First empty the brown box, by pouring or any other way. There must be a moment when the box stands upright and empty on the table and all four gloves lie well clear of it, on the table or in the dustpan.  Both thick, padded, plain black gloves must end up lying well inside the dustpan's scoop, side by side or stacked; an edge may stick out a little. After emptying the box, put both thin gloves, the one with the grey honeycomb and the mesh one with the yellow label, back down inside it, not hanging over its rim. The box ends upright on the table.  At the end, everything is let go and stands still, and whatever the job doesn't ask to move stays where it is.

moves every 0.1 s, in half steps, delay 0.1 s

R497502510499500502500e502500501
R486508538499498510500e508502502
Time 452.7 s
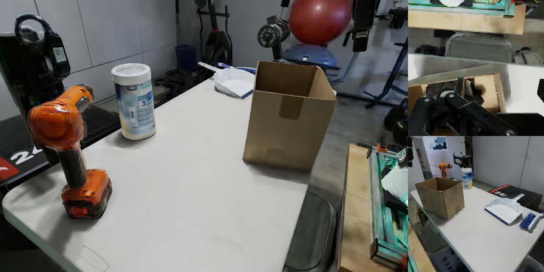C533 R581529373524597496457507410088e682468362

R472518581497496522500e517504505
R463528631497492535500e529508507
R466536674500488546500e542512507
R478542701505484552500e555518505
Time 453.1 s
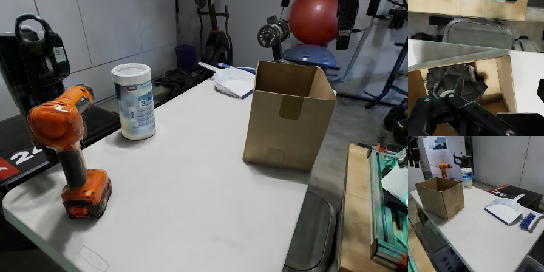C533 R575532388511599495458500409088e684469363

R494544712510482556500e567524500
R512544707515478557500e574530498
R526542691520478555500e577532495
R536540665524478550500e578536493
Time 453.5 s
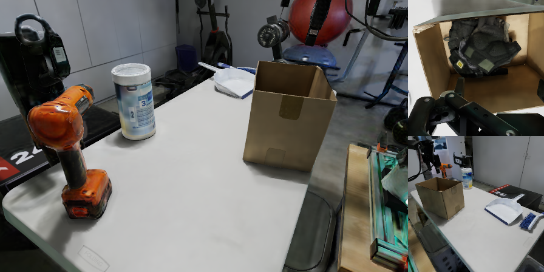C533 R573538421484599499467493406088e690470365

R540536632526480544500e572536491
R536528597525482535500e562532490
R527518561519486525500e550528488
R518506529514490515500e535520488
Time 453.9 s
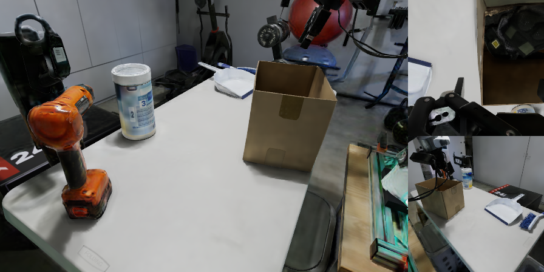C533 R578544440466594506474497403088e697473366

R509500511510494509500
R506496506508496507500
R506496508507496504500
R506498508507498504500
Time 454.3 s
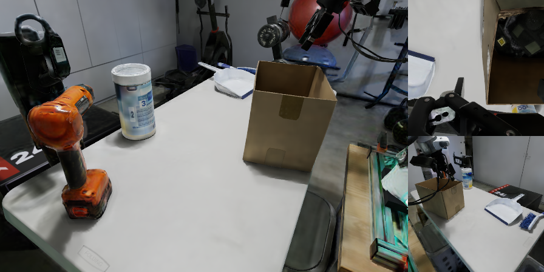C533 R578544440463593507476498403088e699475365

R506498508505498504500
R506498506
R507498504
R503498503
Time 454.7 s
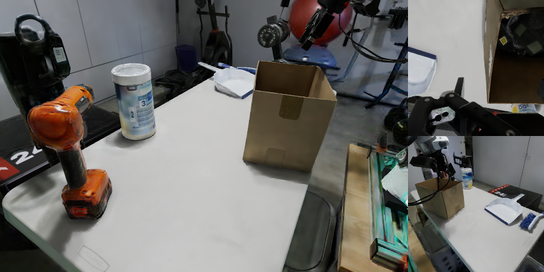C533 R579544441462592509477500403088e700475365

hold
hold
hold
hold
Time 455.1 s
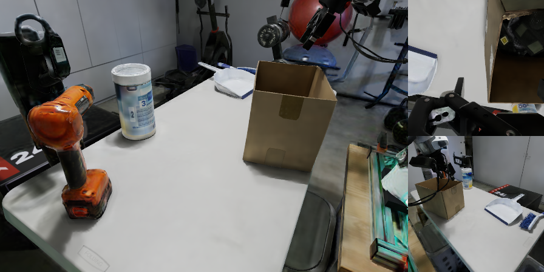C533 R579543441462592509477500403088e700476364

R489524503500500500460
R478546503500500500460
R471566506501500498460
R464578508499500497464
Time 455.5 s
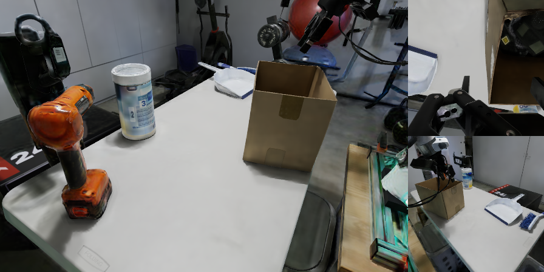C533 R578548441461591510477501403066e699474365

R462574507499500497474
R465566506499498497484
R470552503496498499494
R475540500
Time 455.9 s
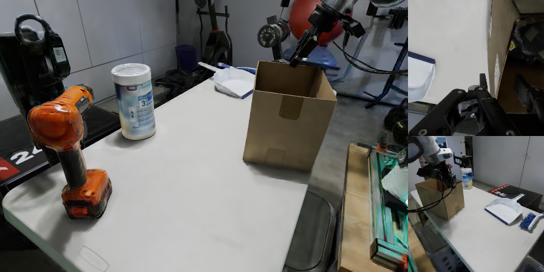C533 R574558443462592511477502403040e694471368

R480528498
R484520497
R485512495497500501461
R487508494497500501461
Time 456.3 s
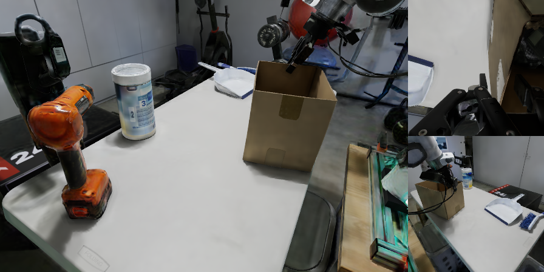C533 R573561443462592510477502403037e691470370

R487504494496500501464
R487504494496500501473
R487502494496500501483
R489502494496500501493
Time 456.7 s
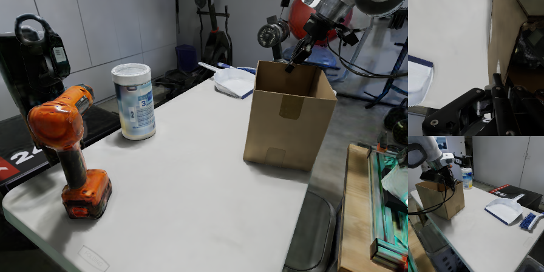C533 R573561443462592511477502403004e691470371

R489502494
R489502494
R490502497
R492502498
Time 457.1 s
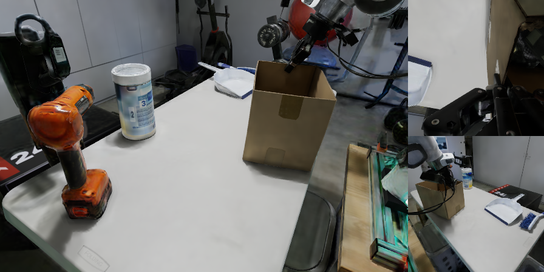C533 R572561442461592509477500403004e690470371

R496502499
hold
hold
R502494501
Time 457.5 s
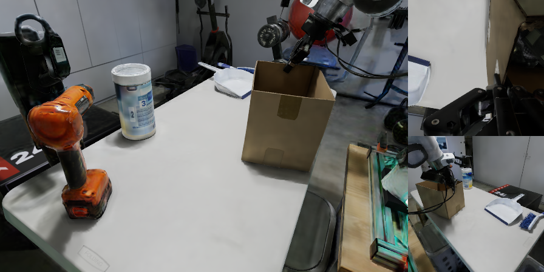C533 R571561442461592509477500403004e690470371

R502486501
R502452501
R504418501
R503420503
R506432502
R509454499
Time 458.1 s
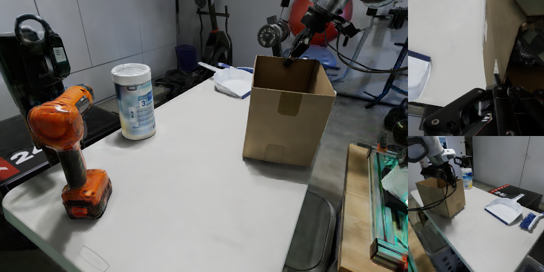C533 R570555443462592508478500402004e690470371

R512468495
R513472493
R512472495
R509474497
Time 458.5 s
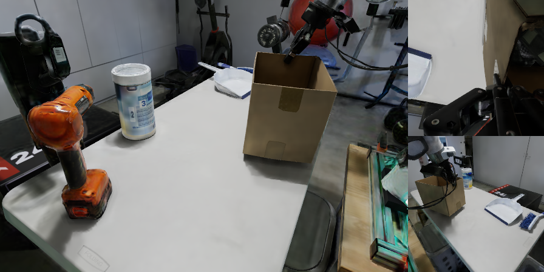C533 R571553443462592508479499402004e691470371

R509480499
R508490501
R506498502
R503504503
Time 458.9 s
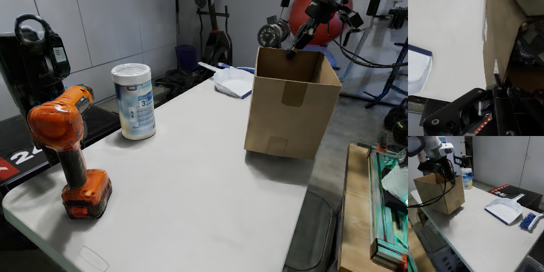C533 R572550442461592508478499403004e693471369

R501508503
R499508502
R503466509511500497496
R506426514521502494496
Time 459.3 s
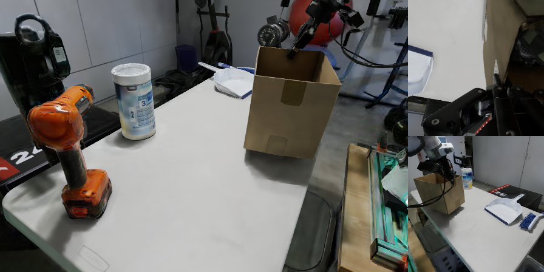C533 R572550442462592509477500403004e694472368

R511388526535502490496
R516364535543502489496
R525366548550502488496
R531376556552504489496
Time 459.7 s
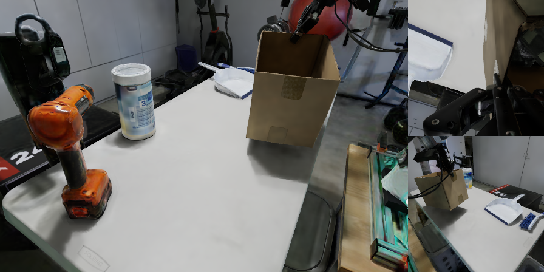C533 R573533447467590528477521405004e694473362

R532406558549510484496
R529432553548516482496
R524452552545520478496
R520464550545522478496
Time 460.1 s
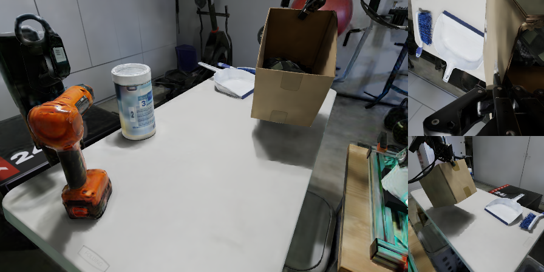C533 R579521454477582552473546415004e692474353

R519470552545522478496
R519474554543522478496
R517482554543524478496
R517486554543524478496
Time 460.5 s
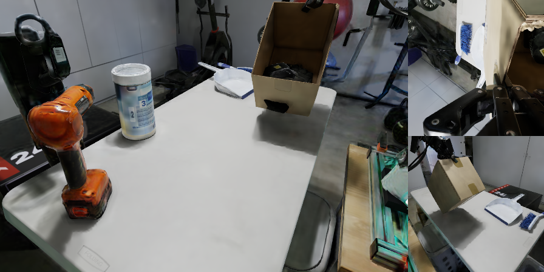C533 R583517461493569572469567432004e685474346

R517494554543524478496
R517498554543522476496
R519506552543520476496
R519510552542518473496
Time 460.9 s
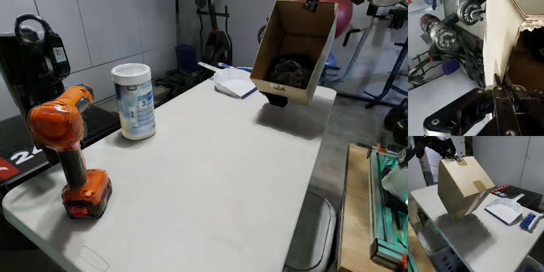C533 R586516468511551585470583454004e674473342

R521518553541516469496
R520522555540512467496
R520530555541510465496
R520536555539510464496
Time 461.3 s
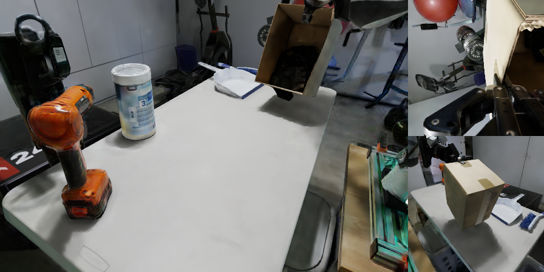C533 R590519475525528593480595476004e663472342

R520544555539510462496
R518550556537510461496
R514554555536508465496
R510558554534508467496
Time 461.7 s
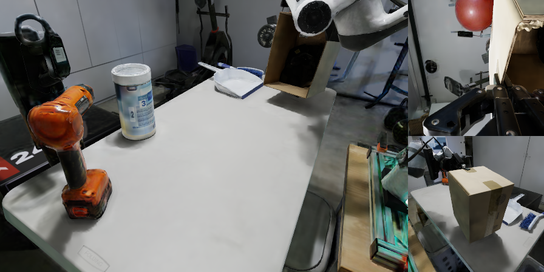C533 R595525482535502594498600499004e651469350

R485552522528504471496
R461548492523500474496
R447536475517498478496
R445526470515498480496
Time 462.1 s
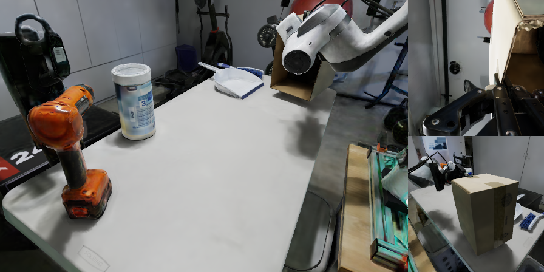C533 R594532482536483592511598514004e643467365

R454518479512500483496
R464514489509500486496
R471516493506502487496
R473514493506502489496
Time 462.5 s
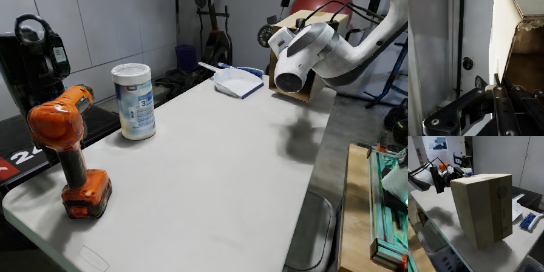C533 R588533478533474591518596521004e640467378

R474516490506502489496
R473518487504502487496
R468518482507502485496
R465520478507502483496
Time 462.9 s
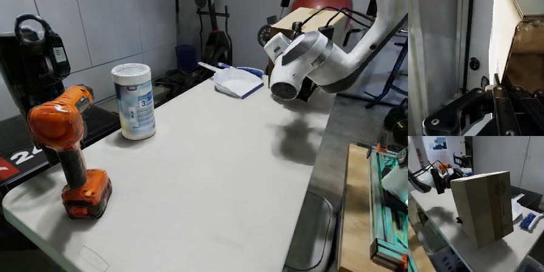C533 R586534475533468589521594526004e638468390

R466526481508502482496
R471530487509502480496
R477530493507504477496
R484528499507504477496
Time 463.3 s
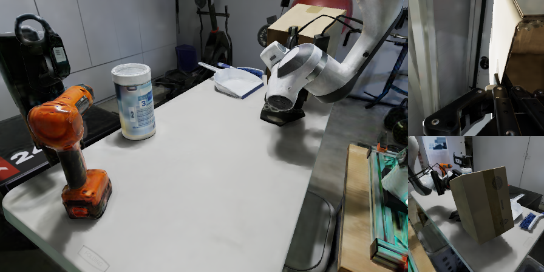C533 R582535472530460587525591533004e635472401

R492520506507506477496
R499510510507506477496
R503500516507506477496
R507494517507504477496
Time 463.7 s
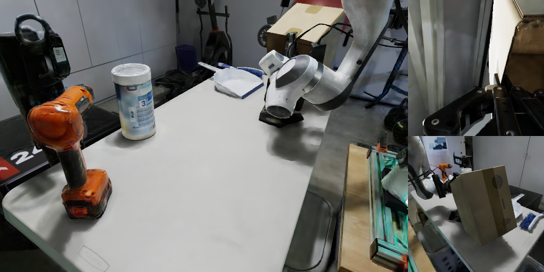C533 R583537474528454584530588537004e632476408

R512486516509504478496
R514484515509504478496
R515480513510502476496
R515476513508502475496
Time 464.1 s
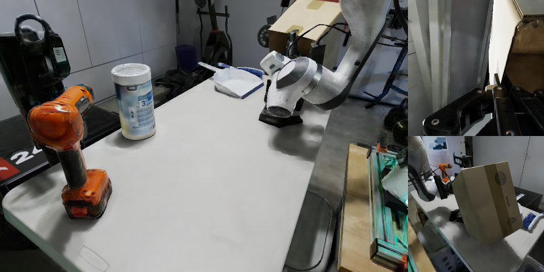C533 R585535477527449582534585541004e632476409

R514474509508502475496
R513470506510502476496
R510476501507502479496
R507484498504502480496
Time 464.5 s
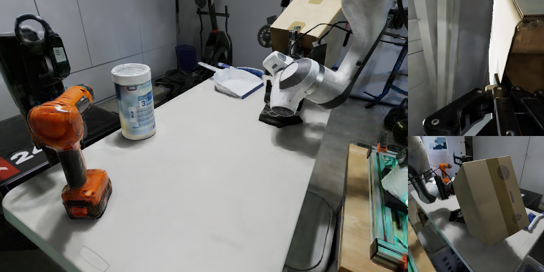C533 R587532479525445579537581545004e633475408

R504490495501502484496
R501492496501502484496
R501494496500504485496
R501494496500504485496
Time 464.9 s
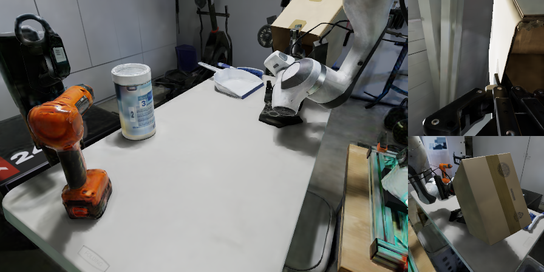C533 R587532479524443579539580545004e633475408

R501496496500502487496
R499498496501500492496
R497500497
R496502499
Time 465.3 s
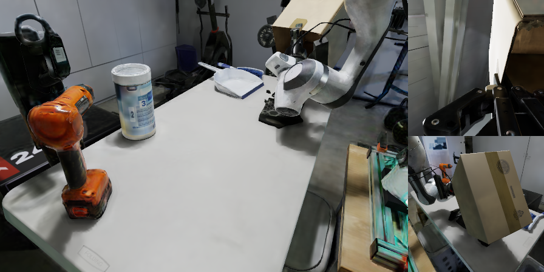C533 R587531479522442578544577546004e634474407

R496504501
R497504503
R499504504
R499504504
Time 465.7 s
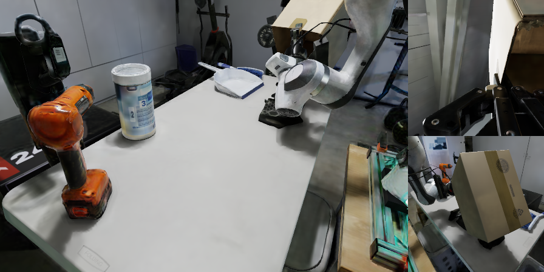C533 R587531478521441578544577546004e634474406

R499504504
R499504504
R499504504
R499502504
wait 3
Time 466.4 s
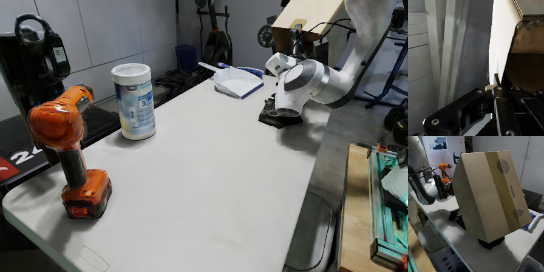C533 R587531479521442579544578545004e634474405

hold
R498492499494500506496
R497484495488500511496
R496466486478500518496
R497448476471498526496
R498432468467496531496
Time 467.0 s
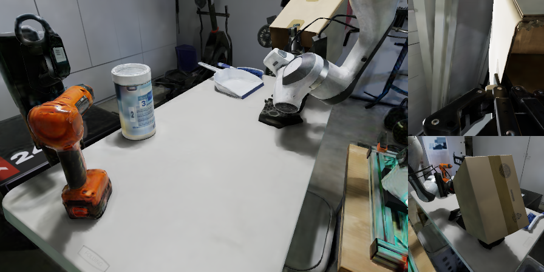C533 R584531479524453585538585536004e637471395

R499418462468496536496
R503412457468496536496
R505412458468496534496
R503418459466496533496
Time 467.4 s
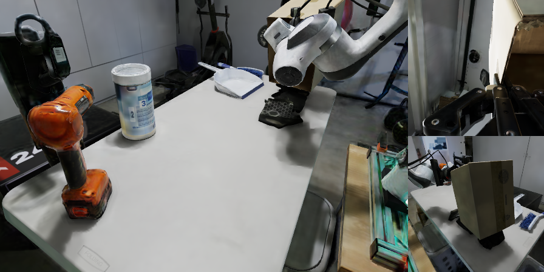C533 R582521475528476593520596519004e646467366

R503426463462496534496
R501440465460496533496
R496450467458496533496
R491460468456498532496
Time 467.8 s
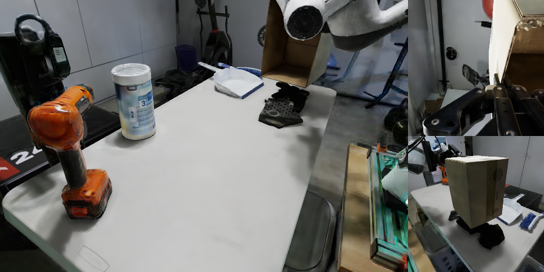C533 R580509470527499596501600501004e658469348

R487468469456498532496
R483474467454496532496
R481480469454496532496
R475486465453494529496
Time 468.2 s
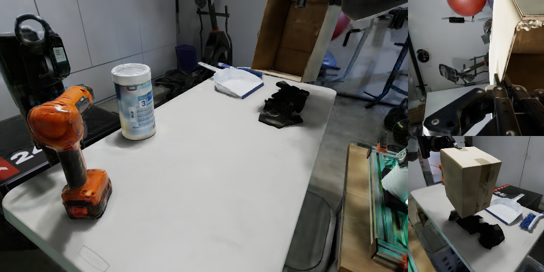C533 R578502464522524595482596480004e667471344

R472488462454494527496
R461492450453488523496
R452494441453484517496
R445500430455480515496
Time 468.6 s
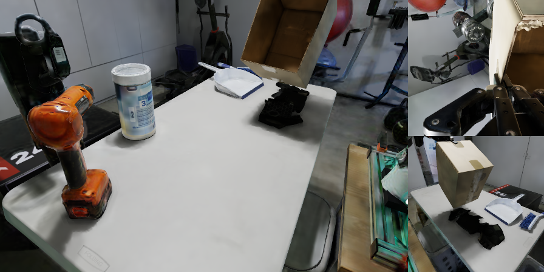C533 R573496457511546588470586459004e673471345

R442508425456480513496
R442520425457480510496
R443528423458480508496
R443534423458482508496
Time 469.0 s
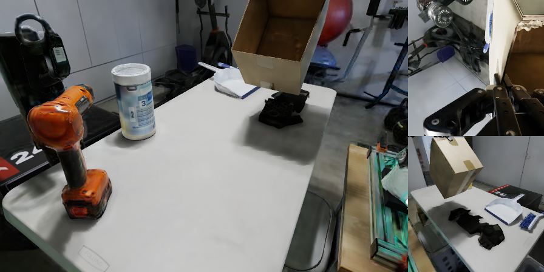C533 R565494445495562579468573440004e678471348

R441540422458482508496
R441546422458482506496
R438552424458480506496
R436562425456480507496
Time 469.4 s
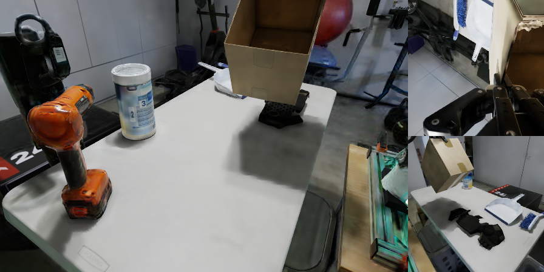C533 R557496433483573566469560426004e681471351

R434568429455478509496
R437576434458480508496
R440582439460482506496
R447598441463488505496
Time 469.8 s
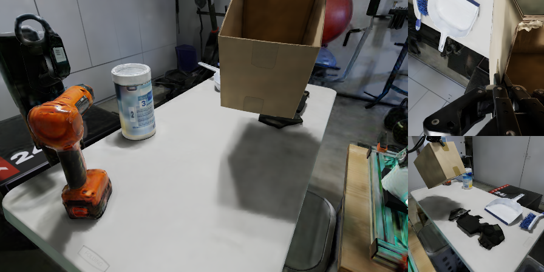C533 R549501423471582549474542413004e682470355

R453610443464492501496
R457614444466496500496
R463620451466498500496
R466624456466500500496
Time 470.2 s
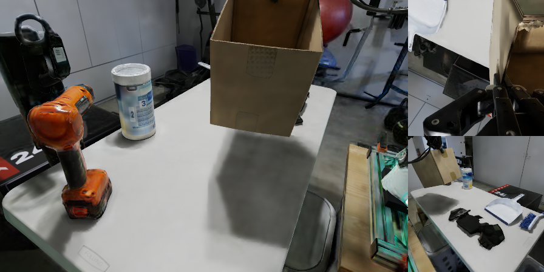C533 R543512415466587536477529407004e681469359

R471626459468500500496
R474628462468502500496
R479628462468502500496
R480628462470502501496
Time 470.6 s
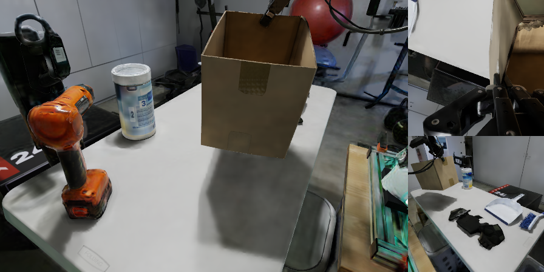C533 R539526411463590525477517404004e679467362

R482628465471502499496
R483630467473500500496
R486628470473500498496
R491602476480500498496
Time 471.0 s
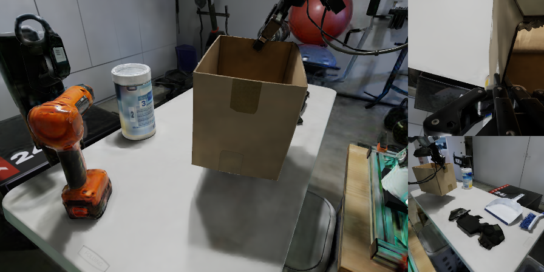C533 R536540408460591515477506403004e676466365

R493592481485500495496
R495584484489500494496
R497580484491500495496
R499574485491500495496
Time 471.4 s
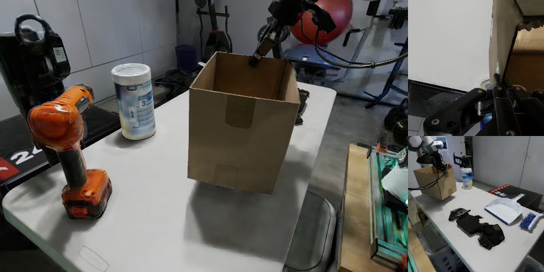C533 R535549407460591512477503403004e673465367

R501570484491500495496
R505564485492500493496
R507560485494500494496
R507556485494500494496
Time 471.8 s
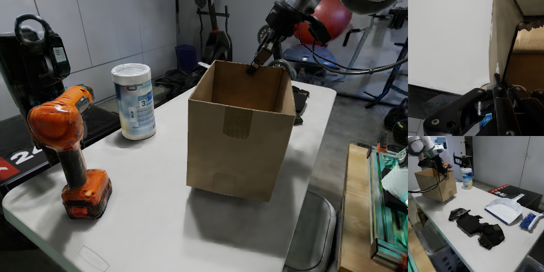C533 R535553407460591512477502403004e671465368

R507552485494500494496
R509552484494500494496
R509554484494500494496
R509552484494500494496
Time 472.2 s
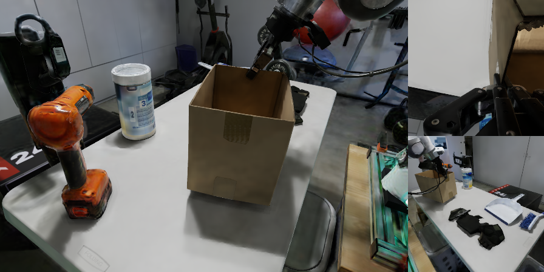C533 R535556407459591512477502403004e670465368

R509546486494500494496
R507542485494500494496
R506538487494500494496
R506538487494500494496
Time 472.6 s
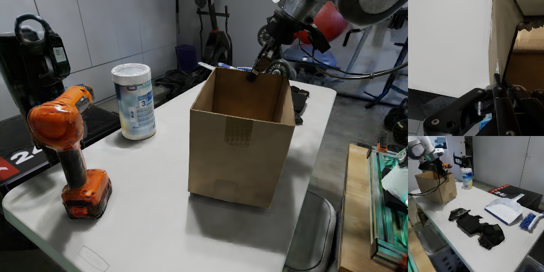C533 R535557407459591512477502403004e670465369

R506538487494500494496
R504532487494500494496
R501522490
R499510496
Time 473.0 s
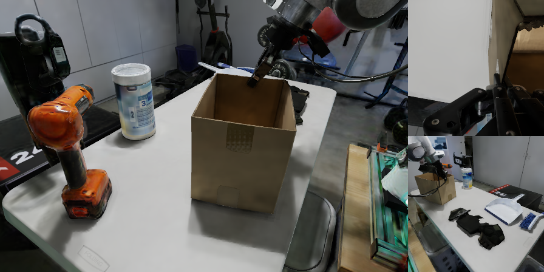C533 R536561405461592510477501403004e669465369

R501506498
R501506498
R501506498
R501506498
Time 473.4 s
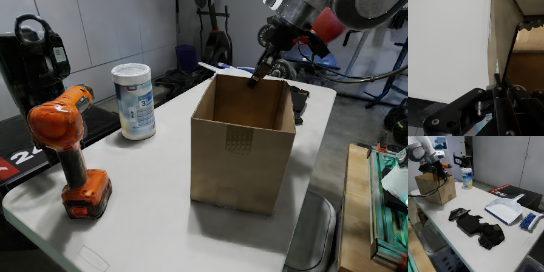C533 R536561405461592509477500403004e668465369

R501506498
R500506500499500497518
R500506500499500497518
R500506500501500498517
R499498502500500500507
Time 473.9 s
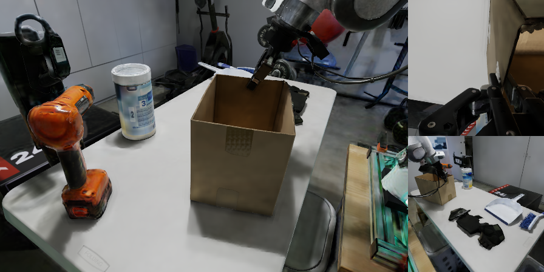C533 R536563405463592508477500403023e668465369

R499488502
R499484504
R499486502
R503490503
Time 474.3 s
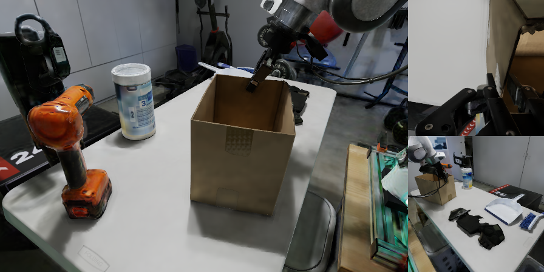C533 R536563405462592508477500403022e667464370

R506492502
R506494502
R506498502
R508482502500500500522
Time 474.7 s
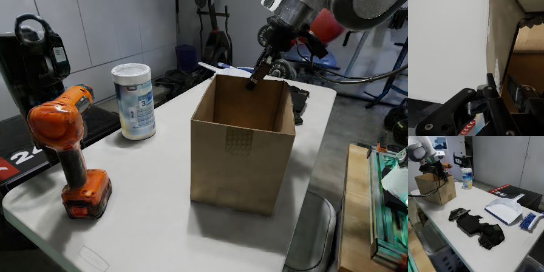C533 R535561405461592509477500403022e668465369

R508468502501500498522
R510428501501500498540
R511394499501500498532
R533370494501500498540
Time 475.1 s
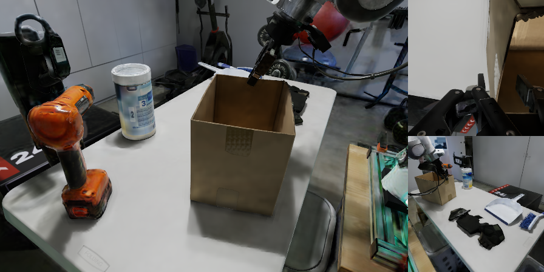C533 R536554405461592509477500403053e672465368

R556362488501500498536
R551402491501500498526
R536446492501500498517
R518484497501500498508
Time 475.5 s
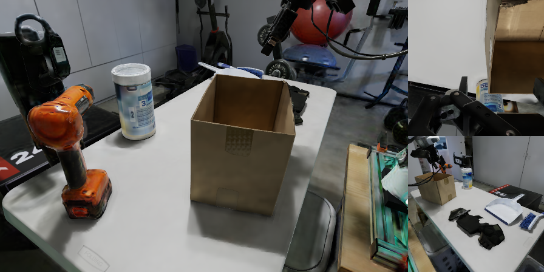C533 R542536403461591509477500403089e681468364

R504506499
R499514502
R499514502
R497512501
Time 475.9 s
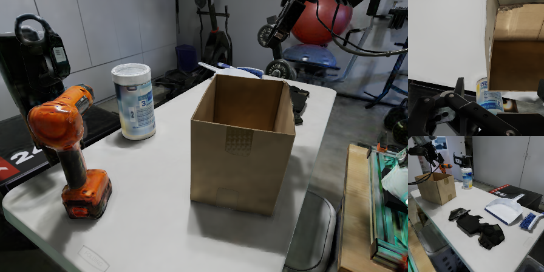C533 R543536403461592509477500403089e683468363

R497508501
hold
hold
R497496501
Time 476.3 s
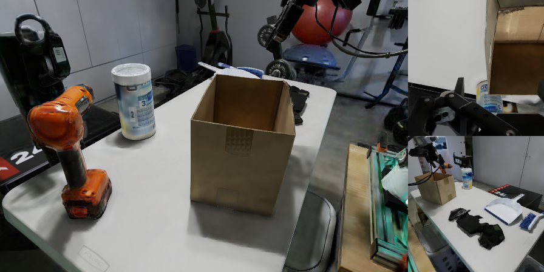C533 R543537403462592509477500403089e682468364

R497496501
R499496502
R499496502
R499496502
R497496501
R498496499
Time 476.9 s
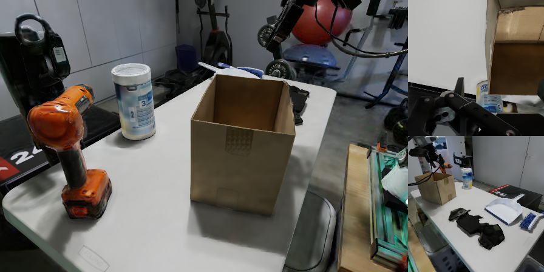C533 R543537403462592509477500403089e682468364

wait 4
R501502503498502499500e500500500
R503506509496510499500e496498501
R508514521492520498500e490498499
R512522535487534494500e482496498
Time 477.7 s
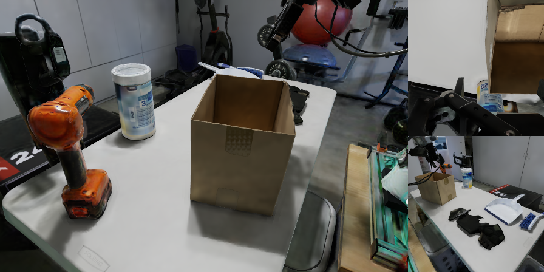C533 R543537404462592509475499403089e682468364

R518534550483548493500e473494498
R524542564480560490500e465492499
R529548574478568489500e458490499
R533550580477576486500e453490502
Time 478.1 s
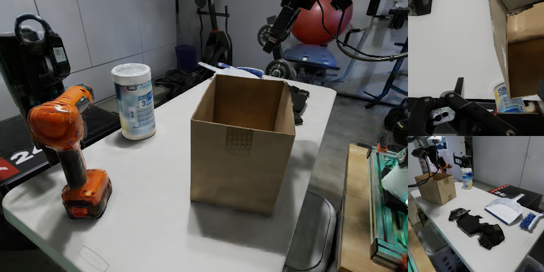C533 R546542412467594510451492413089e679467364

R539552584475584486500e450490505
R544554585473590485500e449490509
R548554587473594485500e446490512
R552554588475596486500e446490517
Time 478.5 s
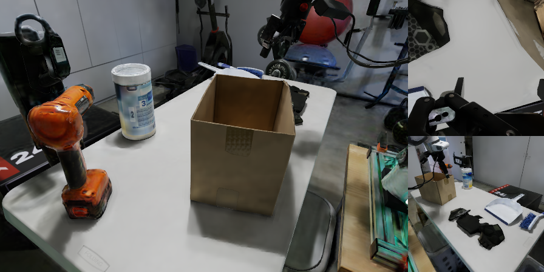C533 R553550424477597509419487443089e673466365

R555554585478598485500e448490519
R557552579478598485500e449492522
R557550573480596485500e451494522
R556548568481592486500e455494523
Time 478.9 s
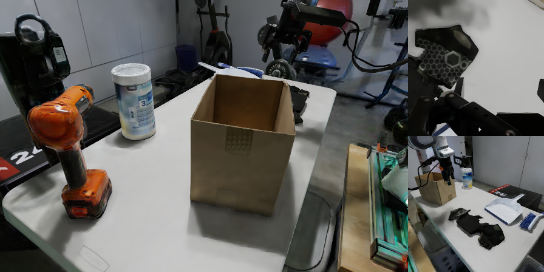C533 R562557437488599507401488488089e667465367

R556544562483586486500e459496525
R552540554485578487500e463496524
R549534545487570488500e467498523
R541528536491558489500e472498521
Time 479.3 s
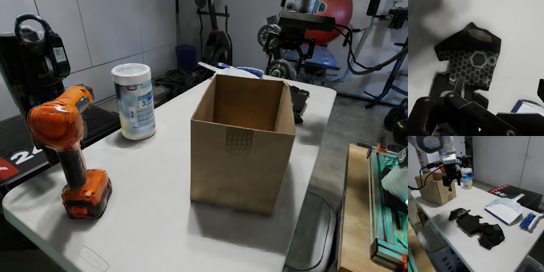C533 R570564446495600503404494528089e662464370

R533522527493546489500e478498516
R522514515494534492500e484500512
R512508508495522494500e489500507
R508504502497514497500
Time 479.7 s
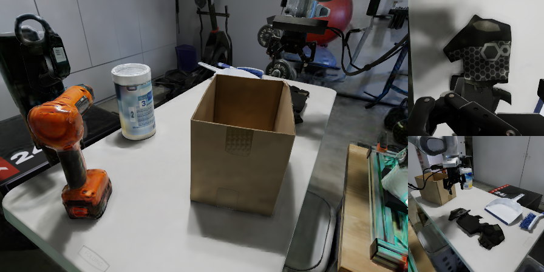C533 R574566449499600501411498545089e660464372

R506502500497510497500
R506500500497508497500
R504500499497506497500
hold
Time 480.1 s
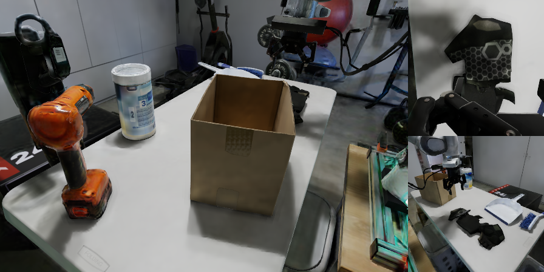C533 R575566449499600500412499547089e660464372

hold
hold
hold
hold
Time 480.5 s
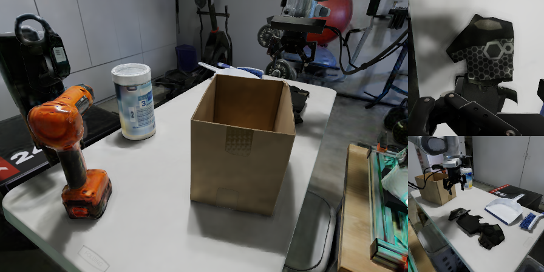C533 R575567450500600500412500548089e659464373

hold
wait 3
R501522498503500499500
R499542497505500497500
R497570495509500497500
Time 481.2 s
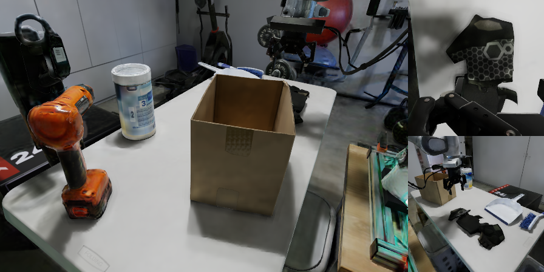C533 R575568449501600499412501548089e658464373

R496592499514498496500
R498606499516498495500
R499610502516498497500
R499608504514498496500
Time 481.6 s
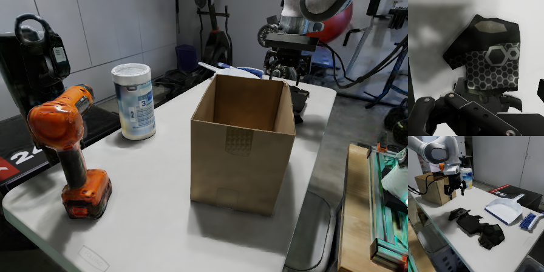C533 R574581448505600505412502548089e654464377

R501602509511498499500
R500598513508498501500
R502588513505498504500
R503578511505498504500
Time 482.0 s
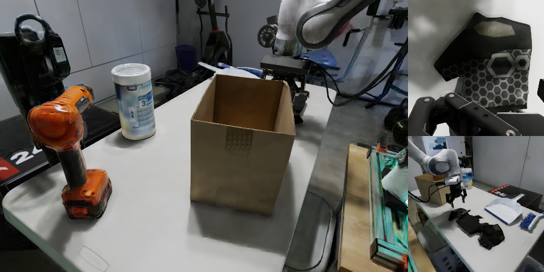C533 R574595449506600507412502548089e648465383

R501566509505498504500
R502556507505498504500
R501544504505498504500
R501538503505498504500
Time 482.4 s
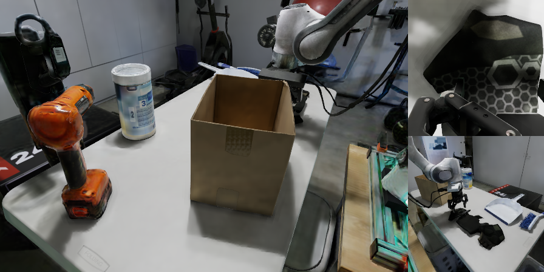C533 R574604450506600507412502548089e644466388

R501532503505496504500
R504528501505496504500
R504524501503498503500
R504524501
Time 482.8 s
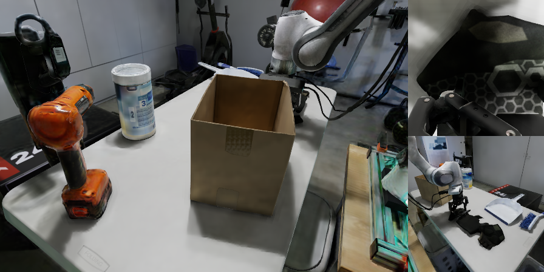C533 R574607450507600507412502548089e642467391

R504520501505498504500
R504516501505498504500
R502512501505498504500
R502506501505498504500
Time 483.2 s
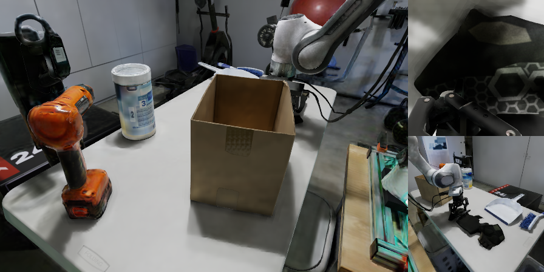C533 R574609451507600507413503548089e641468392

R504504501505496504493
R504502499505496504493
R504500499505496506488
R505500497503498503493
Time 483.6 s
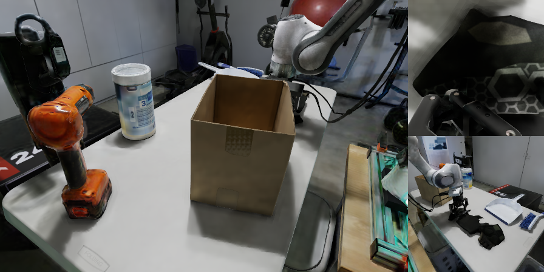C533 R574610451506599508412502548080e641468392

R507496498503498503460
R507494498503498503460
R507482498503498503460
R507468498503498503460
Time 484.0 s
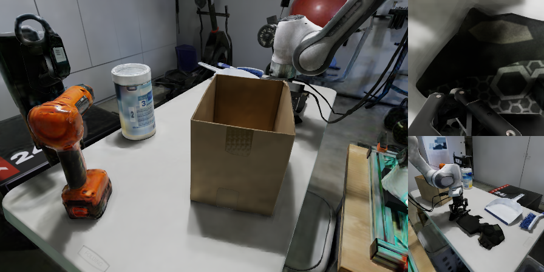C533 R574610451506599508412502548073e641468392

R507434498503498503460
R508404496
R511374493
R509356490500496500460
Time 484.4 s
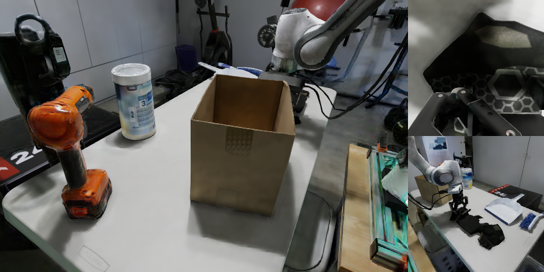C533 R574601452505599510413500549063e645466387

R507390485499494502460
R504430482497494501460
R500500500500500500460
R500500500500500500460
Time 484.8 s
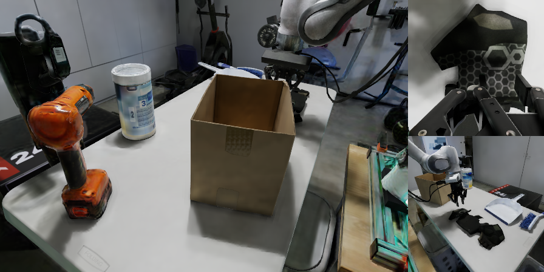C533 R574587453505599512413499550030e651464380

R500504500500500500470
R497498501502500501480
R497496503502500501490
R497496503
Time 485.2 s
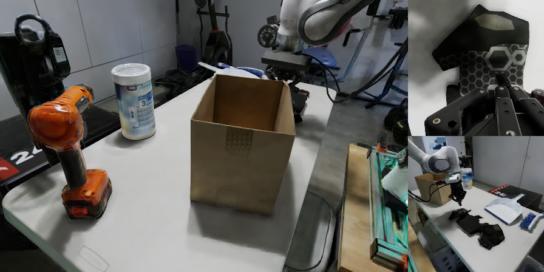C533 R575588452506599511413499550000e651464380

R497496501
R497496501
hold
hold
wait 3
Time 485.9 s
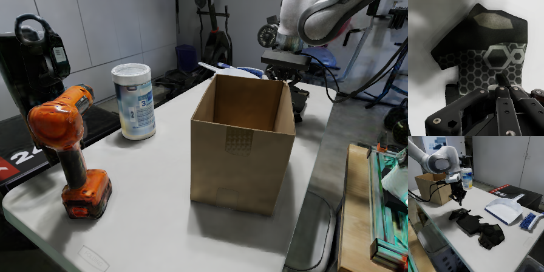C533 R575588453506599511413499550000e651464380

R494508492499508502540
R490518484500518500540
R492530487500516500540
R495542490498510499540
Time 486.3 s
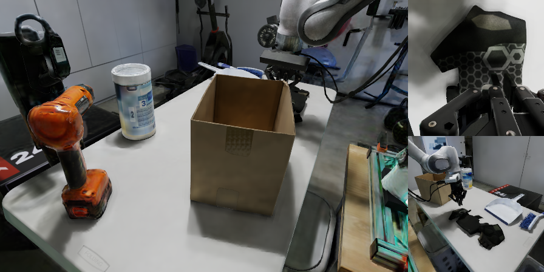C533 R574589452506599512417499555022e650465381

R499552497498504499540
R501558503497502501540
R503562503499502502540
R506562506499502502539
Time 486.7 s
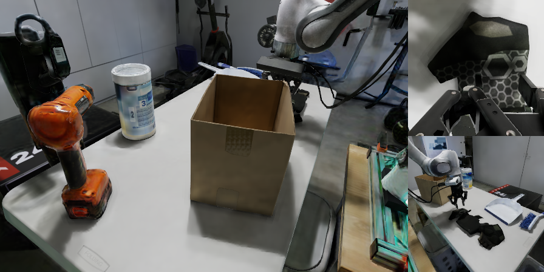C533 R573595451506599511417499556059e647465384

R508560507500500500529
R510556509498500499521
R508542507498500499511
R508538507
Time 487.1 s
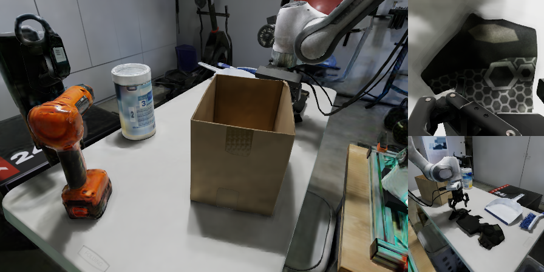C533 R573602452507599511417500556089e644466388

R506534508
R506530508
R506528506
R509528505
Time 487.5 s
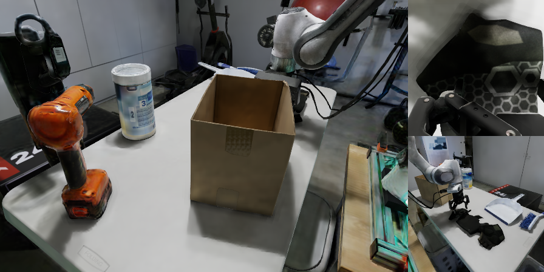C533 R574605452507599511417500556089e643467390

R509524505
R510524503
R510524503
R510522503
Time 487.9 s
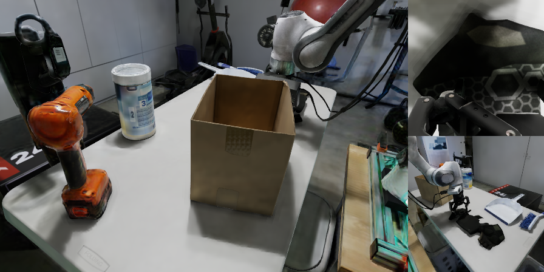C533 R574607452507599511417500556089e642467392

R510518503
R510514503
R510512503
R510510503
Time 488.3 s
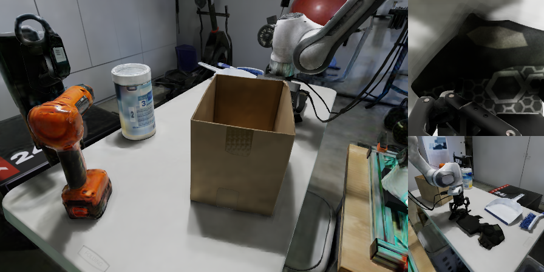C533 R574608453507599511417500556089e641468392

R510510501
R506508500
R503504499
hold
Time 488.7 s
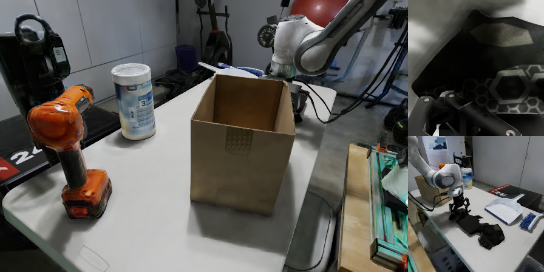C533 R575610453507599510418500557089e641468393

hold
hold
R500498500500500500493
R500498500500500500493
R500498500500500500488
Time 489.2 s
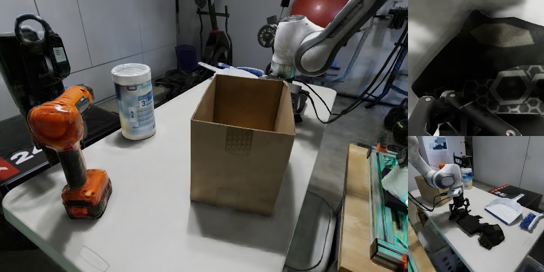C533 R575610453507599511418500557081e641468393

R500498500500500500493
R500498500500500500460
R500496500500500500460
R500482500500500500460
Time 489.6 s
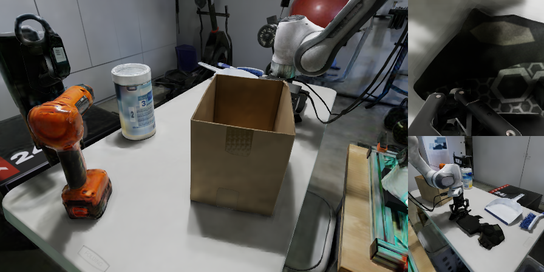C533 R575610453507599511418500557073e641468393

R500468500500500500460
R501434498500500500460
R503402497
R504374493
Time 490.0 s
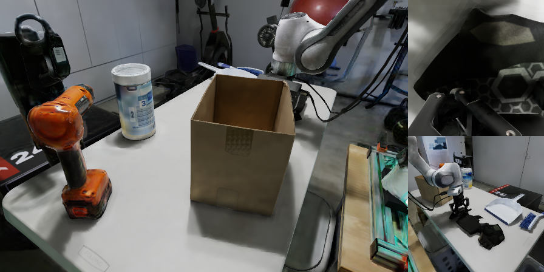C533 R575605454506599512418498558073e644467389

R504356489
R501390484
R502430482
R502470480494496500490
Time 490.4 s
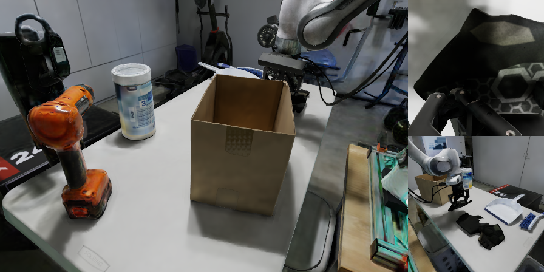C533 R575588455506599514419497558073e650465382

R500492479492496499490
R502500482492496498490
R502500482492496498490
R500498485494496498490
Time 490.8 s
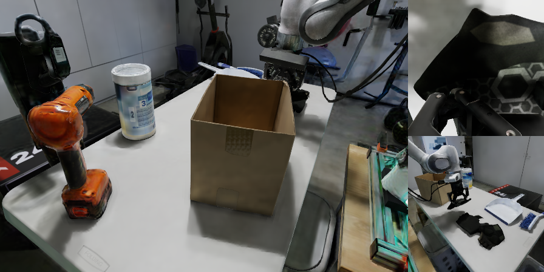C533 R575587454506599512418498558073e651464380

R497496491
R497494495
R498494499
R497494501
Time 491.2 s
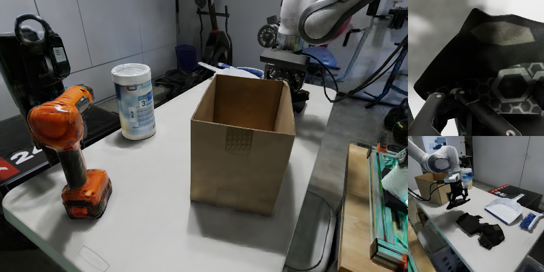C533 R575588452506599510417499556073e651464380

R499494502
R499496502
hold
hold
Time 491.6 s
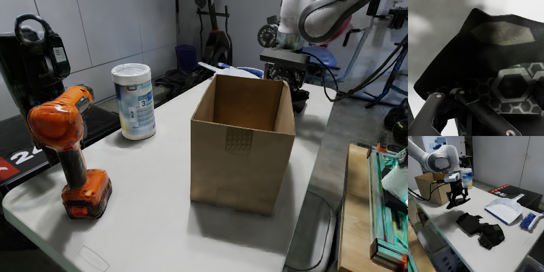C533 R575587453506599511417499556073e652464379

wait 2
R497492495
R493484489
R482454471497496501490
R472428456497492501490
R463398438497488503490
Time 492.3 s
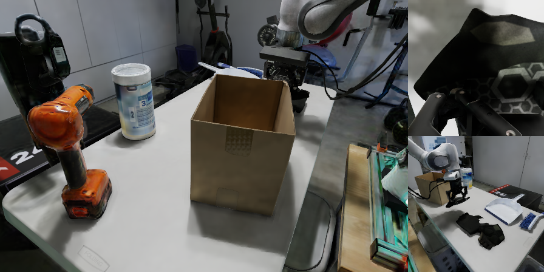C533 R573583449506599509417500555073e653464377

R458378426497484503490
R456370421497484503490
R456368419497484503490
R454378420497484503490
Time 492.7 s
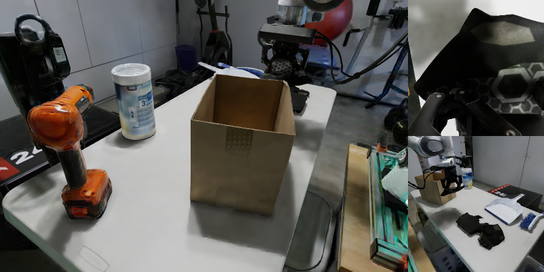C533 R566564437504600508412500548073e659464369

R452390420497484501490
R452418426497486501490
R453442431497488501490
R452466432496490501490
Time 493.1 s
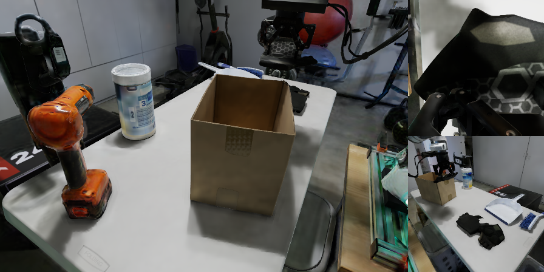C533 R559548423502600507408499540073e663465365

R450482434496492501490
R448488433496494499490
R444496432498494499490
R441500429498496499490
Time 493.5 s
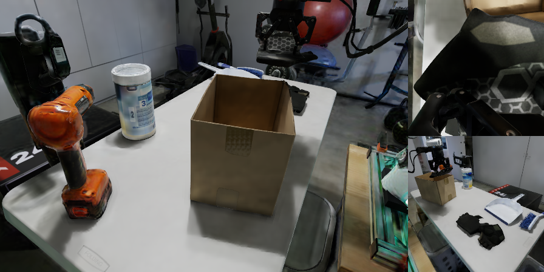C533 R553544411501600505405499533073e663465364

R438504430496498499490
R438504430496500499490
R436504429496500501490
R436504429496500501490
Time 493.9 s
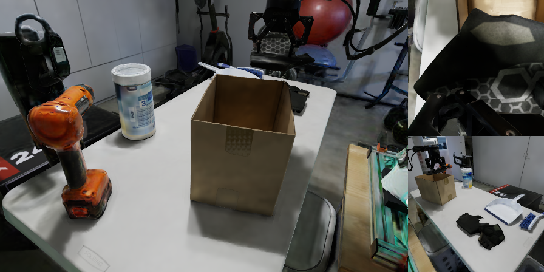C533 R546543399500600504404499527073e661465365

R436504429496500501490
R435504427496500499490
R434504429496500499490
R434510429494498498490
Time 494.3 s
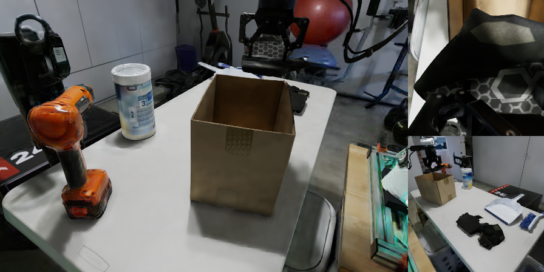C533 R538543386500600503403499522073e657465367

R434516431494498500490
R442542446
R448564458
R458588480
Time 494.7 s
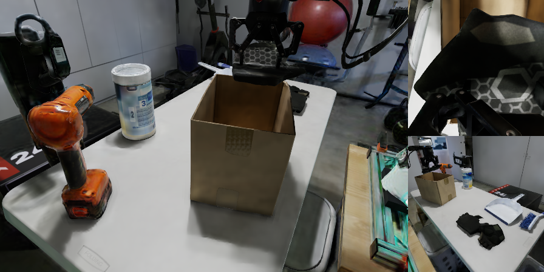C533 R533546375500600500402500518073e651465369

R463602497501506503490
R474612509503506503490
R481614515505506504490
R483614514505508504490
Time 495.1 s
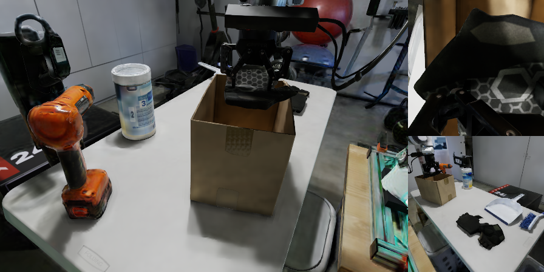C533 R530559373501600498402502518073e646465372

R486612512505508504490
R486612510505508504490
R487614508505506504490
R487614508505506504490
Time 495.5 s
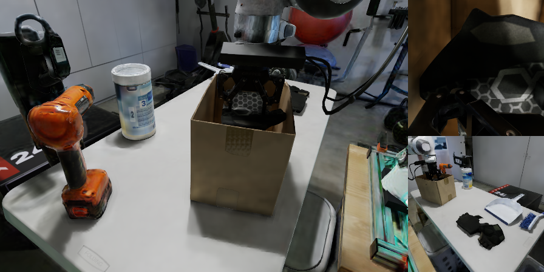C533 R530574374502600498402502518073e641466375

R487614507505506504490
R487614507505506506490
R488612505505506506490
R489602503505506506490
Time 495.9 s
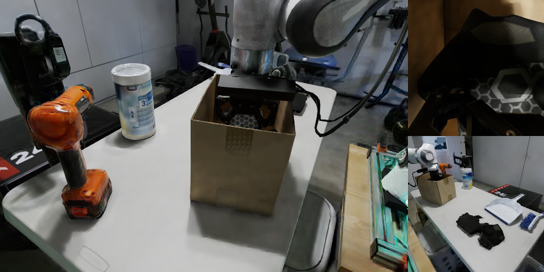C533 R530588375502600499402502518073e635468379

R489590503503506505490
R491572501503506505490
R494560505503506505490
R496546505503506505490
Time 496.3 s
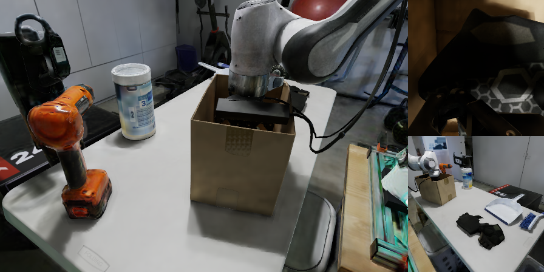C533 R530598374502600499402502519073e629470382

R496536505505506506490
R494528505505504506516
R494522505505504506516
R492518504505504506516
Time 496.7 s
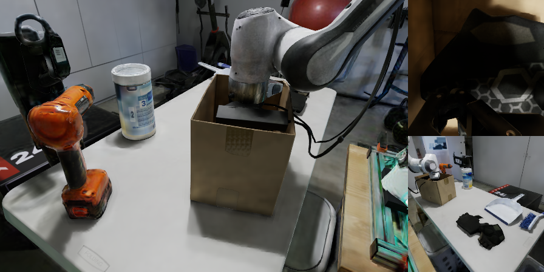C533 R530601374502600499402502519079e628471383

R492516504503506505510
R492514504503506505500
R492510504503506505500
R495482503503504505500
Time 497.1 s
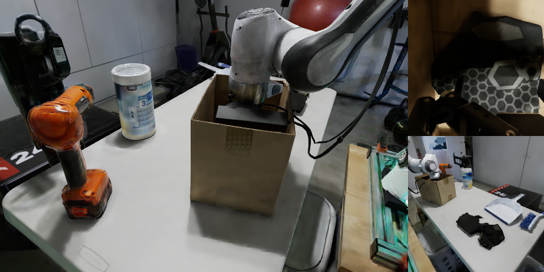C533 R530601375502600499402502520089e628471383

R497454503503504505500
R497406501503504505500
R502366501
R506338500
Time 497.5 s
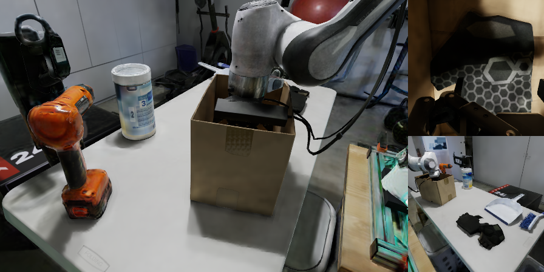C533 R528593375500600500402500522089e633469380

R509326499
R511326499
R511332499
R510338501
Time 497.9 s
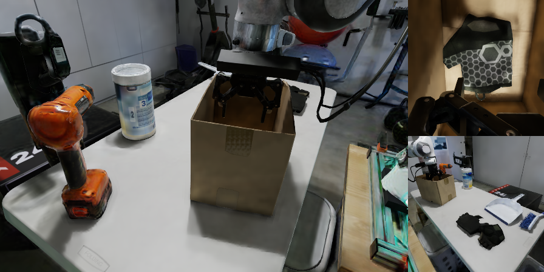C533 R528567374499600502402498522089e643466373

R507340504
R505356506
R503370505
R503416505
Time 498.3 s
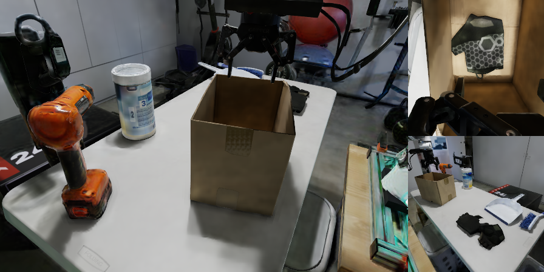C533 R529543374498600502402498522089e650465370

R500456506
R500488506495498496500
R500500506495498496500
R498502506
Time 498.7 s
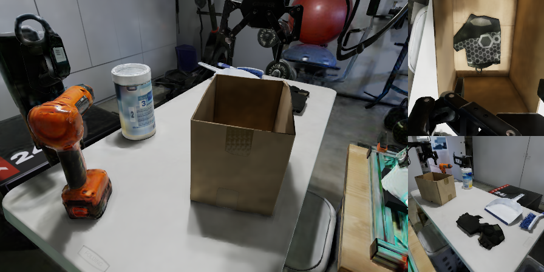C533 R530538374498600502402498522089e651465369

R498502506
R496502505
R497502503
hold
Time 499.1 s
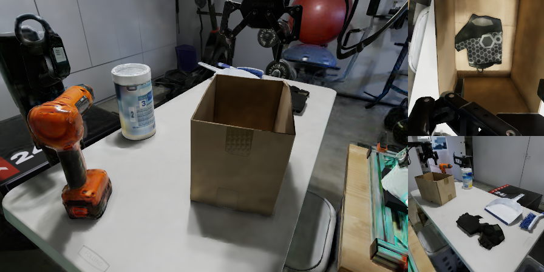C533 R530538375499600501402499521089e650465370

hold
hold
hold
hold
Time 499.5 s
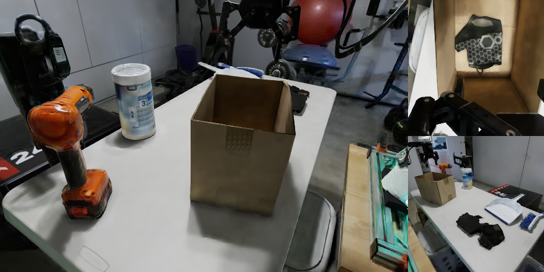C533 R529538375500600500402500521089e649465371

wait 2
R502502520502502501500e502500501
R509512578502506501500e504500508
R525526665504512499500e508498515
R556546759504520499500e514496523
R553542716506516500500e514498517
R587554748508518502500e524496518
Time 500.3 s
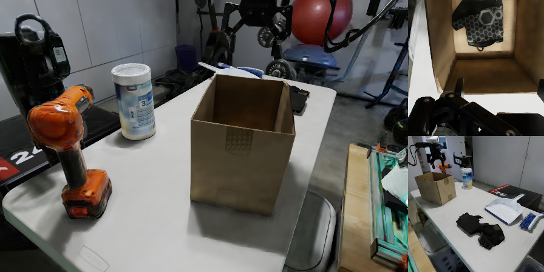C533 R535541403501600499404502529089e650465374

R629564769510520503500e534496517
R609552705510516503500e532496510
R658558722508518502500e541496509
R696564717508518502500e549496503
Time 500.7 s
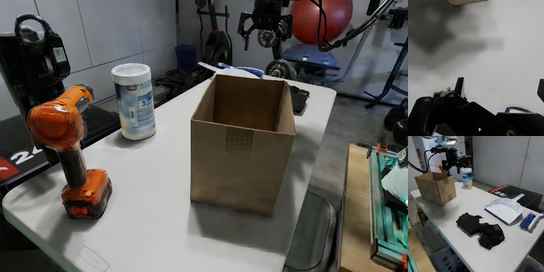C533 R551549439502600498408502539089e652464378

R658548657508514502500e544496495
R684554648505514504500e548498494
R686554622505514504500e549498490
R686554603508512502500e550498488
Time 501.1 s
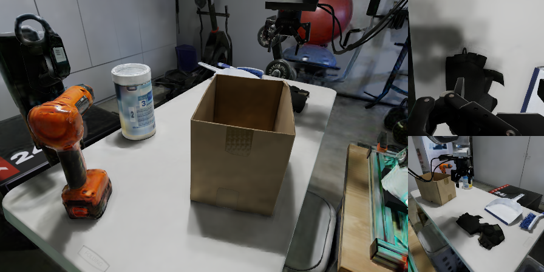C533 R579557466501600497412502548089e656464381

R647544572508508502500e542498486
R587528532508502502500e531498482
R534514505508498501500
R508506494508496501500
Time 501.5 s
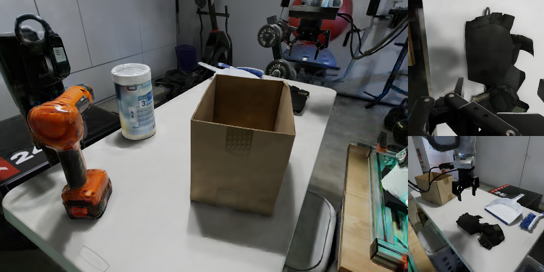C533 R597562476500600496415502552089e659464381

R502504494508496501500
R503504497508498501500
R504504499508498501500
R505504497508498501500
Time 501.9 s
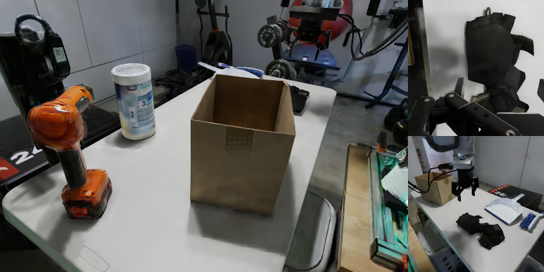C533 R597563476500600498414501551089e660464380

R503502497
hold
hold
hold
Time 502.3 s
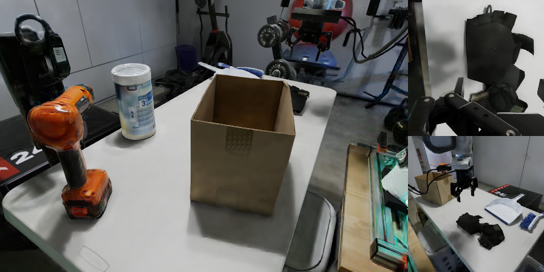C533 R597563475500600500413500550089e661464379

hold
hold
hold
hold
hold
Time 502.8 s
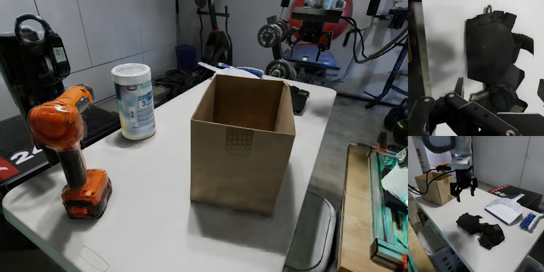C533 R597563475500600500414499551089e662464379

hold
hold
hold
hold
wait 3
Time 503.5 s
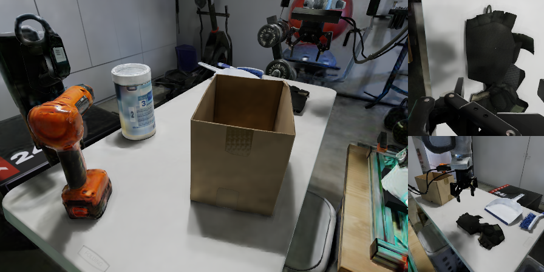C533 R597563475500600500414500551089e662464379

hold
R499498504
R499496502
hold
hold
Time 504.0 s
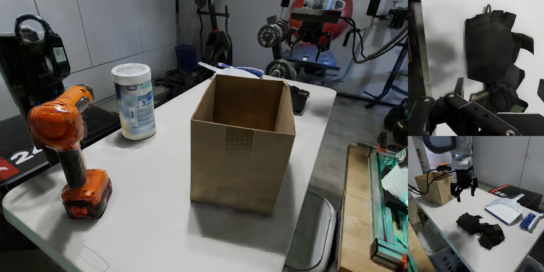C533 R597563475500600500414500551089e661464379

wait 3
R505522497501500503500
R508544496504502508500
R510572495508502513500
R514592490512502516500
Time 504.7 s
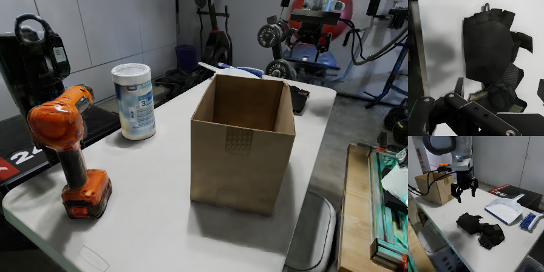C533 R597566476498600503414497551089e661464379

R516602484513502519500
R514602481512500521500
R512600483512500523500
R506596489507498517500
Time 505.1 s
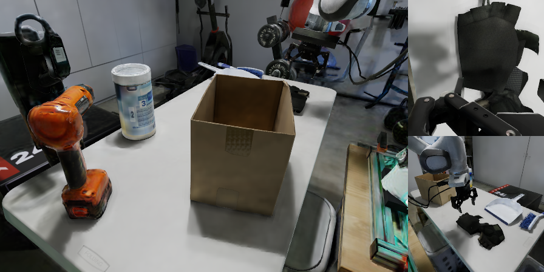C533 R598581476490599510416487552089e661464381

R500592494505498512500
R494582498502498507500
R491574501501498504500
R492562504
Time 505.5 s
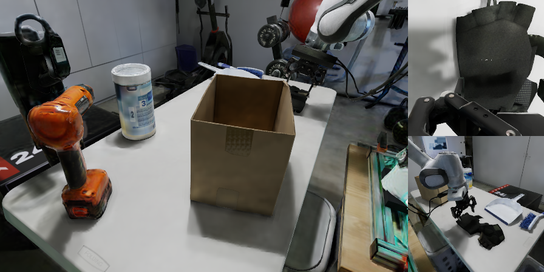C533 R598594476487598512417483553089e657464385

R496552505
R499542504
R501532504
R501524504
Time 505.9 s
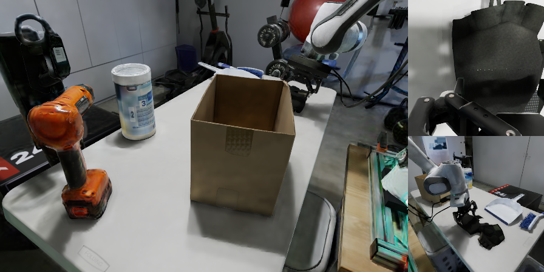C533 R597601476487599512417483553089e652465390

R501520504
R499518504
R499518504
R499520504
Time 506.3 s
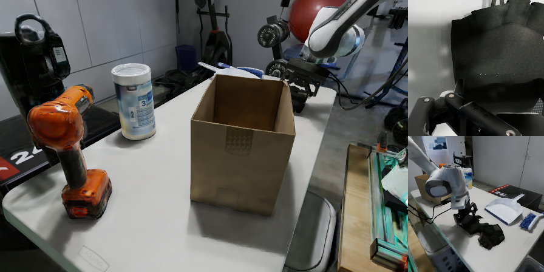C533 R596603476487598512417483553089e650466392

R501522504
R501522504
R501522504
R501516504501496504493
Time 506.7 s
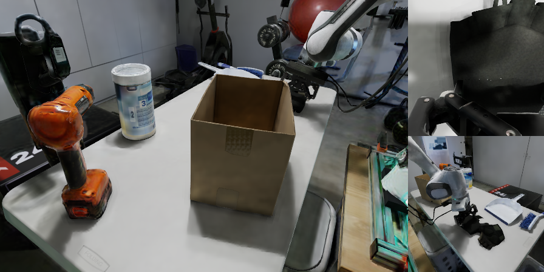C533 R596606476487598511417483553089e648467394

R501510503501496504493
R503504503501496503488
R504500501501498503493
R504496501501498503460
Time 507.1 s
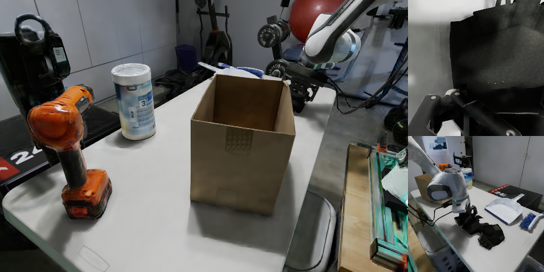C533 R596608476486598511417483553074e647467395

R504496501501498503460
R504482501501498503460
R504470501501498503460
R504436499501498503460
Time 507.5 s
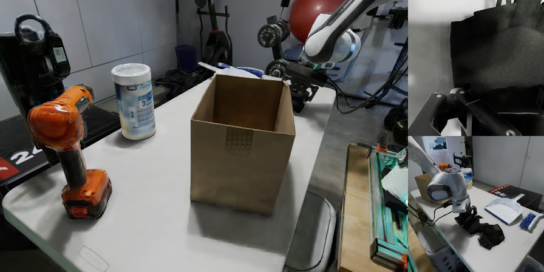C533 R596607477486598512417482552072e648467394

R508404496
R509374492
R512354489
R517388486
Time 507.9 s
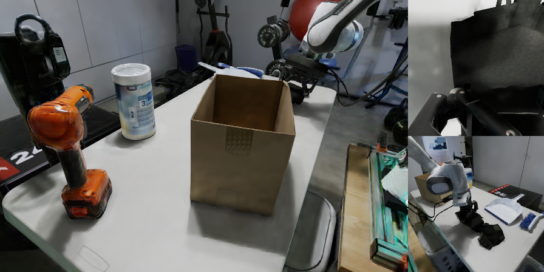C533 R594594478486598512416482551072e653465389

R519428485
R519468485
R519492487
R517500486
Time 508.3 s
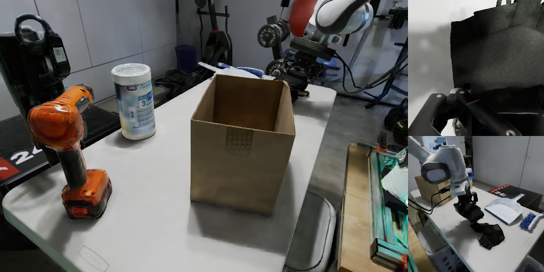C533 R594585478484598513416480551072e659464383

R517500486
R514498490
R509496490
R505494491
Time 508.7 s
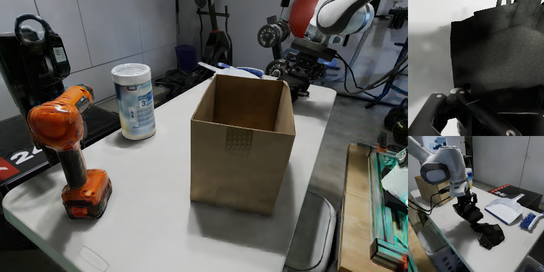C533 R596586477486598512416482552072e660464383

R500494494
R499496496
hold
hold
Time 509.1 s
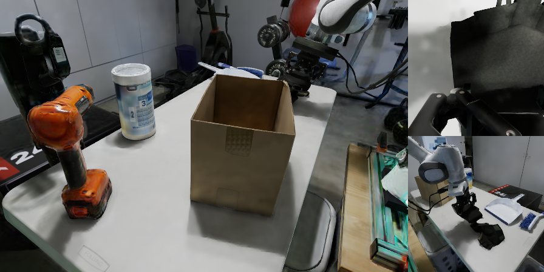C533 R597585476485598512416481552072e660464382

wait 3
R484500516
R472498529497500497490
R451496549495502494490
R432496569494502494490
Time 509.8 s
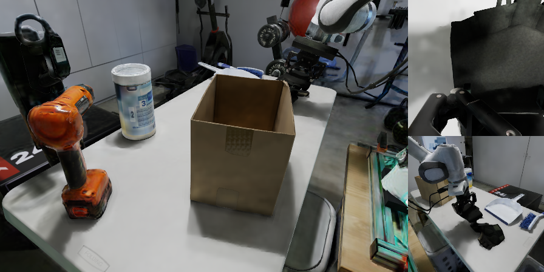C533 R595584477486598511416482552072e659464383

R420500580494504494490
R412506585494504494490
R408512586492504493490
R406512584492504493490
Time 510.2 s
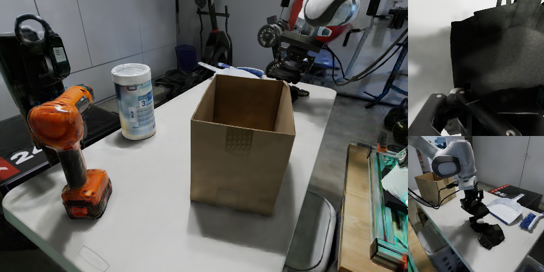C533 R587582487489599510417485553072e651466391

R404512583492504493490
R403512582491504495490
R403514582491504495490
R403514582491504495490
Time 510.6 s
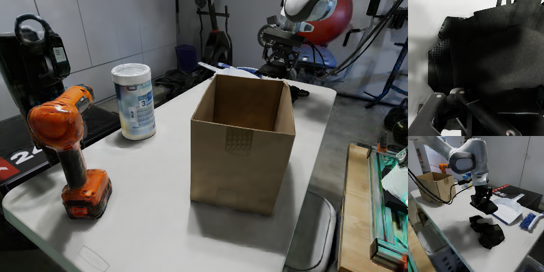C533 R576581497493599508417490555072e641470400

R402516584491502495490
R403516582490502497490
R401516582490502497490
R399518581490504497490
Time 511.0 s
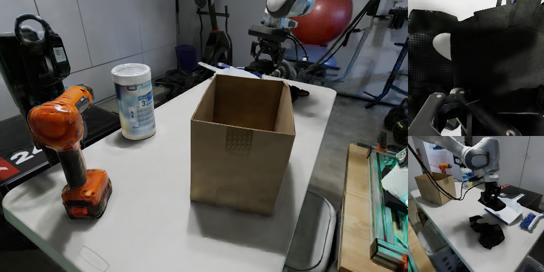C533 R566581508496600505418494557072e632477410

R399518581491504495490
R399526581491504495490
R399534581491502495490
R408558572494502498490
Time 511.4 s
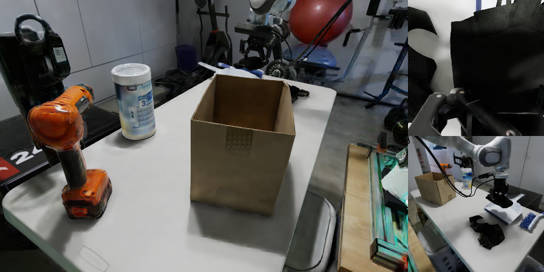C533 R556581517501600502419499559072e623487419

R419580563
R437602545
R450610530494498505490
R461596517494498505490
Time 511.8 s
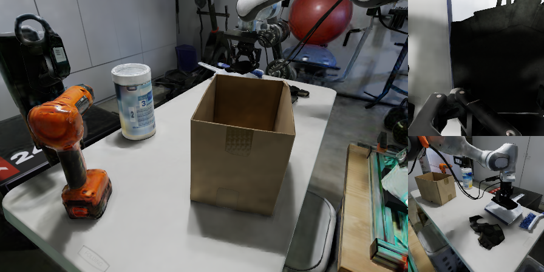C533 R550592524503600501420502560072e616499427

R467580513498498506490
R470558507499498508490
R472546502499498508490
R473536498499498508490
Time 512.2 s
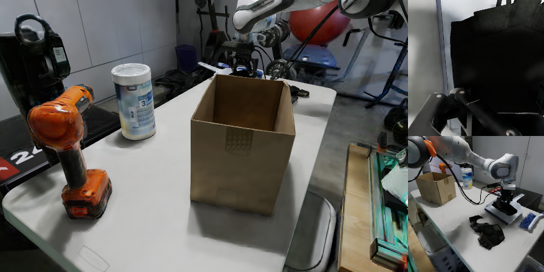C533 R550601525504600500420503560072e614504430

R476534497499498508490
R476530497499498508517
R478528497499498508517
R478524497500498506517
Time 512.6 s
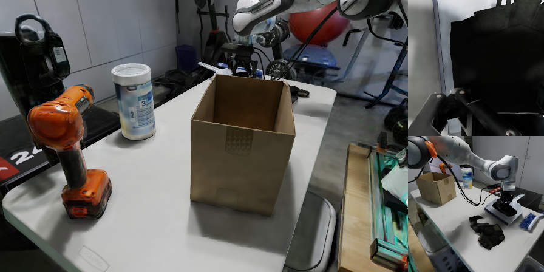C533 R549602525503600500420503560079e614505430

R478522495500498506510
R478494495500498506500
R478466495500498506500
R482420496500498506500
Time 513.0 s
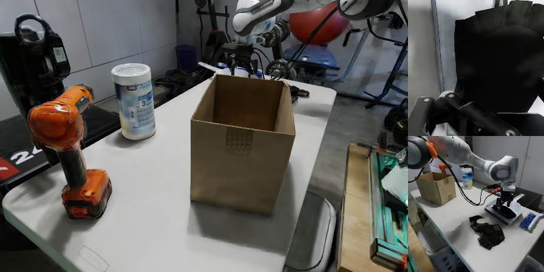C533 R549601525502600500420502560089e614504430

R485380495
R489364488
R493364487
R497412489
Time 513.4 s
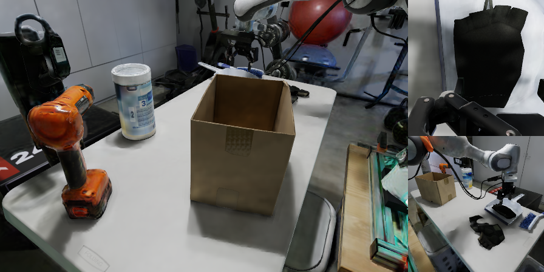C533 R547583526500600501420499560089e616500428

R497458491
R496496492
R495512494
R495512494
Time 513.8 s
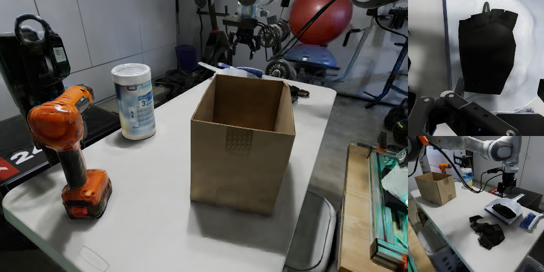C533 R548576525500600501420499560089e617498427

R492510498
R492506499
R492500499
R494498500
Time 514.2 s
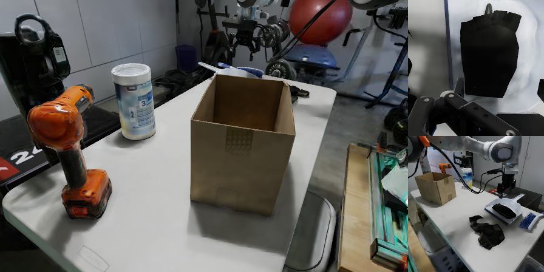C533 R547578524500600500420500560089e617499427

R497496501
hold
hold
hold
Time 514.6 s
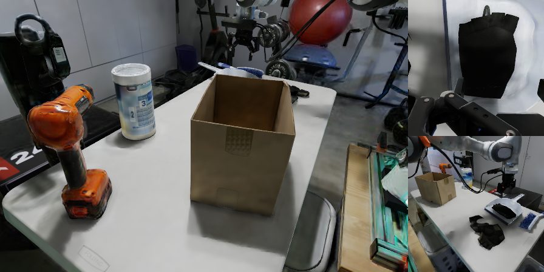C533 R546577524500600500420500560089e616499427

hold
hold
hold
hold
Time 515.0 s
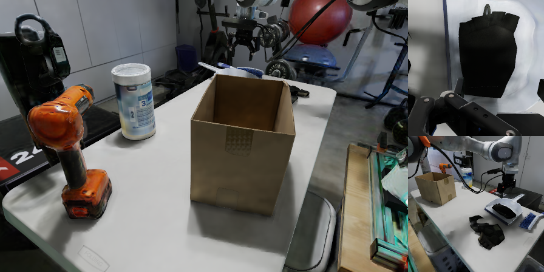C533 R547578525500600500420500559089e616499427

R502500501500498500500e500500500
R510498501500494500500e504494499
R520494504500488500500e511488497
R534488505500480500500e518478495
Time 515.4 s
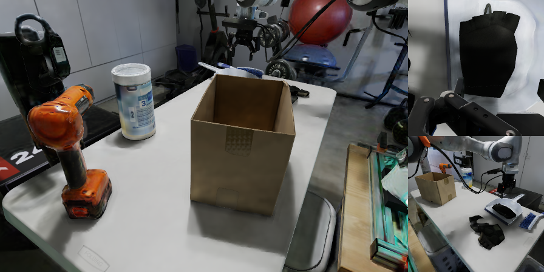C533 R547577525500600500418500557089e617499428

R551482506499474502500e530468493
R566476502497468501500e539456489
R580472498497462501500e548442482
R591468491497454501500e557432474
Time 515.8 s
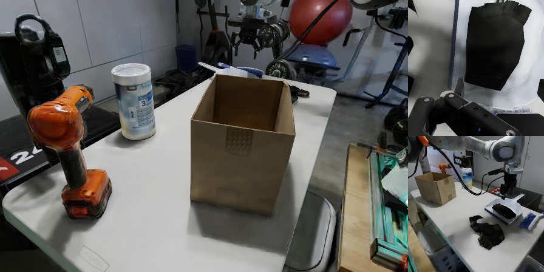C533 R554576528500600500410500544089e619497428

R598466483499448504500e563426467
R602466476499444504500e567420460
R603468472501442504500e569418453
R605470466503438503500e571418447
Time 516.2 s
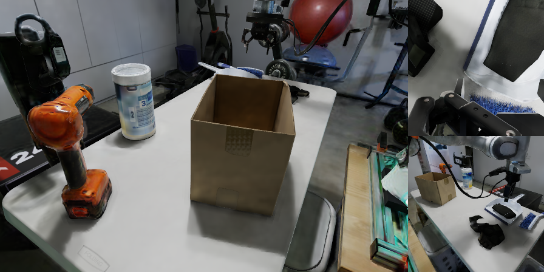C533 R568571529500600497402500518089e626490426

R604474462503436503500e573420443
R604476457506434502500e572424437
R603478453506434502500e571426434
R602482450508434501500e569430429
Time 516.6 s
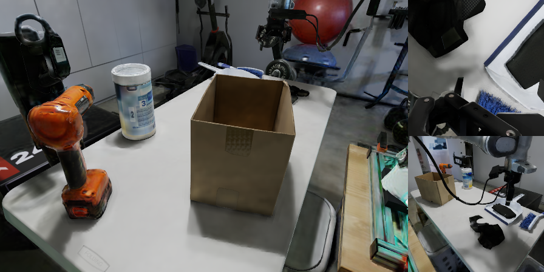C533 R583568527498600496401498486089e634483421

R599484447508436501500e565434426
R593486445509438499500e561440425
R587488444509442499500e557446426
R578490445509444499500e552452428
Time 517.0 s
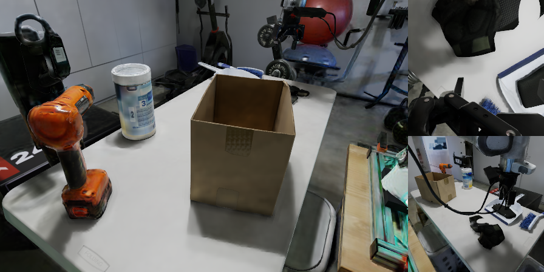C533 R597565522498600496410497457089e641476415

R571494449509450499500e547458431
R561496454509456497500e539464435
R551498459509462497500e533468441
R540498467509470497500e527474448
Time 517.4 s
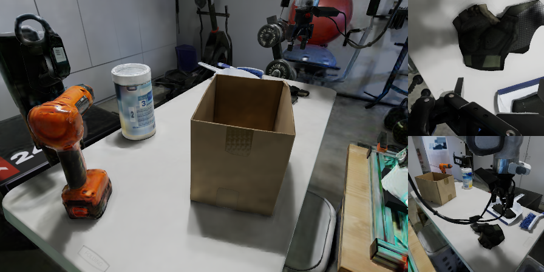C533 R606565517499600496422496438089e646472409

R527498473509478497500e522480457
R519498481509486497500e518484464
R512498487509492497500
R509500490509494497500
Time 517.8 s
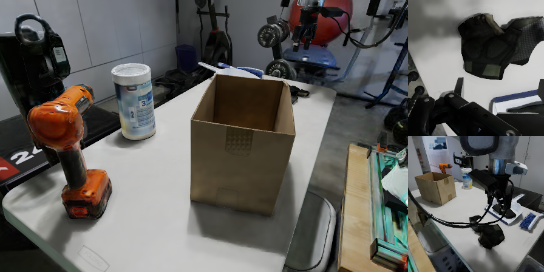C533 R608564515499600496427496432089e648471406

R509500492509496497500
R509500492509496497500
R507498492507498498500
R505498491
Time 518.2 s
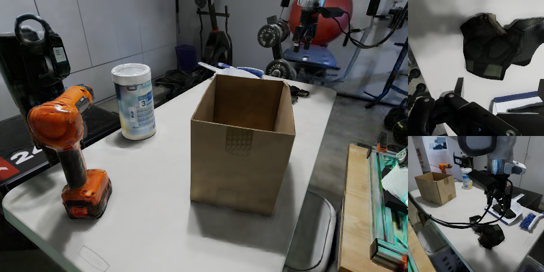C533 R609564514500600499428499430089e648470405

R504498495
hold
hold
R499504504
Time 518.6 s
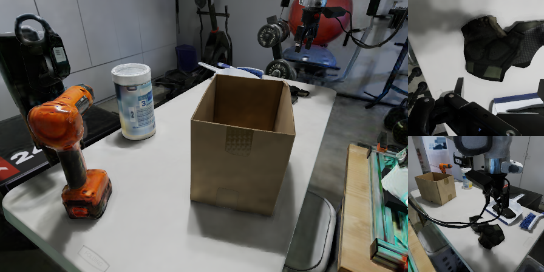C533 R610564513500600500428500430089e649469403

R499502504
R499502504
R499502504
R497502503
R497502503
R497502503
R497502503
R497502503
R497502503
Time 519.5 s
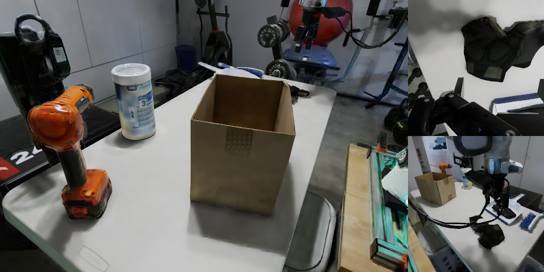C533 R610564513500600500428500431089e649469403

R497500503
R497500503
R497498503
R499498504
R499498504
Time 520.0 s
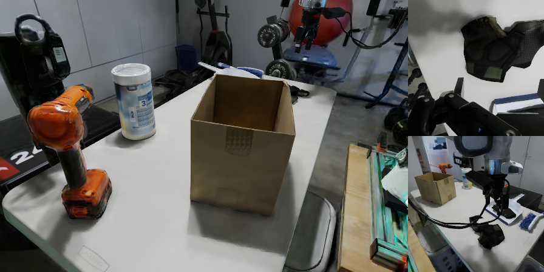C533 R609564513500600500428500431089e649469403

hold
hold
hold
hold
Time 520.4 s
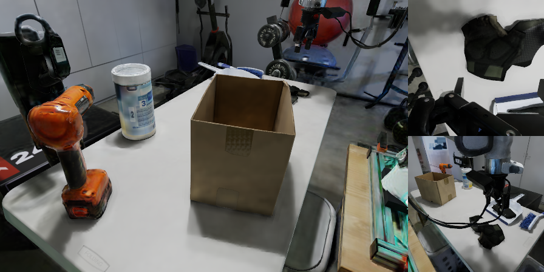C533 R609565514500600500428500431089e649470404

hold
R502516501497500501500
R501534504496500505500
R501562509493500508500
R502582513492500512500
R506598514489498513500
R506602514489496515500
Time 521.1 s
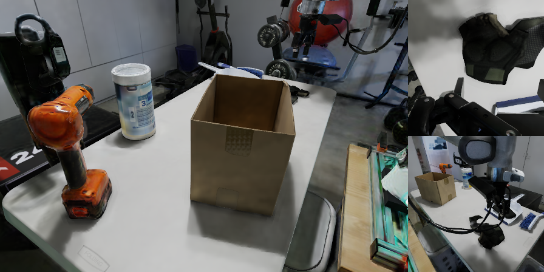C533 R609574515498600496427496432089e647472409

R506600514491496516500
R501596511494496513500
R495590509497496510500
R491578501499496508500
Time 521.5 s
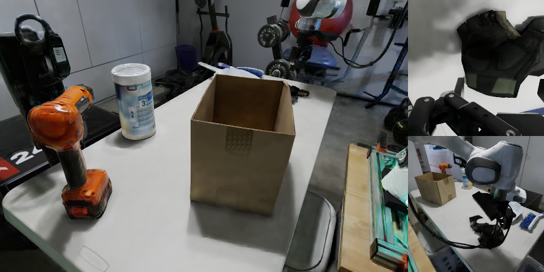C533 R610589517493599492427490433089e645476417

R490568497500496506500
R492554493500496506500
R493546489500494506500
R493534489502494507500
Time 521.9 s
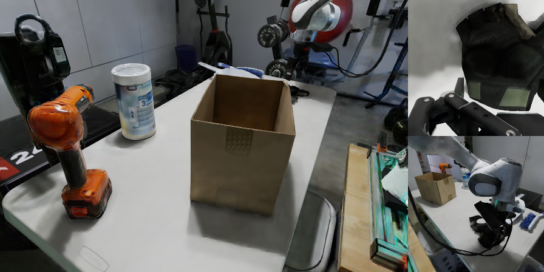C533 R609599518493599491427489433089e644479421

R495528488502496507500
R497522489502496507500
R497518489500496506500
R497518489501496504500
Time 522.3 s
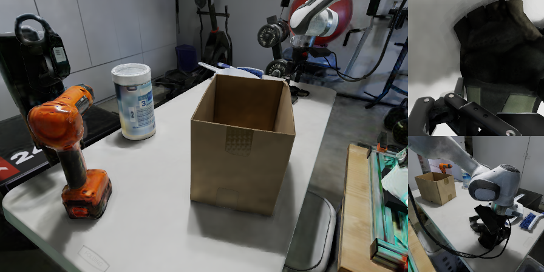C533 R608603518493599492427489433089e643480423

R497518489501496504500
R497520489501496504500
R497522489501496504500
R498524487501496504500
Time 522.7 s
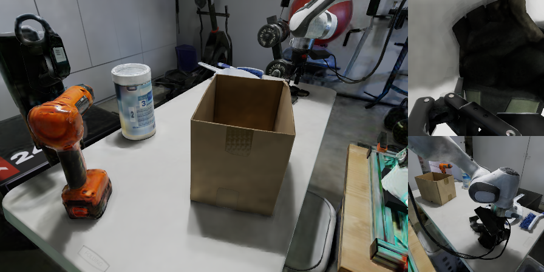C533 R608605517493599491427489433089e643481424

R499524485503496505500
R499518485502496507493
R499510485500496506493
R500502485500496506487
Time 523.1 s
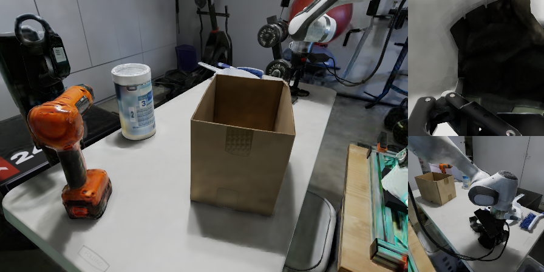C533 R608608517493599491427489433081e642482424

R502498486501496504493
R502496488501496504460
R502496488501496504460
R502482486501496504460
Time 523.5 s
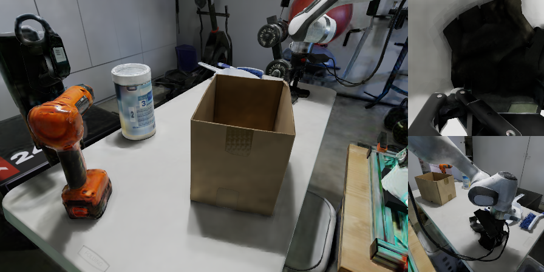C533 R608608517492599492427489433065e642482424

R503474484501496504460
R503440484501496504460
R503406484501496504460
R504374480499496504490
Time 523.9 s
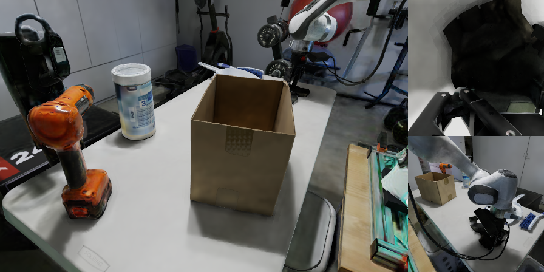C533 R607604518492599493427489432065e643480422

R507354479
R509388480
R512430481
R513470479
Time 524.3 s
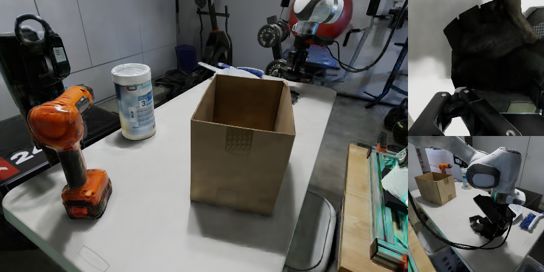C533 R606587517490599494428488432065e645476416

R514492481
R514498483
R511498487
R507496490
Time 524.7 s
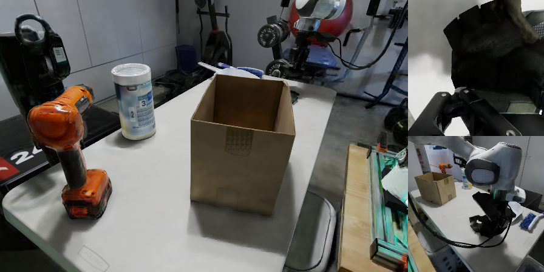C533 R607587516490599492428488432065e646475415

R505494491
R502494492
R502494494
R501496496
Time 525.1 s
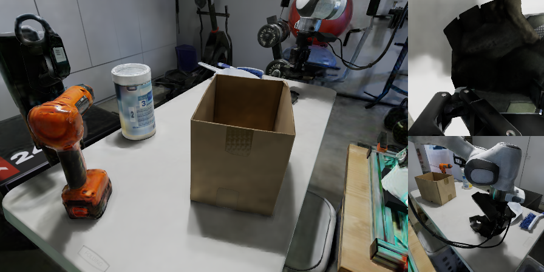C533 R608586515491599492428487432065e646475415

hold
hold
hold
hold
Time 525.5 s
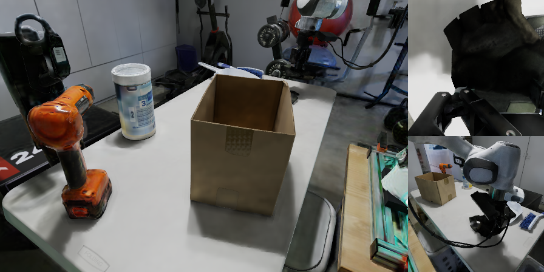C533 R608586515491599492428488432065e646474414

hold
R497500503500502500490
R492498504500506500490
R481494507501518498490
R468490509501530498490
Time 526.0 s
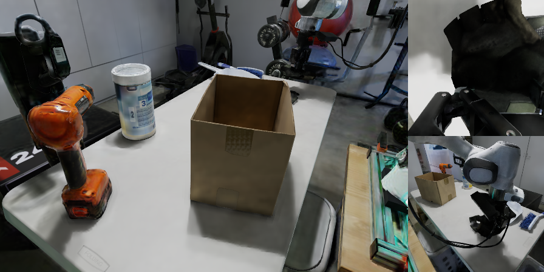C533 R608586515491599492427488432065e646474414

R446486512501542496490
R429484519502552494490
R412486525502556494490
R405490529500558494490
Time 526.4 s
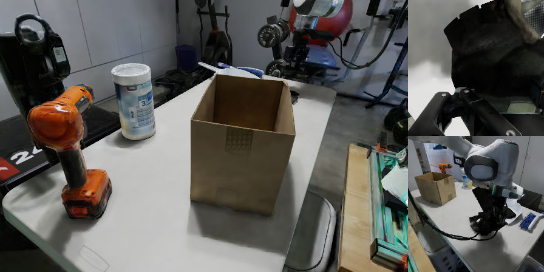C533 R600583515491599494415489449065e644475414

R403498534500558494490
R404506537499558491490
R406510537499560491490
R408510538499560491490
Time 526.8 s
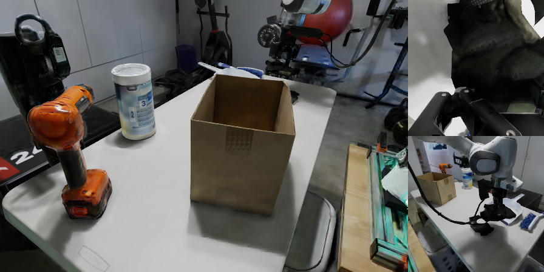C533 R586582516491600497404491473065e639477415

R408510538499562491490
R411510537499562491490
R411508537499562491490
R409510536499562491490
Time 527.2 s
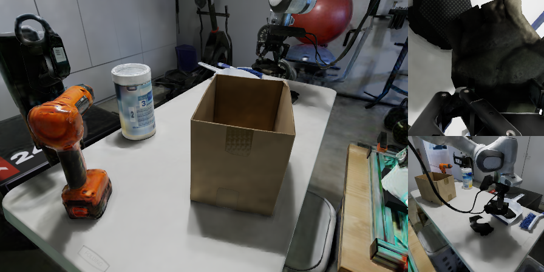C533 R574581519494600499400494501065e633481419

R409510536499562491490
R407510536499562491490
R407512536499562491490
R407514536499562491490
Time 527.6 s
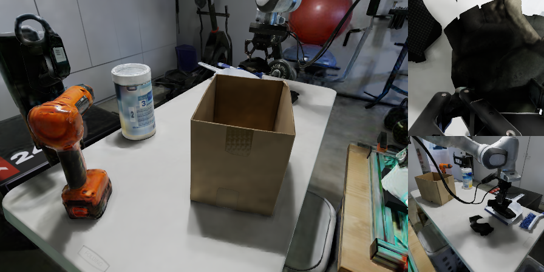C533 R561581521496600500405496530065e626487422

R417522537499560491490
R424530535501556492490
R434554536500542494490
R441576534499526496490
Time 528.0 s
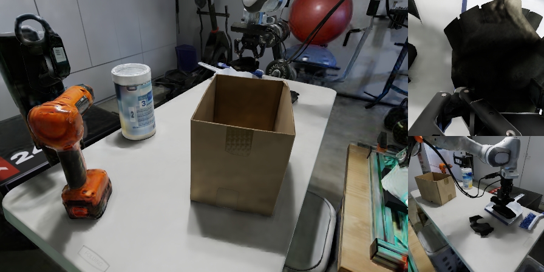C533 R552583524499600500415499553065e619495426

R458580527499516497490
R473576519499512497490
R482558511500510500490
R485544508501508503490
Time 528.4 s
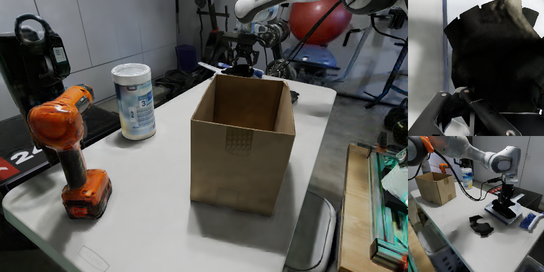C533 R549593525501600499417502556065e616502429

R486532506503508503490
R487528502501508503490
R487524500501508503524
R487522500501506503524
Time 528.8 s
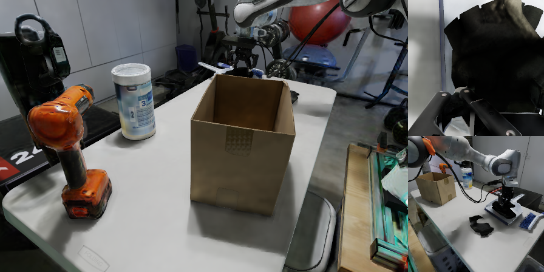C533 R549595526501600499417502556065e615503430

R487520500501506503524
R487518500501506503517
R487508500501506503508
R487500500501506503500
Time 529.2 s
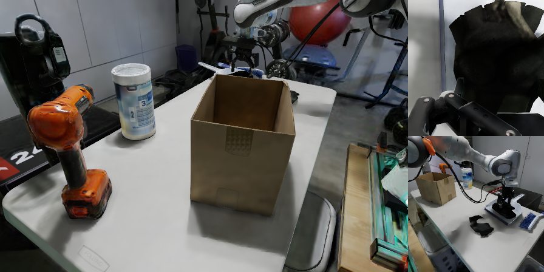C533 R549595526501600499417501556089e615503430

R487464500501506503500
R489428501501506503500
R490398499499506502500
R495380494497506501500
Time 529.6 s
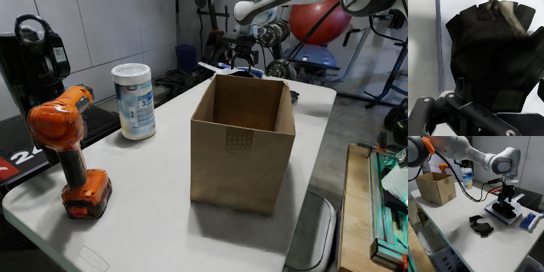C533 R548589527500600501417499556089e615502429

R497412491496506501500
R497452491496506499500
R496488492496504499500
R495506494496504499500
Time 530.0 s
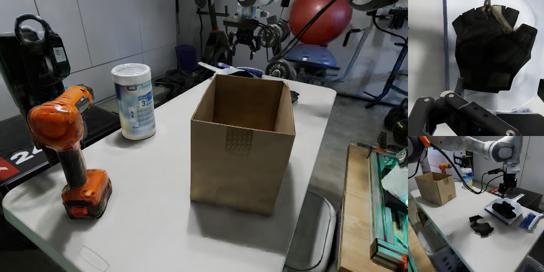C533 R548576527500600501418499557089e617499428

R495510494496504499500
R495510494496504499500
R495508496
R494504498
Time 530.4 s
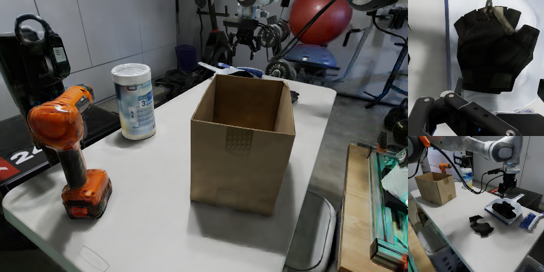C533 R548578526501600500418500558089e617499428

R494500500
R495498503
R497498503
hold
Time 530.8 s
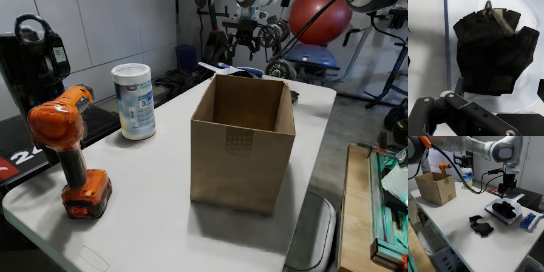C533 R547578526500600500419500558089e616500428

hold
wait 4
R505498497e503494497
R514490494500502500500e509480490
R531480487e521460481
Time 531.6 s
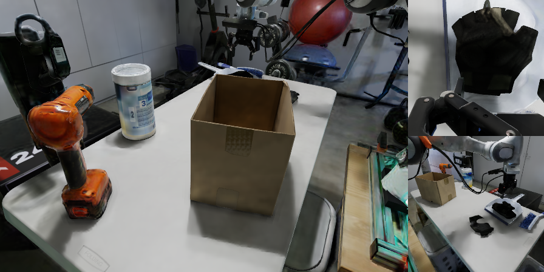C533 R547578526500600500419500558089e616500428

R552470475500506500500e534436467
R574458458500508500500e550410449
R595452440500508500500e569388429
R609450421502508501500e583374411
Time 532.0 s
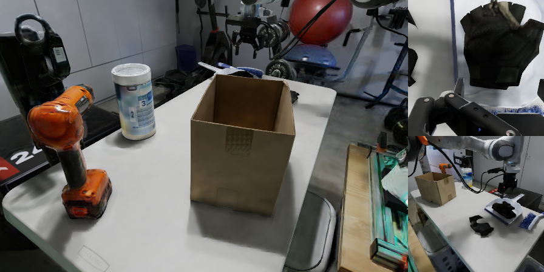C533 R554574525501600499421501561089e620494425

R619456403504508501500e596368396
R628466387504508499500e604372384
R630478373504506499500e611380376
R627490364504504499500e613394370
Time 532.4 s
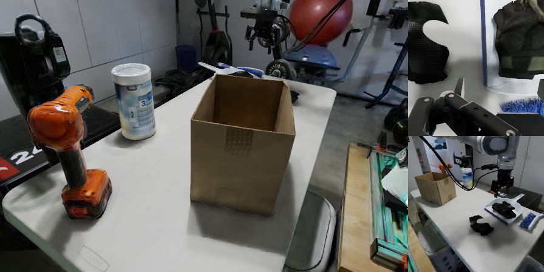C533 R569567515501600498424502565089e630481415

R619500362504504501500e612408372
R609508367e606424376
R595512379506500502500e597440386
R576514398508498501500e581456402
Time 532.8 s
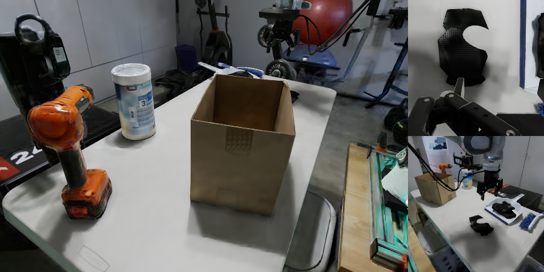C533 R584567499500600496426503567089e642471402

R554512423508498501500e562468423
R535510448511498499500e545480445
R520506469511498499500
R512506481509498499500
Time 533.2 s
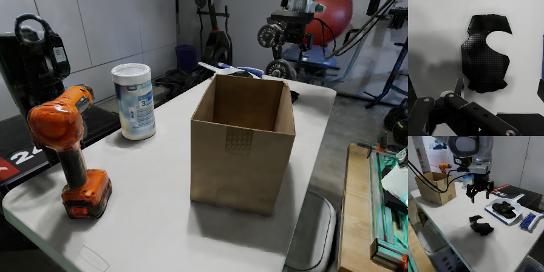C533 R590568492500600496427502568089e648467395

R507504485509496499500
R506504487509496499500
R506504489509496499500
R507504485506498500500
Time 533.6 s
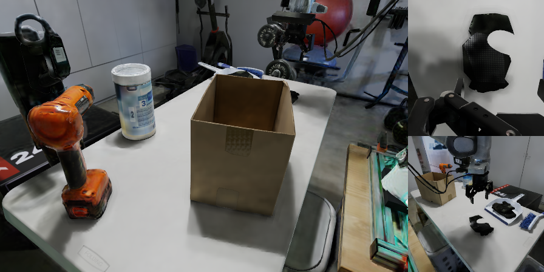C533 R590568491500600498426501567089e649466394

R506502487
R505500491
hold
hold
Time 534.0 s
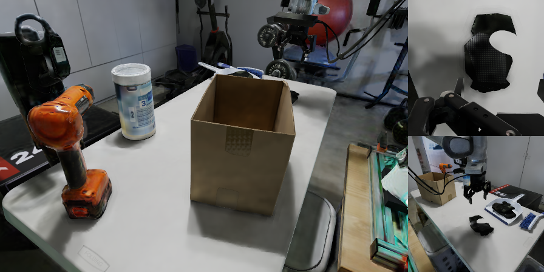C533 R591568489500600500426500567089e651466392

R499502504
R498502506
R498502506
R498502506
R498502506
R498502506
R498502506
R498502506
R498502506
R498500506
R499500504
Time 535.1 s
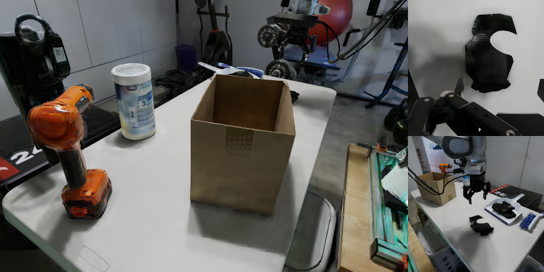C533 R591568489500600500426500567089e651466392

hold
hold
hold
hold
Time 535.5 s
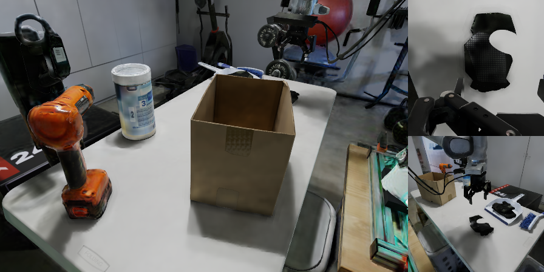C533 R591568490500600500426500567089e650466393

hold
R498518499
R498538499
R499566502
R500588500
R501602498
R501606496
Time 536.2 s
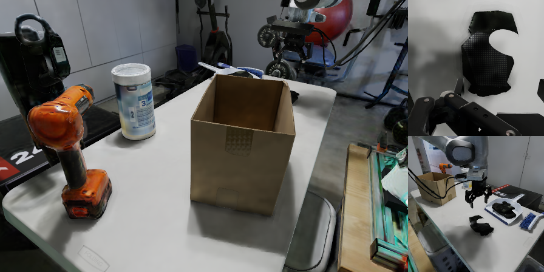C533 R591578491501600500426500567089e647467396

R500602494
R500596494
R500590494
R500564494
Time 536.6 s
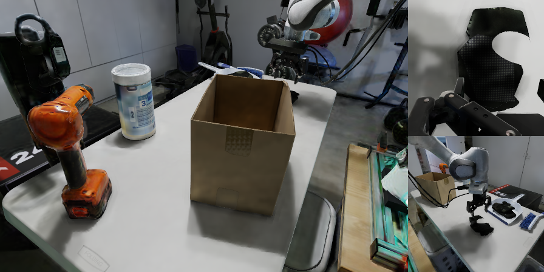C533 R591594492501600500426501568089e642470401

R501554492
R501548492
R501534490
R501534490
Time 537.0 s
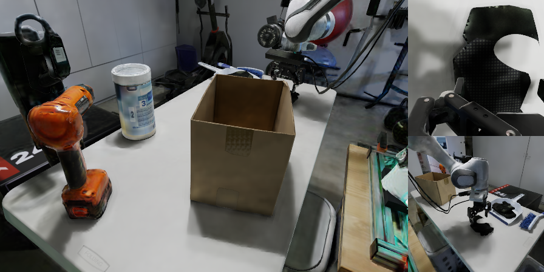C533 R591601492502600500427501568089e639472405

R501532490
R502526492
R503526490
R503524490
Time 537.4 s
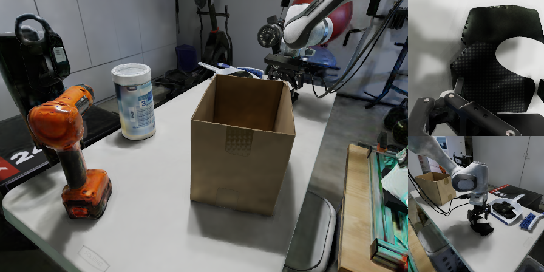C533 R591605492502600500427501568089e638473407

R503520490
R504520489
R504520489
R506516489
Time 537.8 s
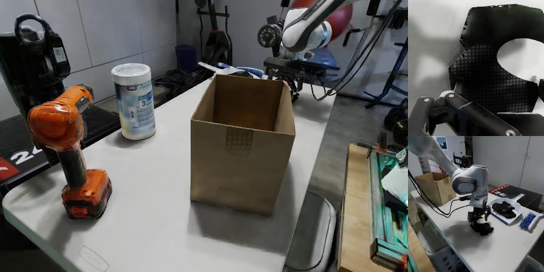C533 R591608492502600500427501569089e637474408

R506514489
R506512489
R504508489
R504506489
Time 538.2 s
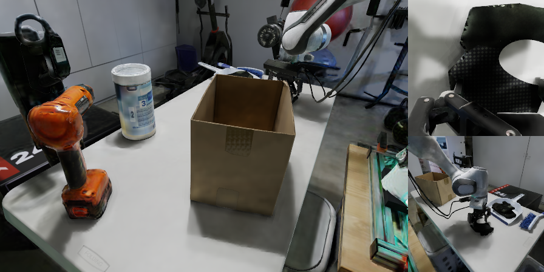C533 R591610491502600500427501569089e636474409

R504504489
R503502490
R505502491
R505502491
R505500491
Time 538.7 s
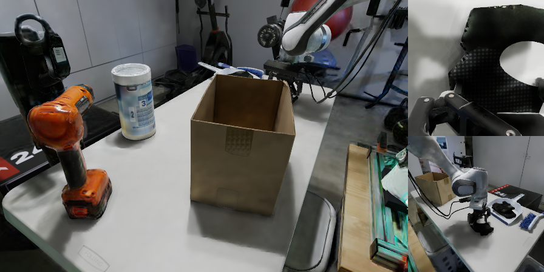C533 R591611491501600500427500568089e636474409

R504498493
R502496494
R501494496
R501492496
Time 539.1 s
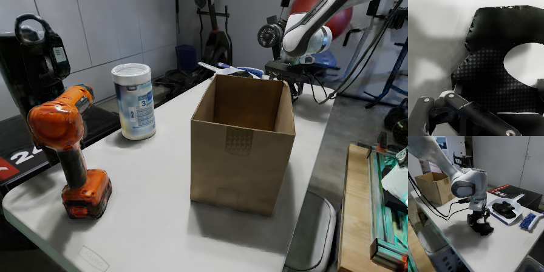C533 R591612491500600500426500567089e636474409

R501492496
R501494498
hold
hold
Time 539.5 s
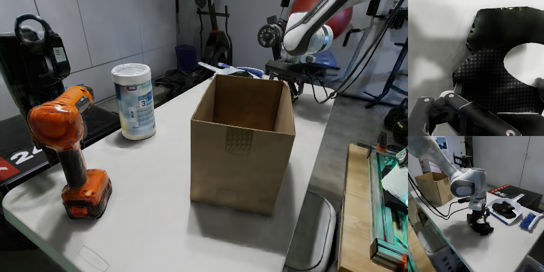C533 R591610490499600500426499567089e637474408

hold
hold
R500502500499502497493
R500502500499502497493
R500502500499502497488
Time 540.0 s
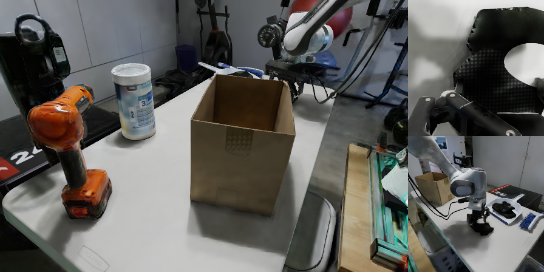C533 R591610490499600500426499567081e637474408

R500502500499502497493
R500502500499502497494
hold
hold
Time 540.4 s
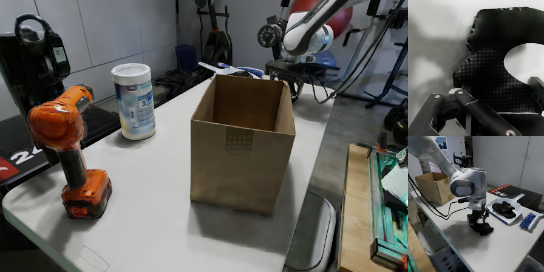C533 R591610490500600500426500567075e637474408

hold
hold
hold
R499500504
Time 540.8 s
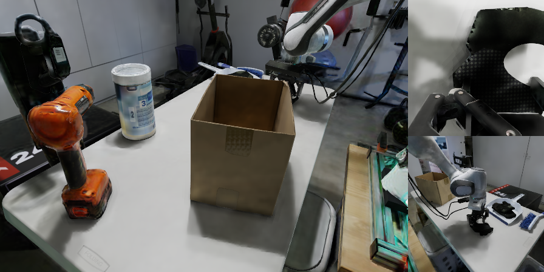C533 R591610489500600499426500568075e637474408

R500502506
R500500506502500501460
R501500504502500501460
R501486503500498500460
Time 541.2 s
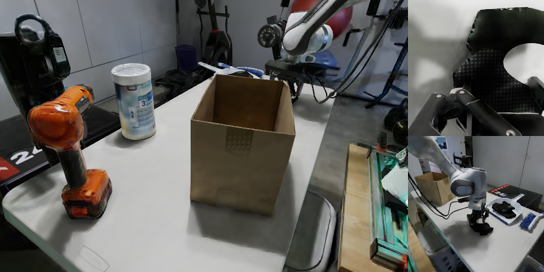C533 R591610490500600500427500568072e637474408

R501472503500498500460
R499438502500500500460
R500408500
R502376494
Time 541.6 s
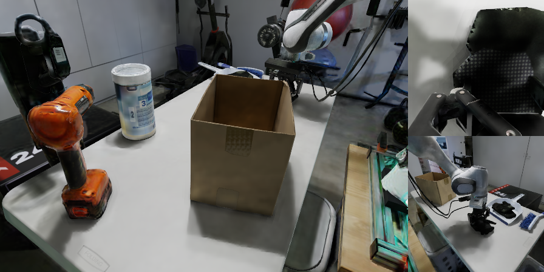C533 R591606491501600499427501568072e638473406

R503358490
R504392487
R504432487
R504472487
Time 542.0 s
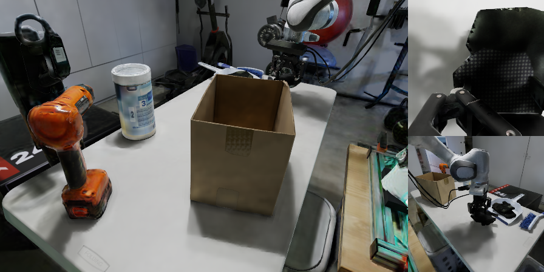C533 R591589492500600500427501568072e643469401

R504496489
R504502489
R503502490
R503502490
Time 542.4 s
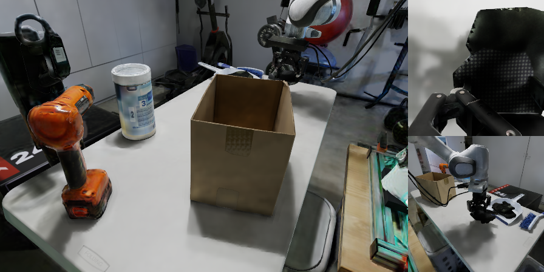C533 R591588491501600499427501568072e644469399

R504500493
R501498496
R501496498
R500494500
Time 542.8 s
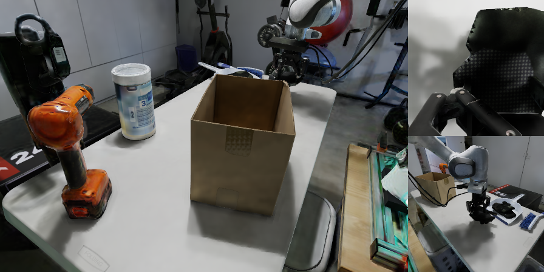C533 R591589490501600499427501568072e644469399

R500494500
hold
hold
hold
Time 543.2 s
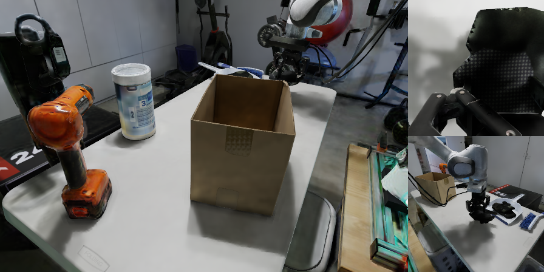C533 R591588490500600499427501568072e645468399

hold
R499504502
hold
hold
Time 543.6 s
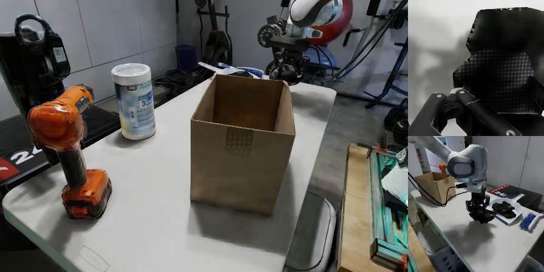C533 R591588490500600500427500568072e645468398

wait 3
R494494492500498500490
R489486482500496500490
R477472459500494500490
R467458439500490500490
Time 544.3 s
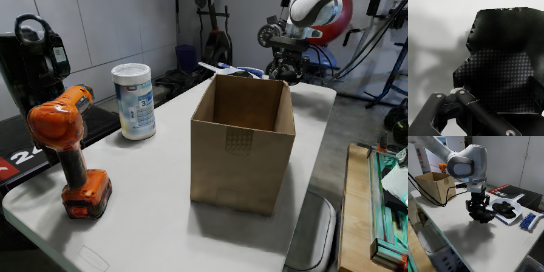C533 R590587489500600500426500567072e646468397

R462448423500490500490
R465442413498490499490
R468440410497492497490
R471440411497492497490
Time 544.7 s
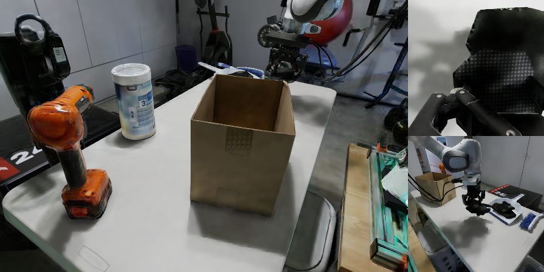C533 R583580479499600501422498562072e649466391

R473442414497492497490
R473444414497492497490
R473446414497492497490
R472446416497492497490
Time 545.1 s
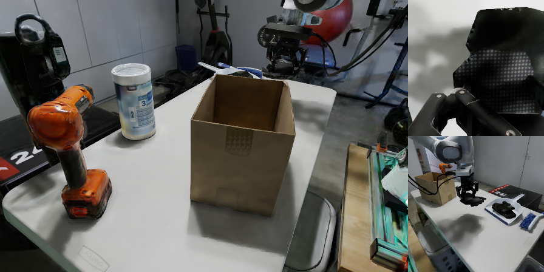C533 R577572468499600501418499558072e653465384

R472446416497492497490
R472444416497492497490
R472444416497492497490
R470444415497492497490
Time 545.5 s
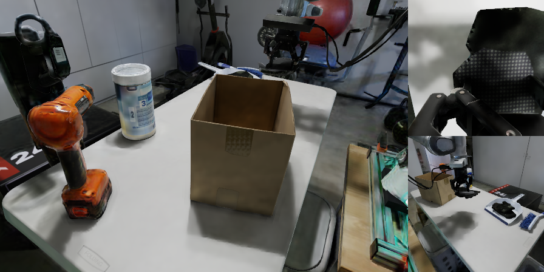C533 R571565457499600501415499553072e657464379

R468444416496492499490
R466444416496492499490
R465444418494492498490
R461442416494492498490
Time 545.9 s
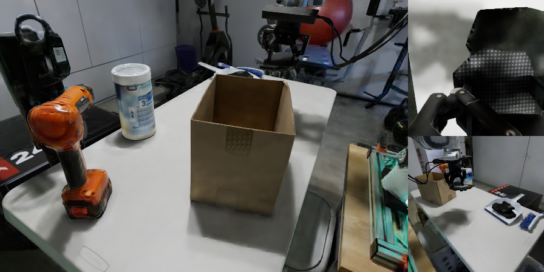C533 R566558446500600503413498548072e660464375

R458444415494492498490
R454446412492492499490
R455450410492492499490
R453456410492492499490
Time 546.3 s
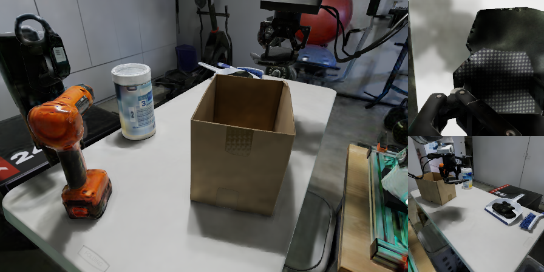C533 R560551434499600503410498543072e662464372

R452462407492492498490
R452466405492492498490
R451472403492492498490
R451478403490492497490
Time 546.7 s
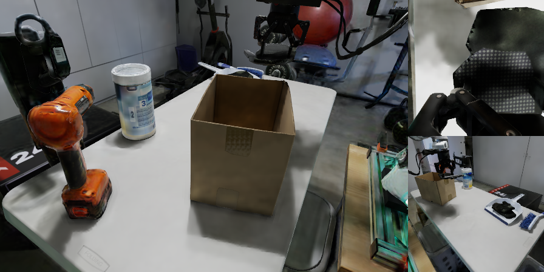C533 R553547422499600504408497539072e663464370

R450482405490492497490
R450484405490492497490
R447488403491492495490
R445490403491492495490
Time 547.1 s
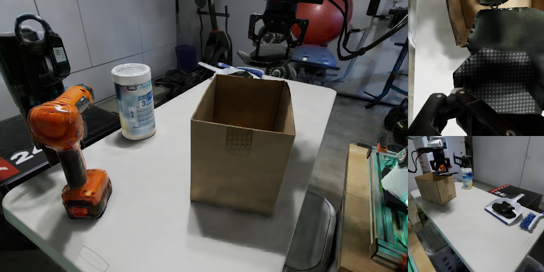C533 R547545409498600504406497534072e662464370

R443492402491492495490
R443492402489492494490
R444492405489492494490
R442492404489492494490
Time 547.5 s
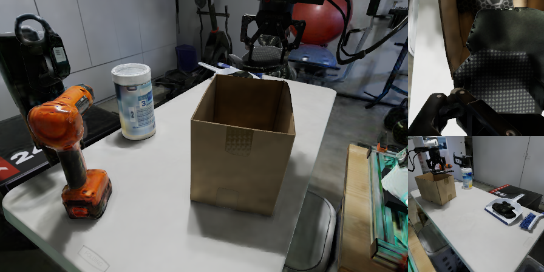C533 R540545396498600505404497528072e659464370

R443492402489492494490
R443492402489492494490
R448508406490492493490
R450524413492492493490
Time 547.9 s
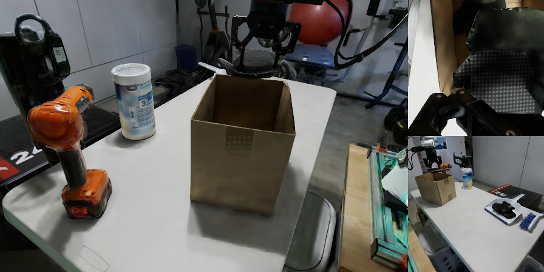C533 R533545383497600504403496524072e654464371

R462552435492494493490
R469574459494496494490
R474588477495500496490
R480598490
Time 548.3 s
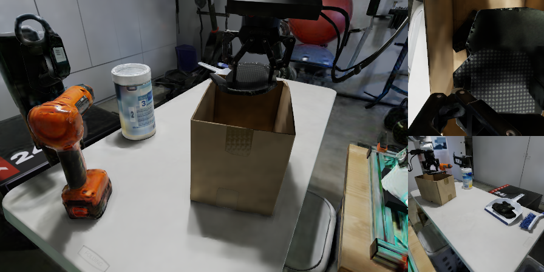C533 R530553376499600502402499521072e648465372

R488602492
R492600491
R495598490
R495598490
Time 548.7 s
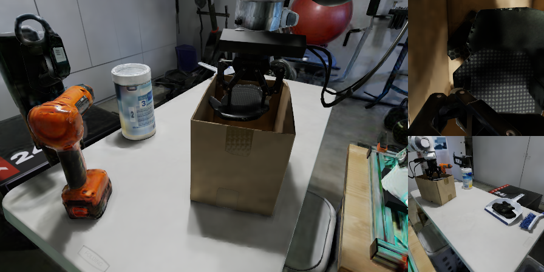C533 R529568376500600501402500521072e643466374

R493598489
R492600491
R492600491
R492600491
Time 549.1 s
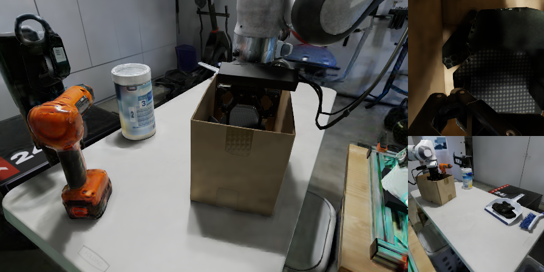C533 R529582376500600501402499521072e638467377

R492588491
R492578491
R494560492
R497548491
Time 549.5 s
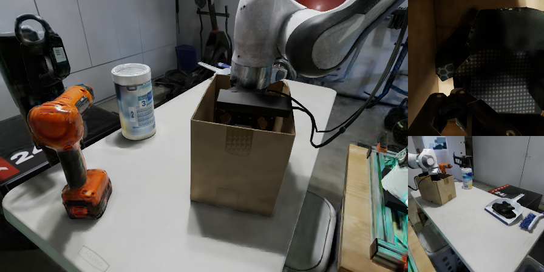C533 R529595376500600501402500520072e632469379

R498534493
R498524493
R497516495498502499517
R495512494498502499517
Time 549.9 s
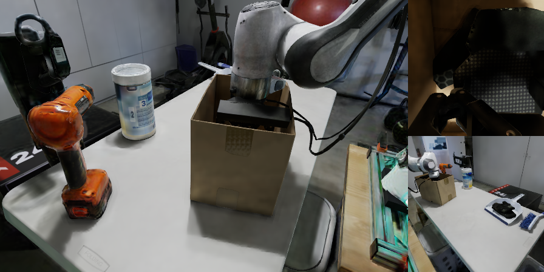C533 R530598375500600501402500520072e630470380

R495508496498502499517
R493506496498502499510
R493500496
R493492496
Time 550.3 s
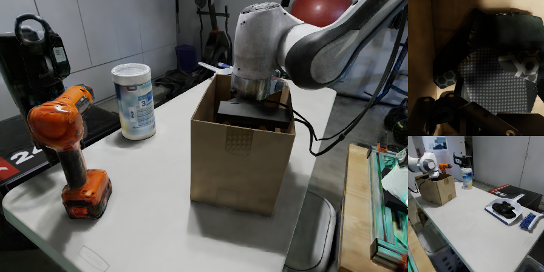C533 R530599375500600501402500520089e630470380

R493462496
R493430496
R497384495
R504350493
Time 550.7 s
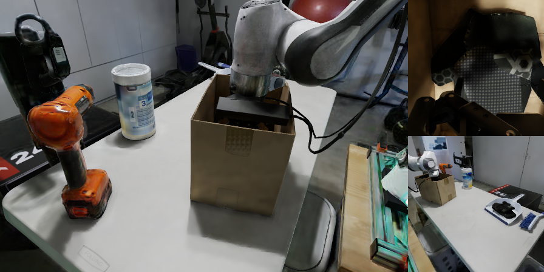C533 R528593376499600501402499521089e633469379

R507328492
R510320488497496497500
R510322488495496496500
R510326488493496496500
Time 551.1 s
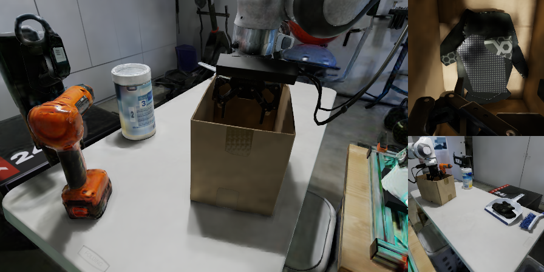C533 R528568376498600504403497523089e643466375

R510344488491496495500
R507360490491494495500
R507408492491494495500
R505450491492494493500
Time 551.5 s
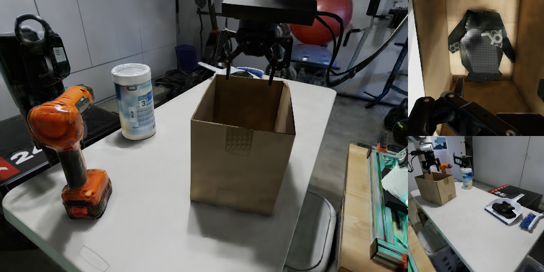C533 R529547376497600504403496524089e649465372

R505482491492494493500
R505494491490494493500
R505496491492494493500
R503496490492494493500
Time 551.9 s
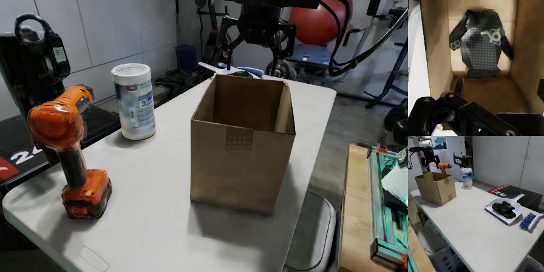C533 R529545376498600504403497523089e650465372

R501494492491496495500
R497496495494498498500
R496498499
hold
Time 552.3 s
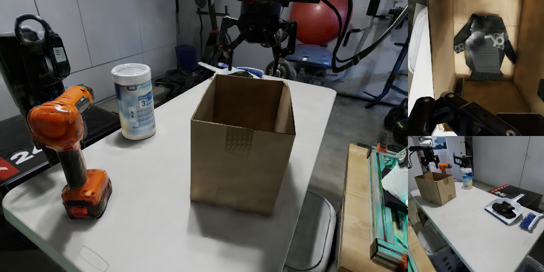C533 R529545375500600500402500521089e649465372

hold
hold
hold
hold
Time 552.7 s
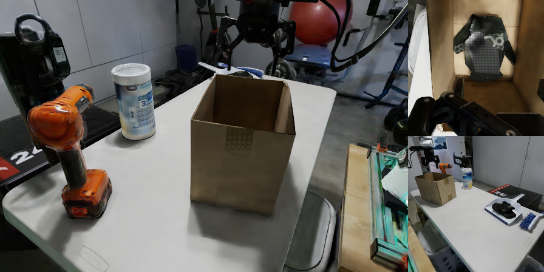C533 R529545375500600500402500521089e648465372

hold
hold
hold
hold
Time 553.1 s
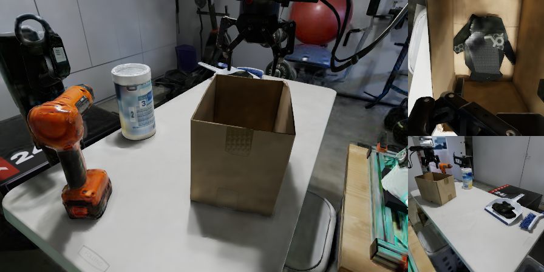C533 R529545375500600500402500521089e648465372

hold
hold
hold
hold
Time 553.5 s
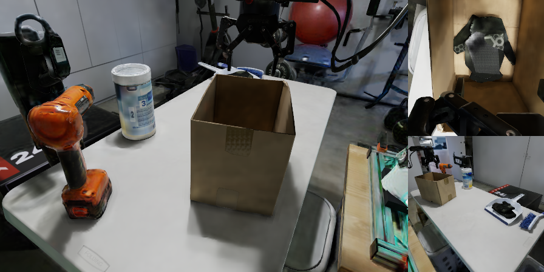C533 R529545375500600500402500521089e648465372

hold
hold
hold
hold
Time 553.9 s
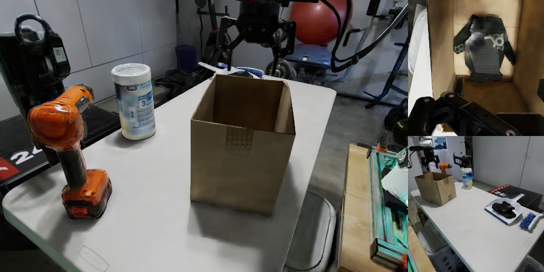C533 R529545375500600500402500521089e648465372

done
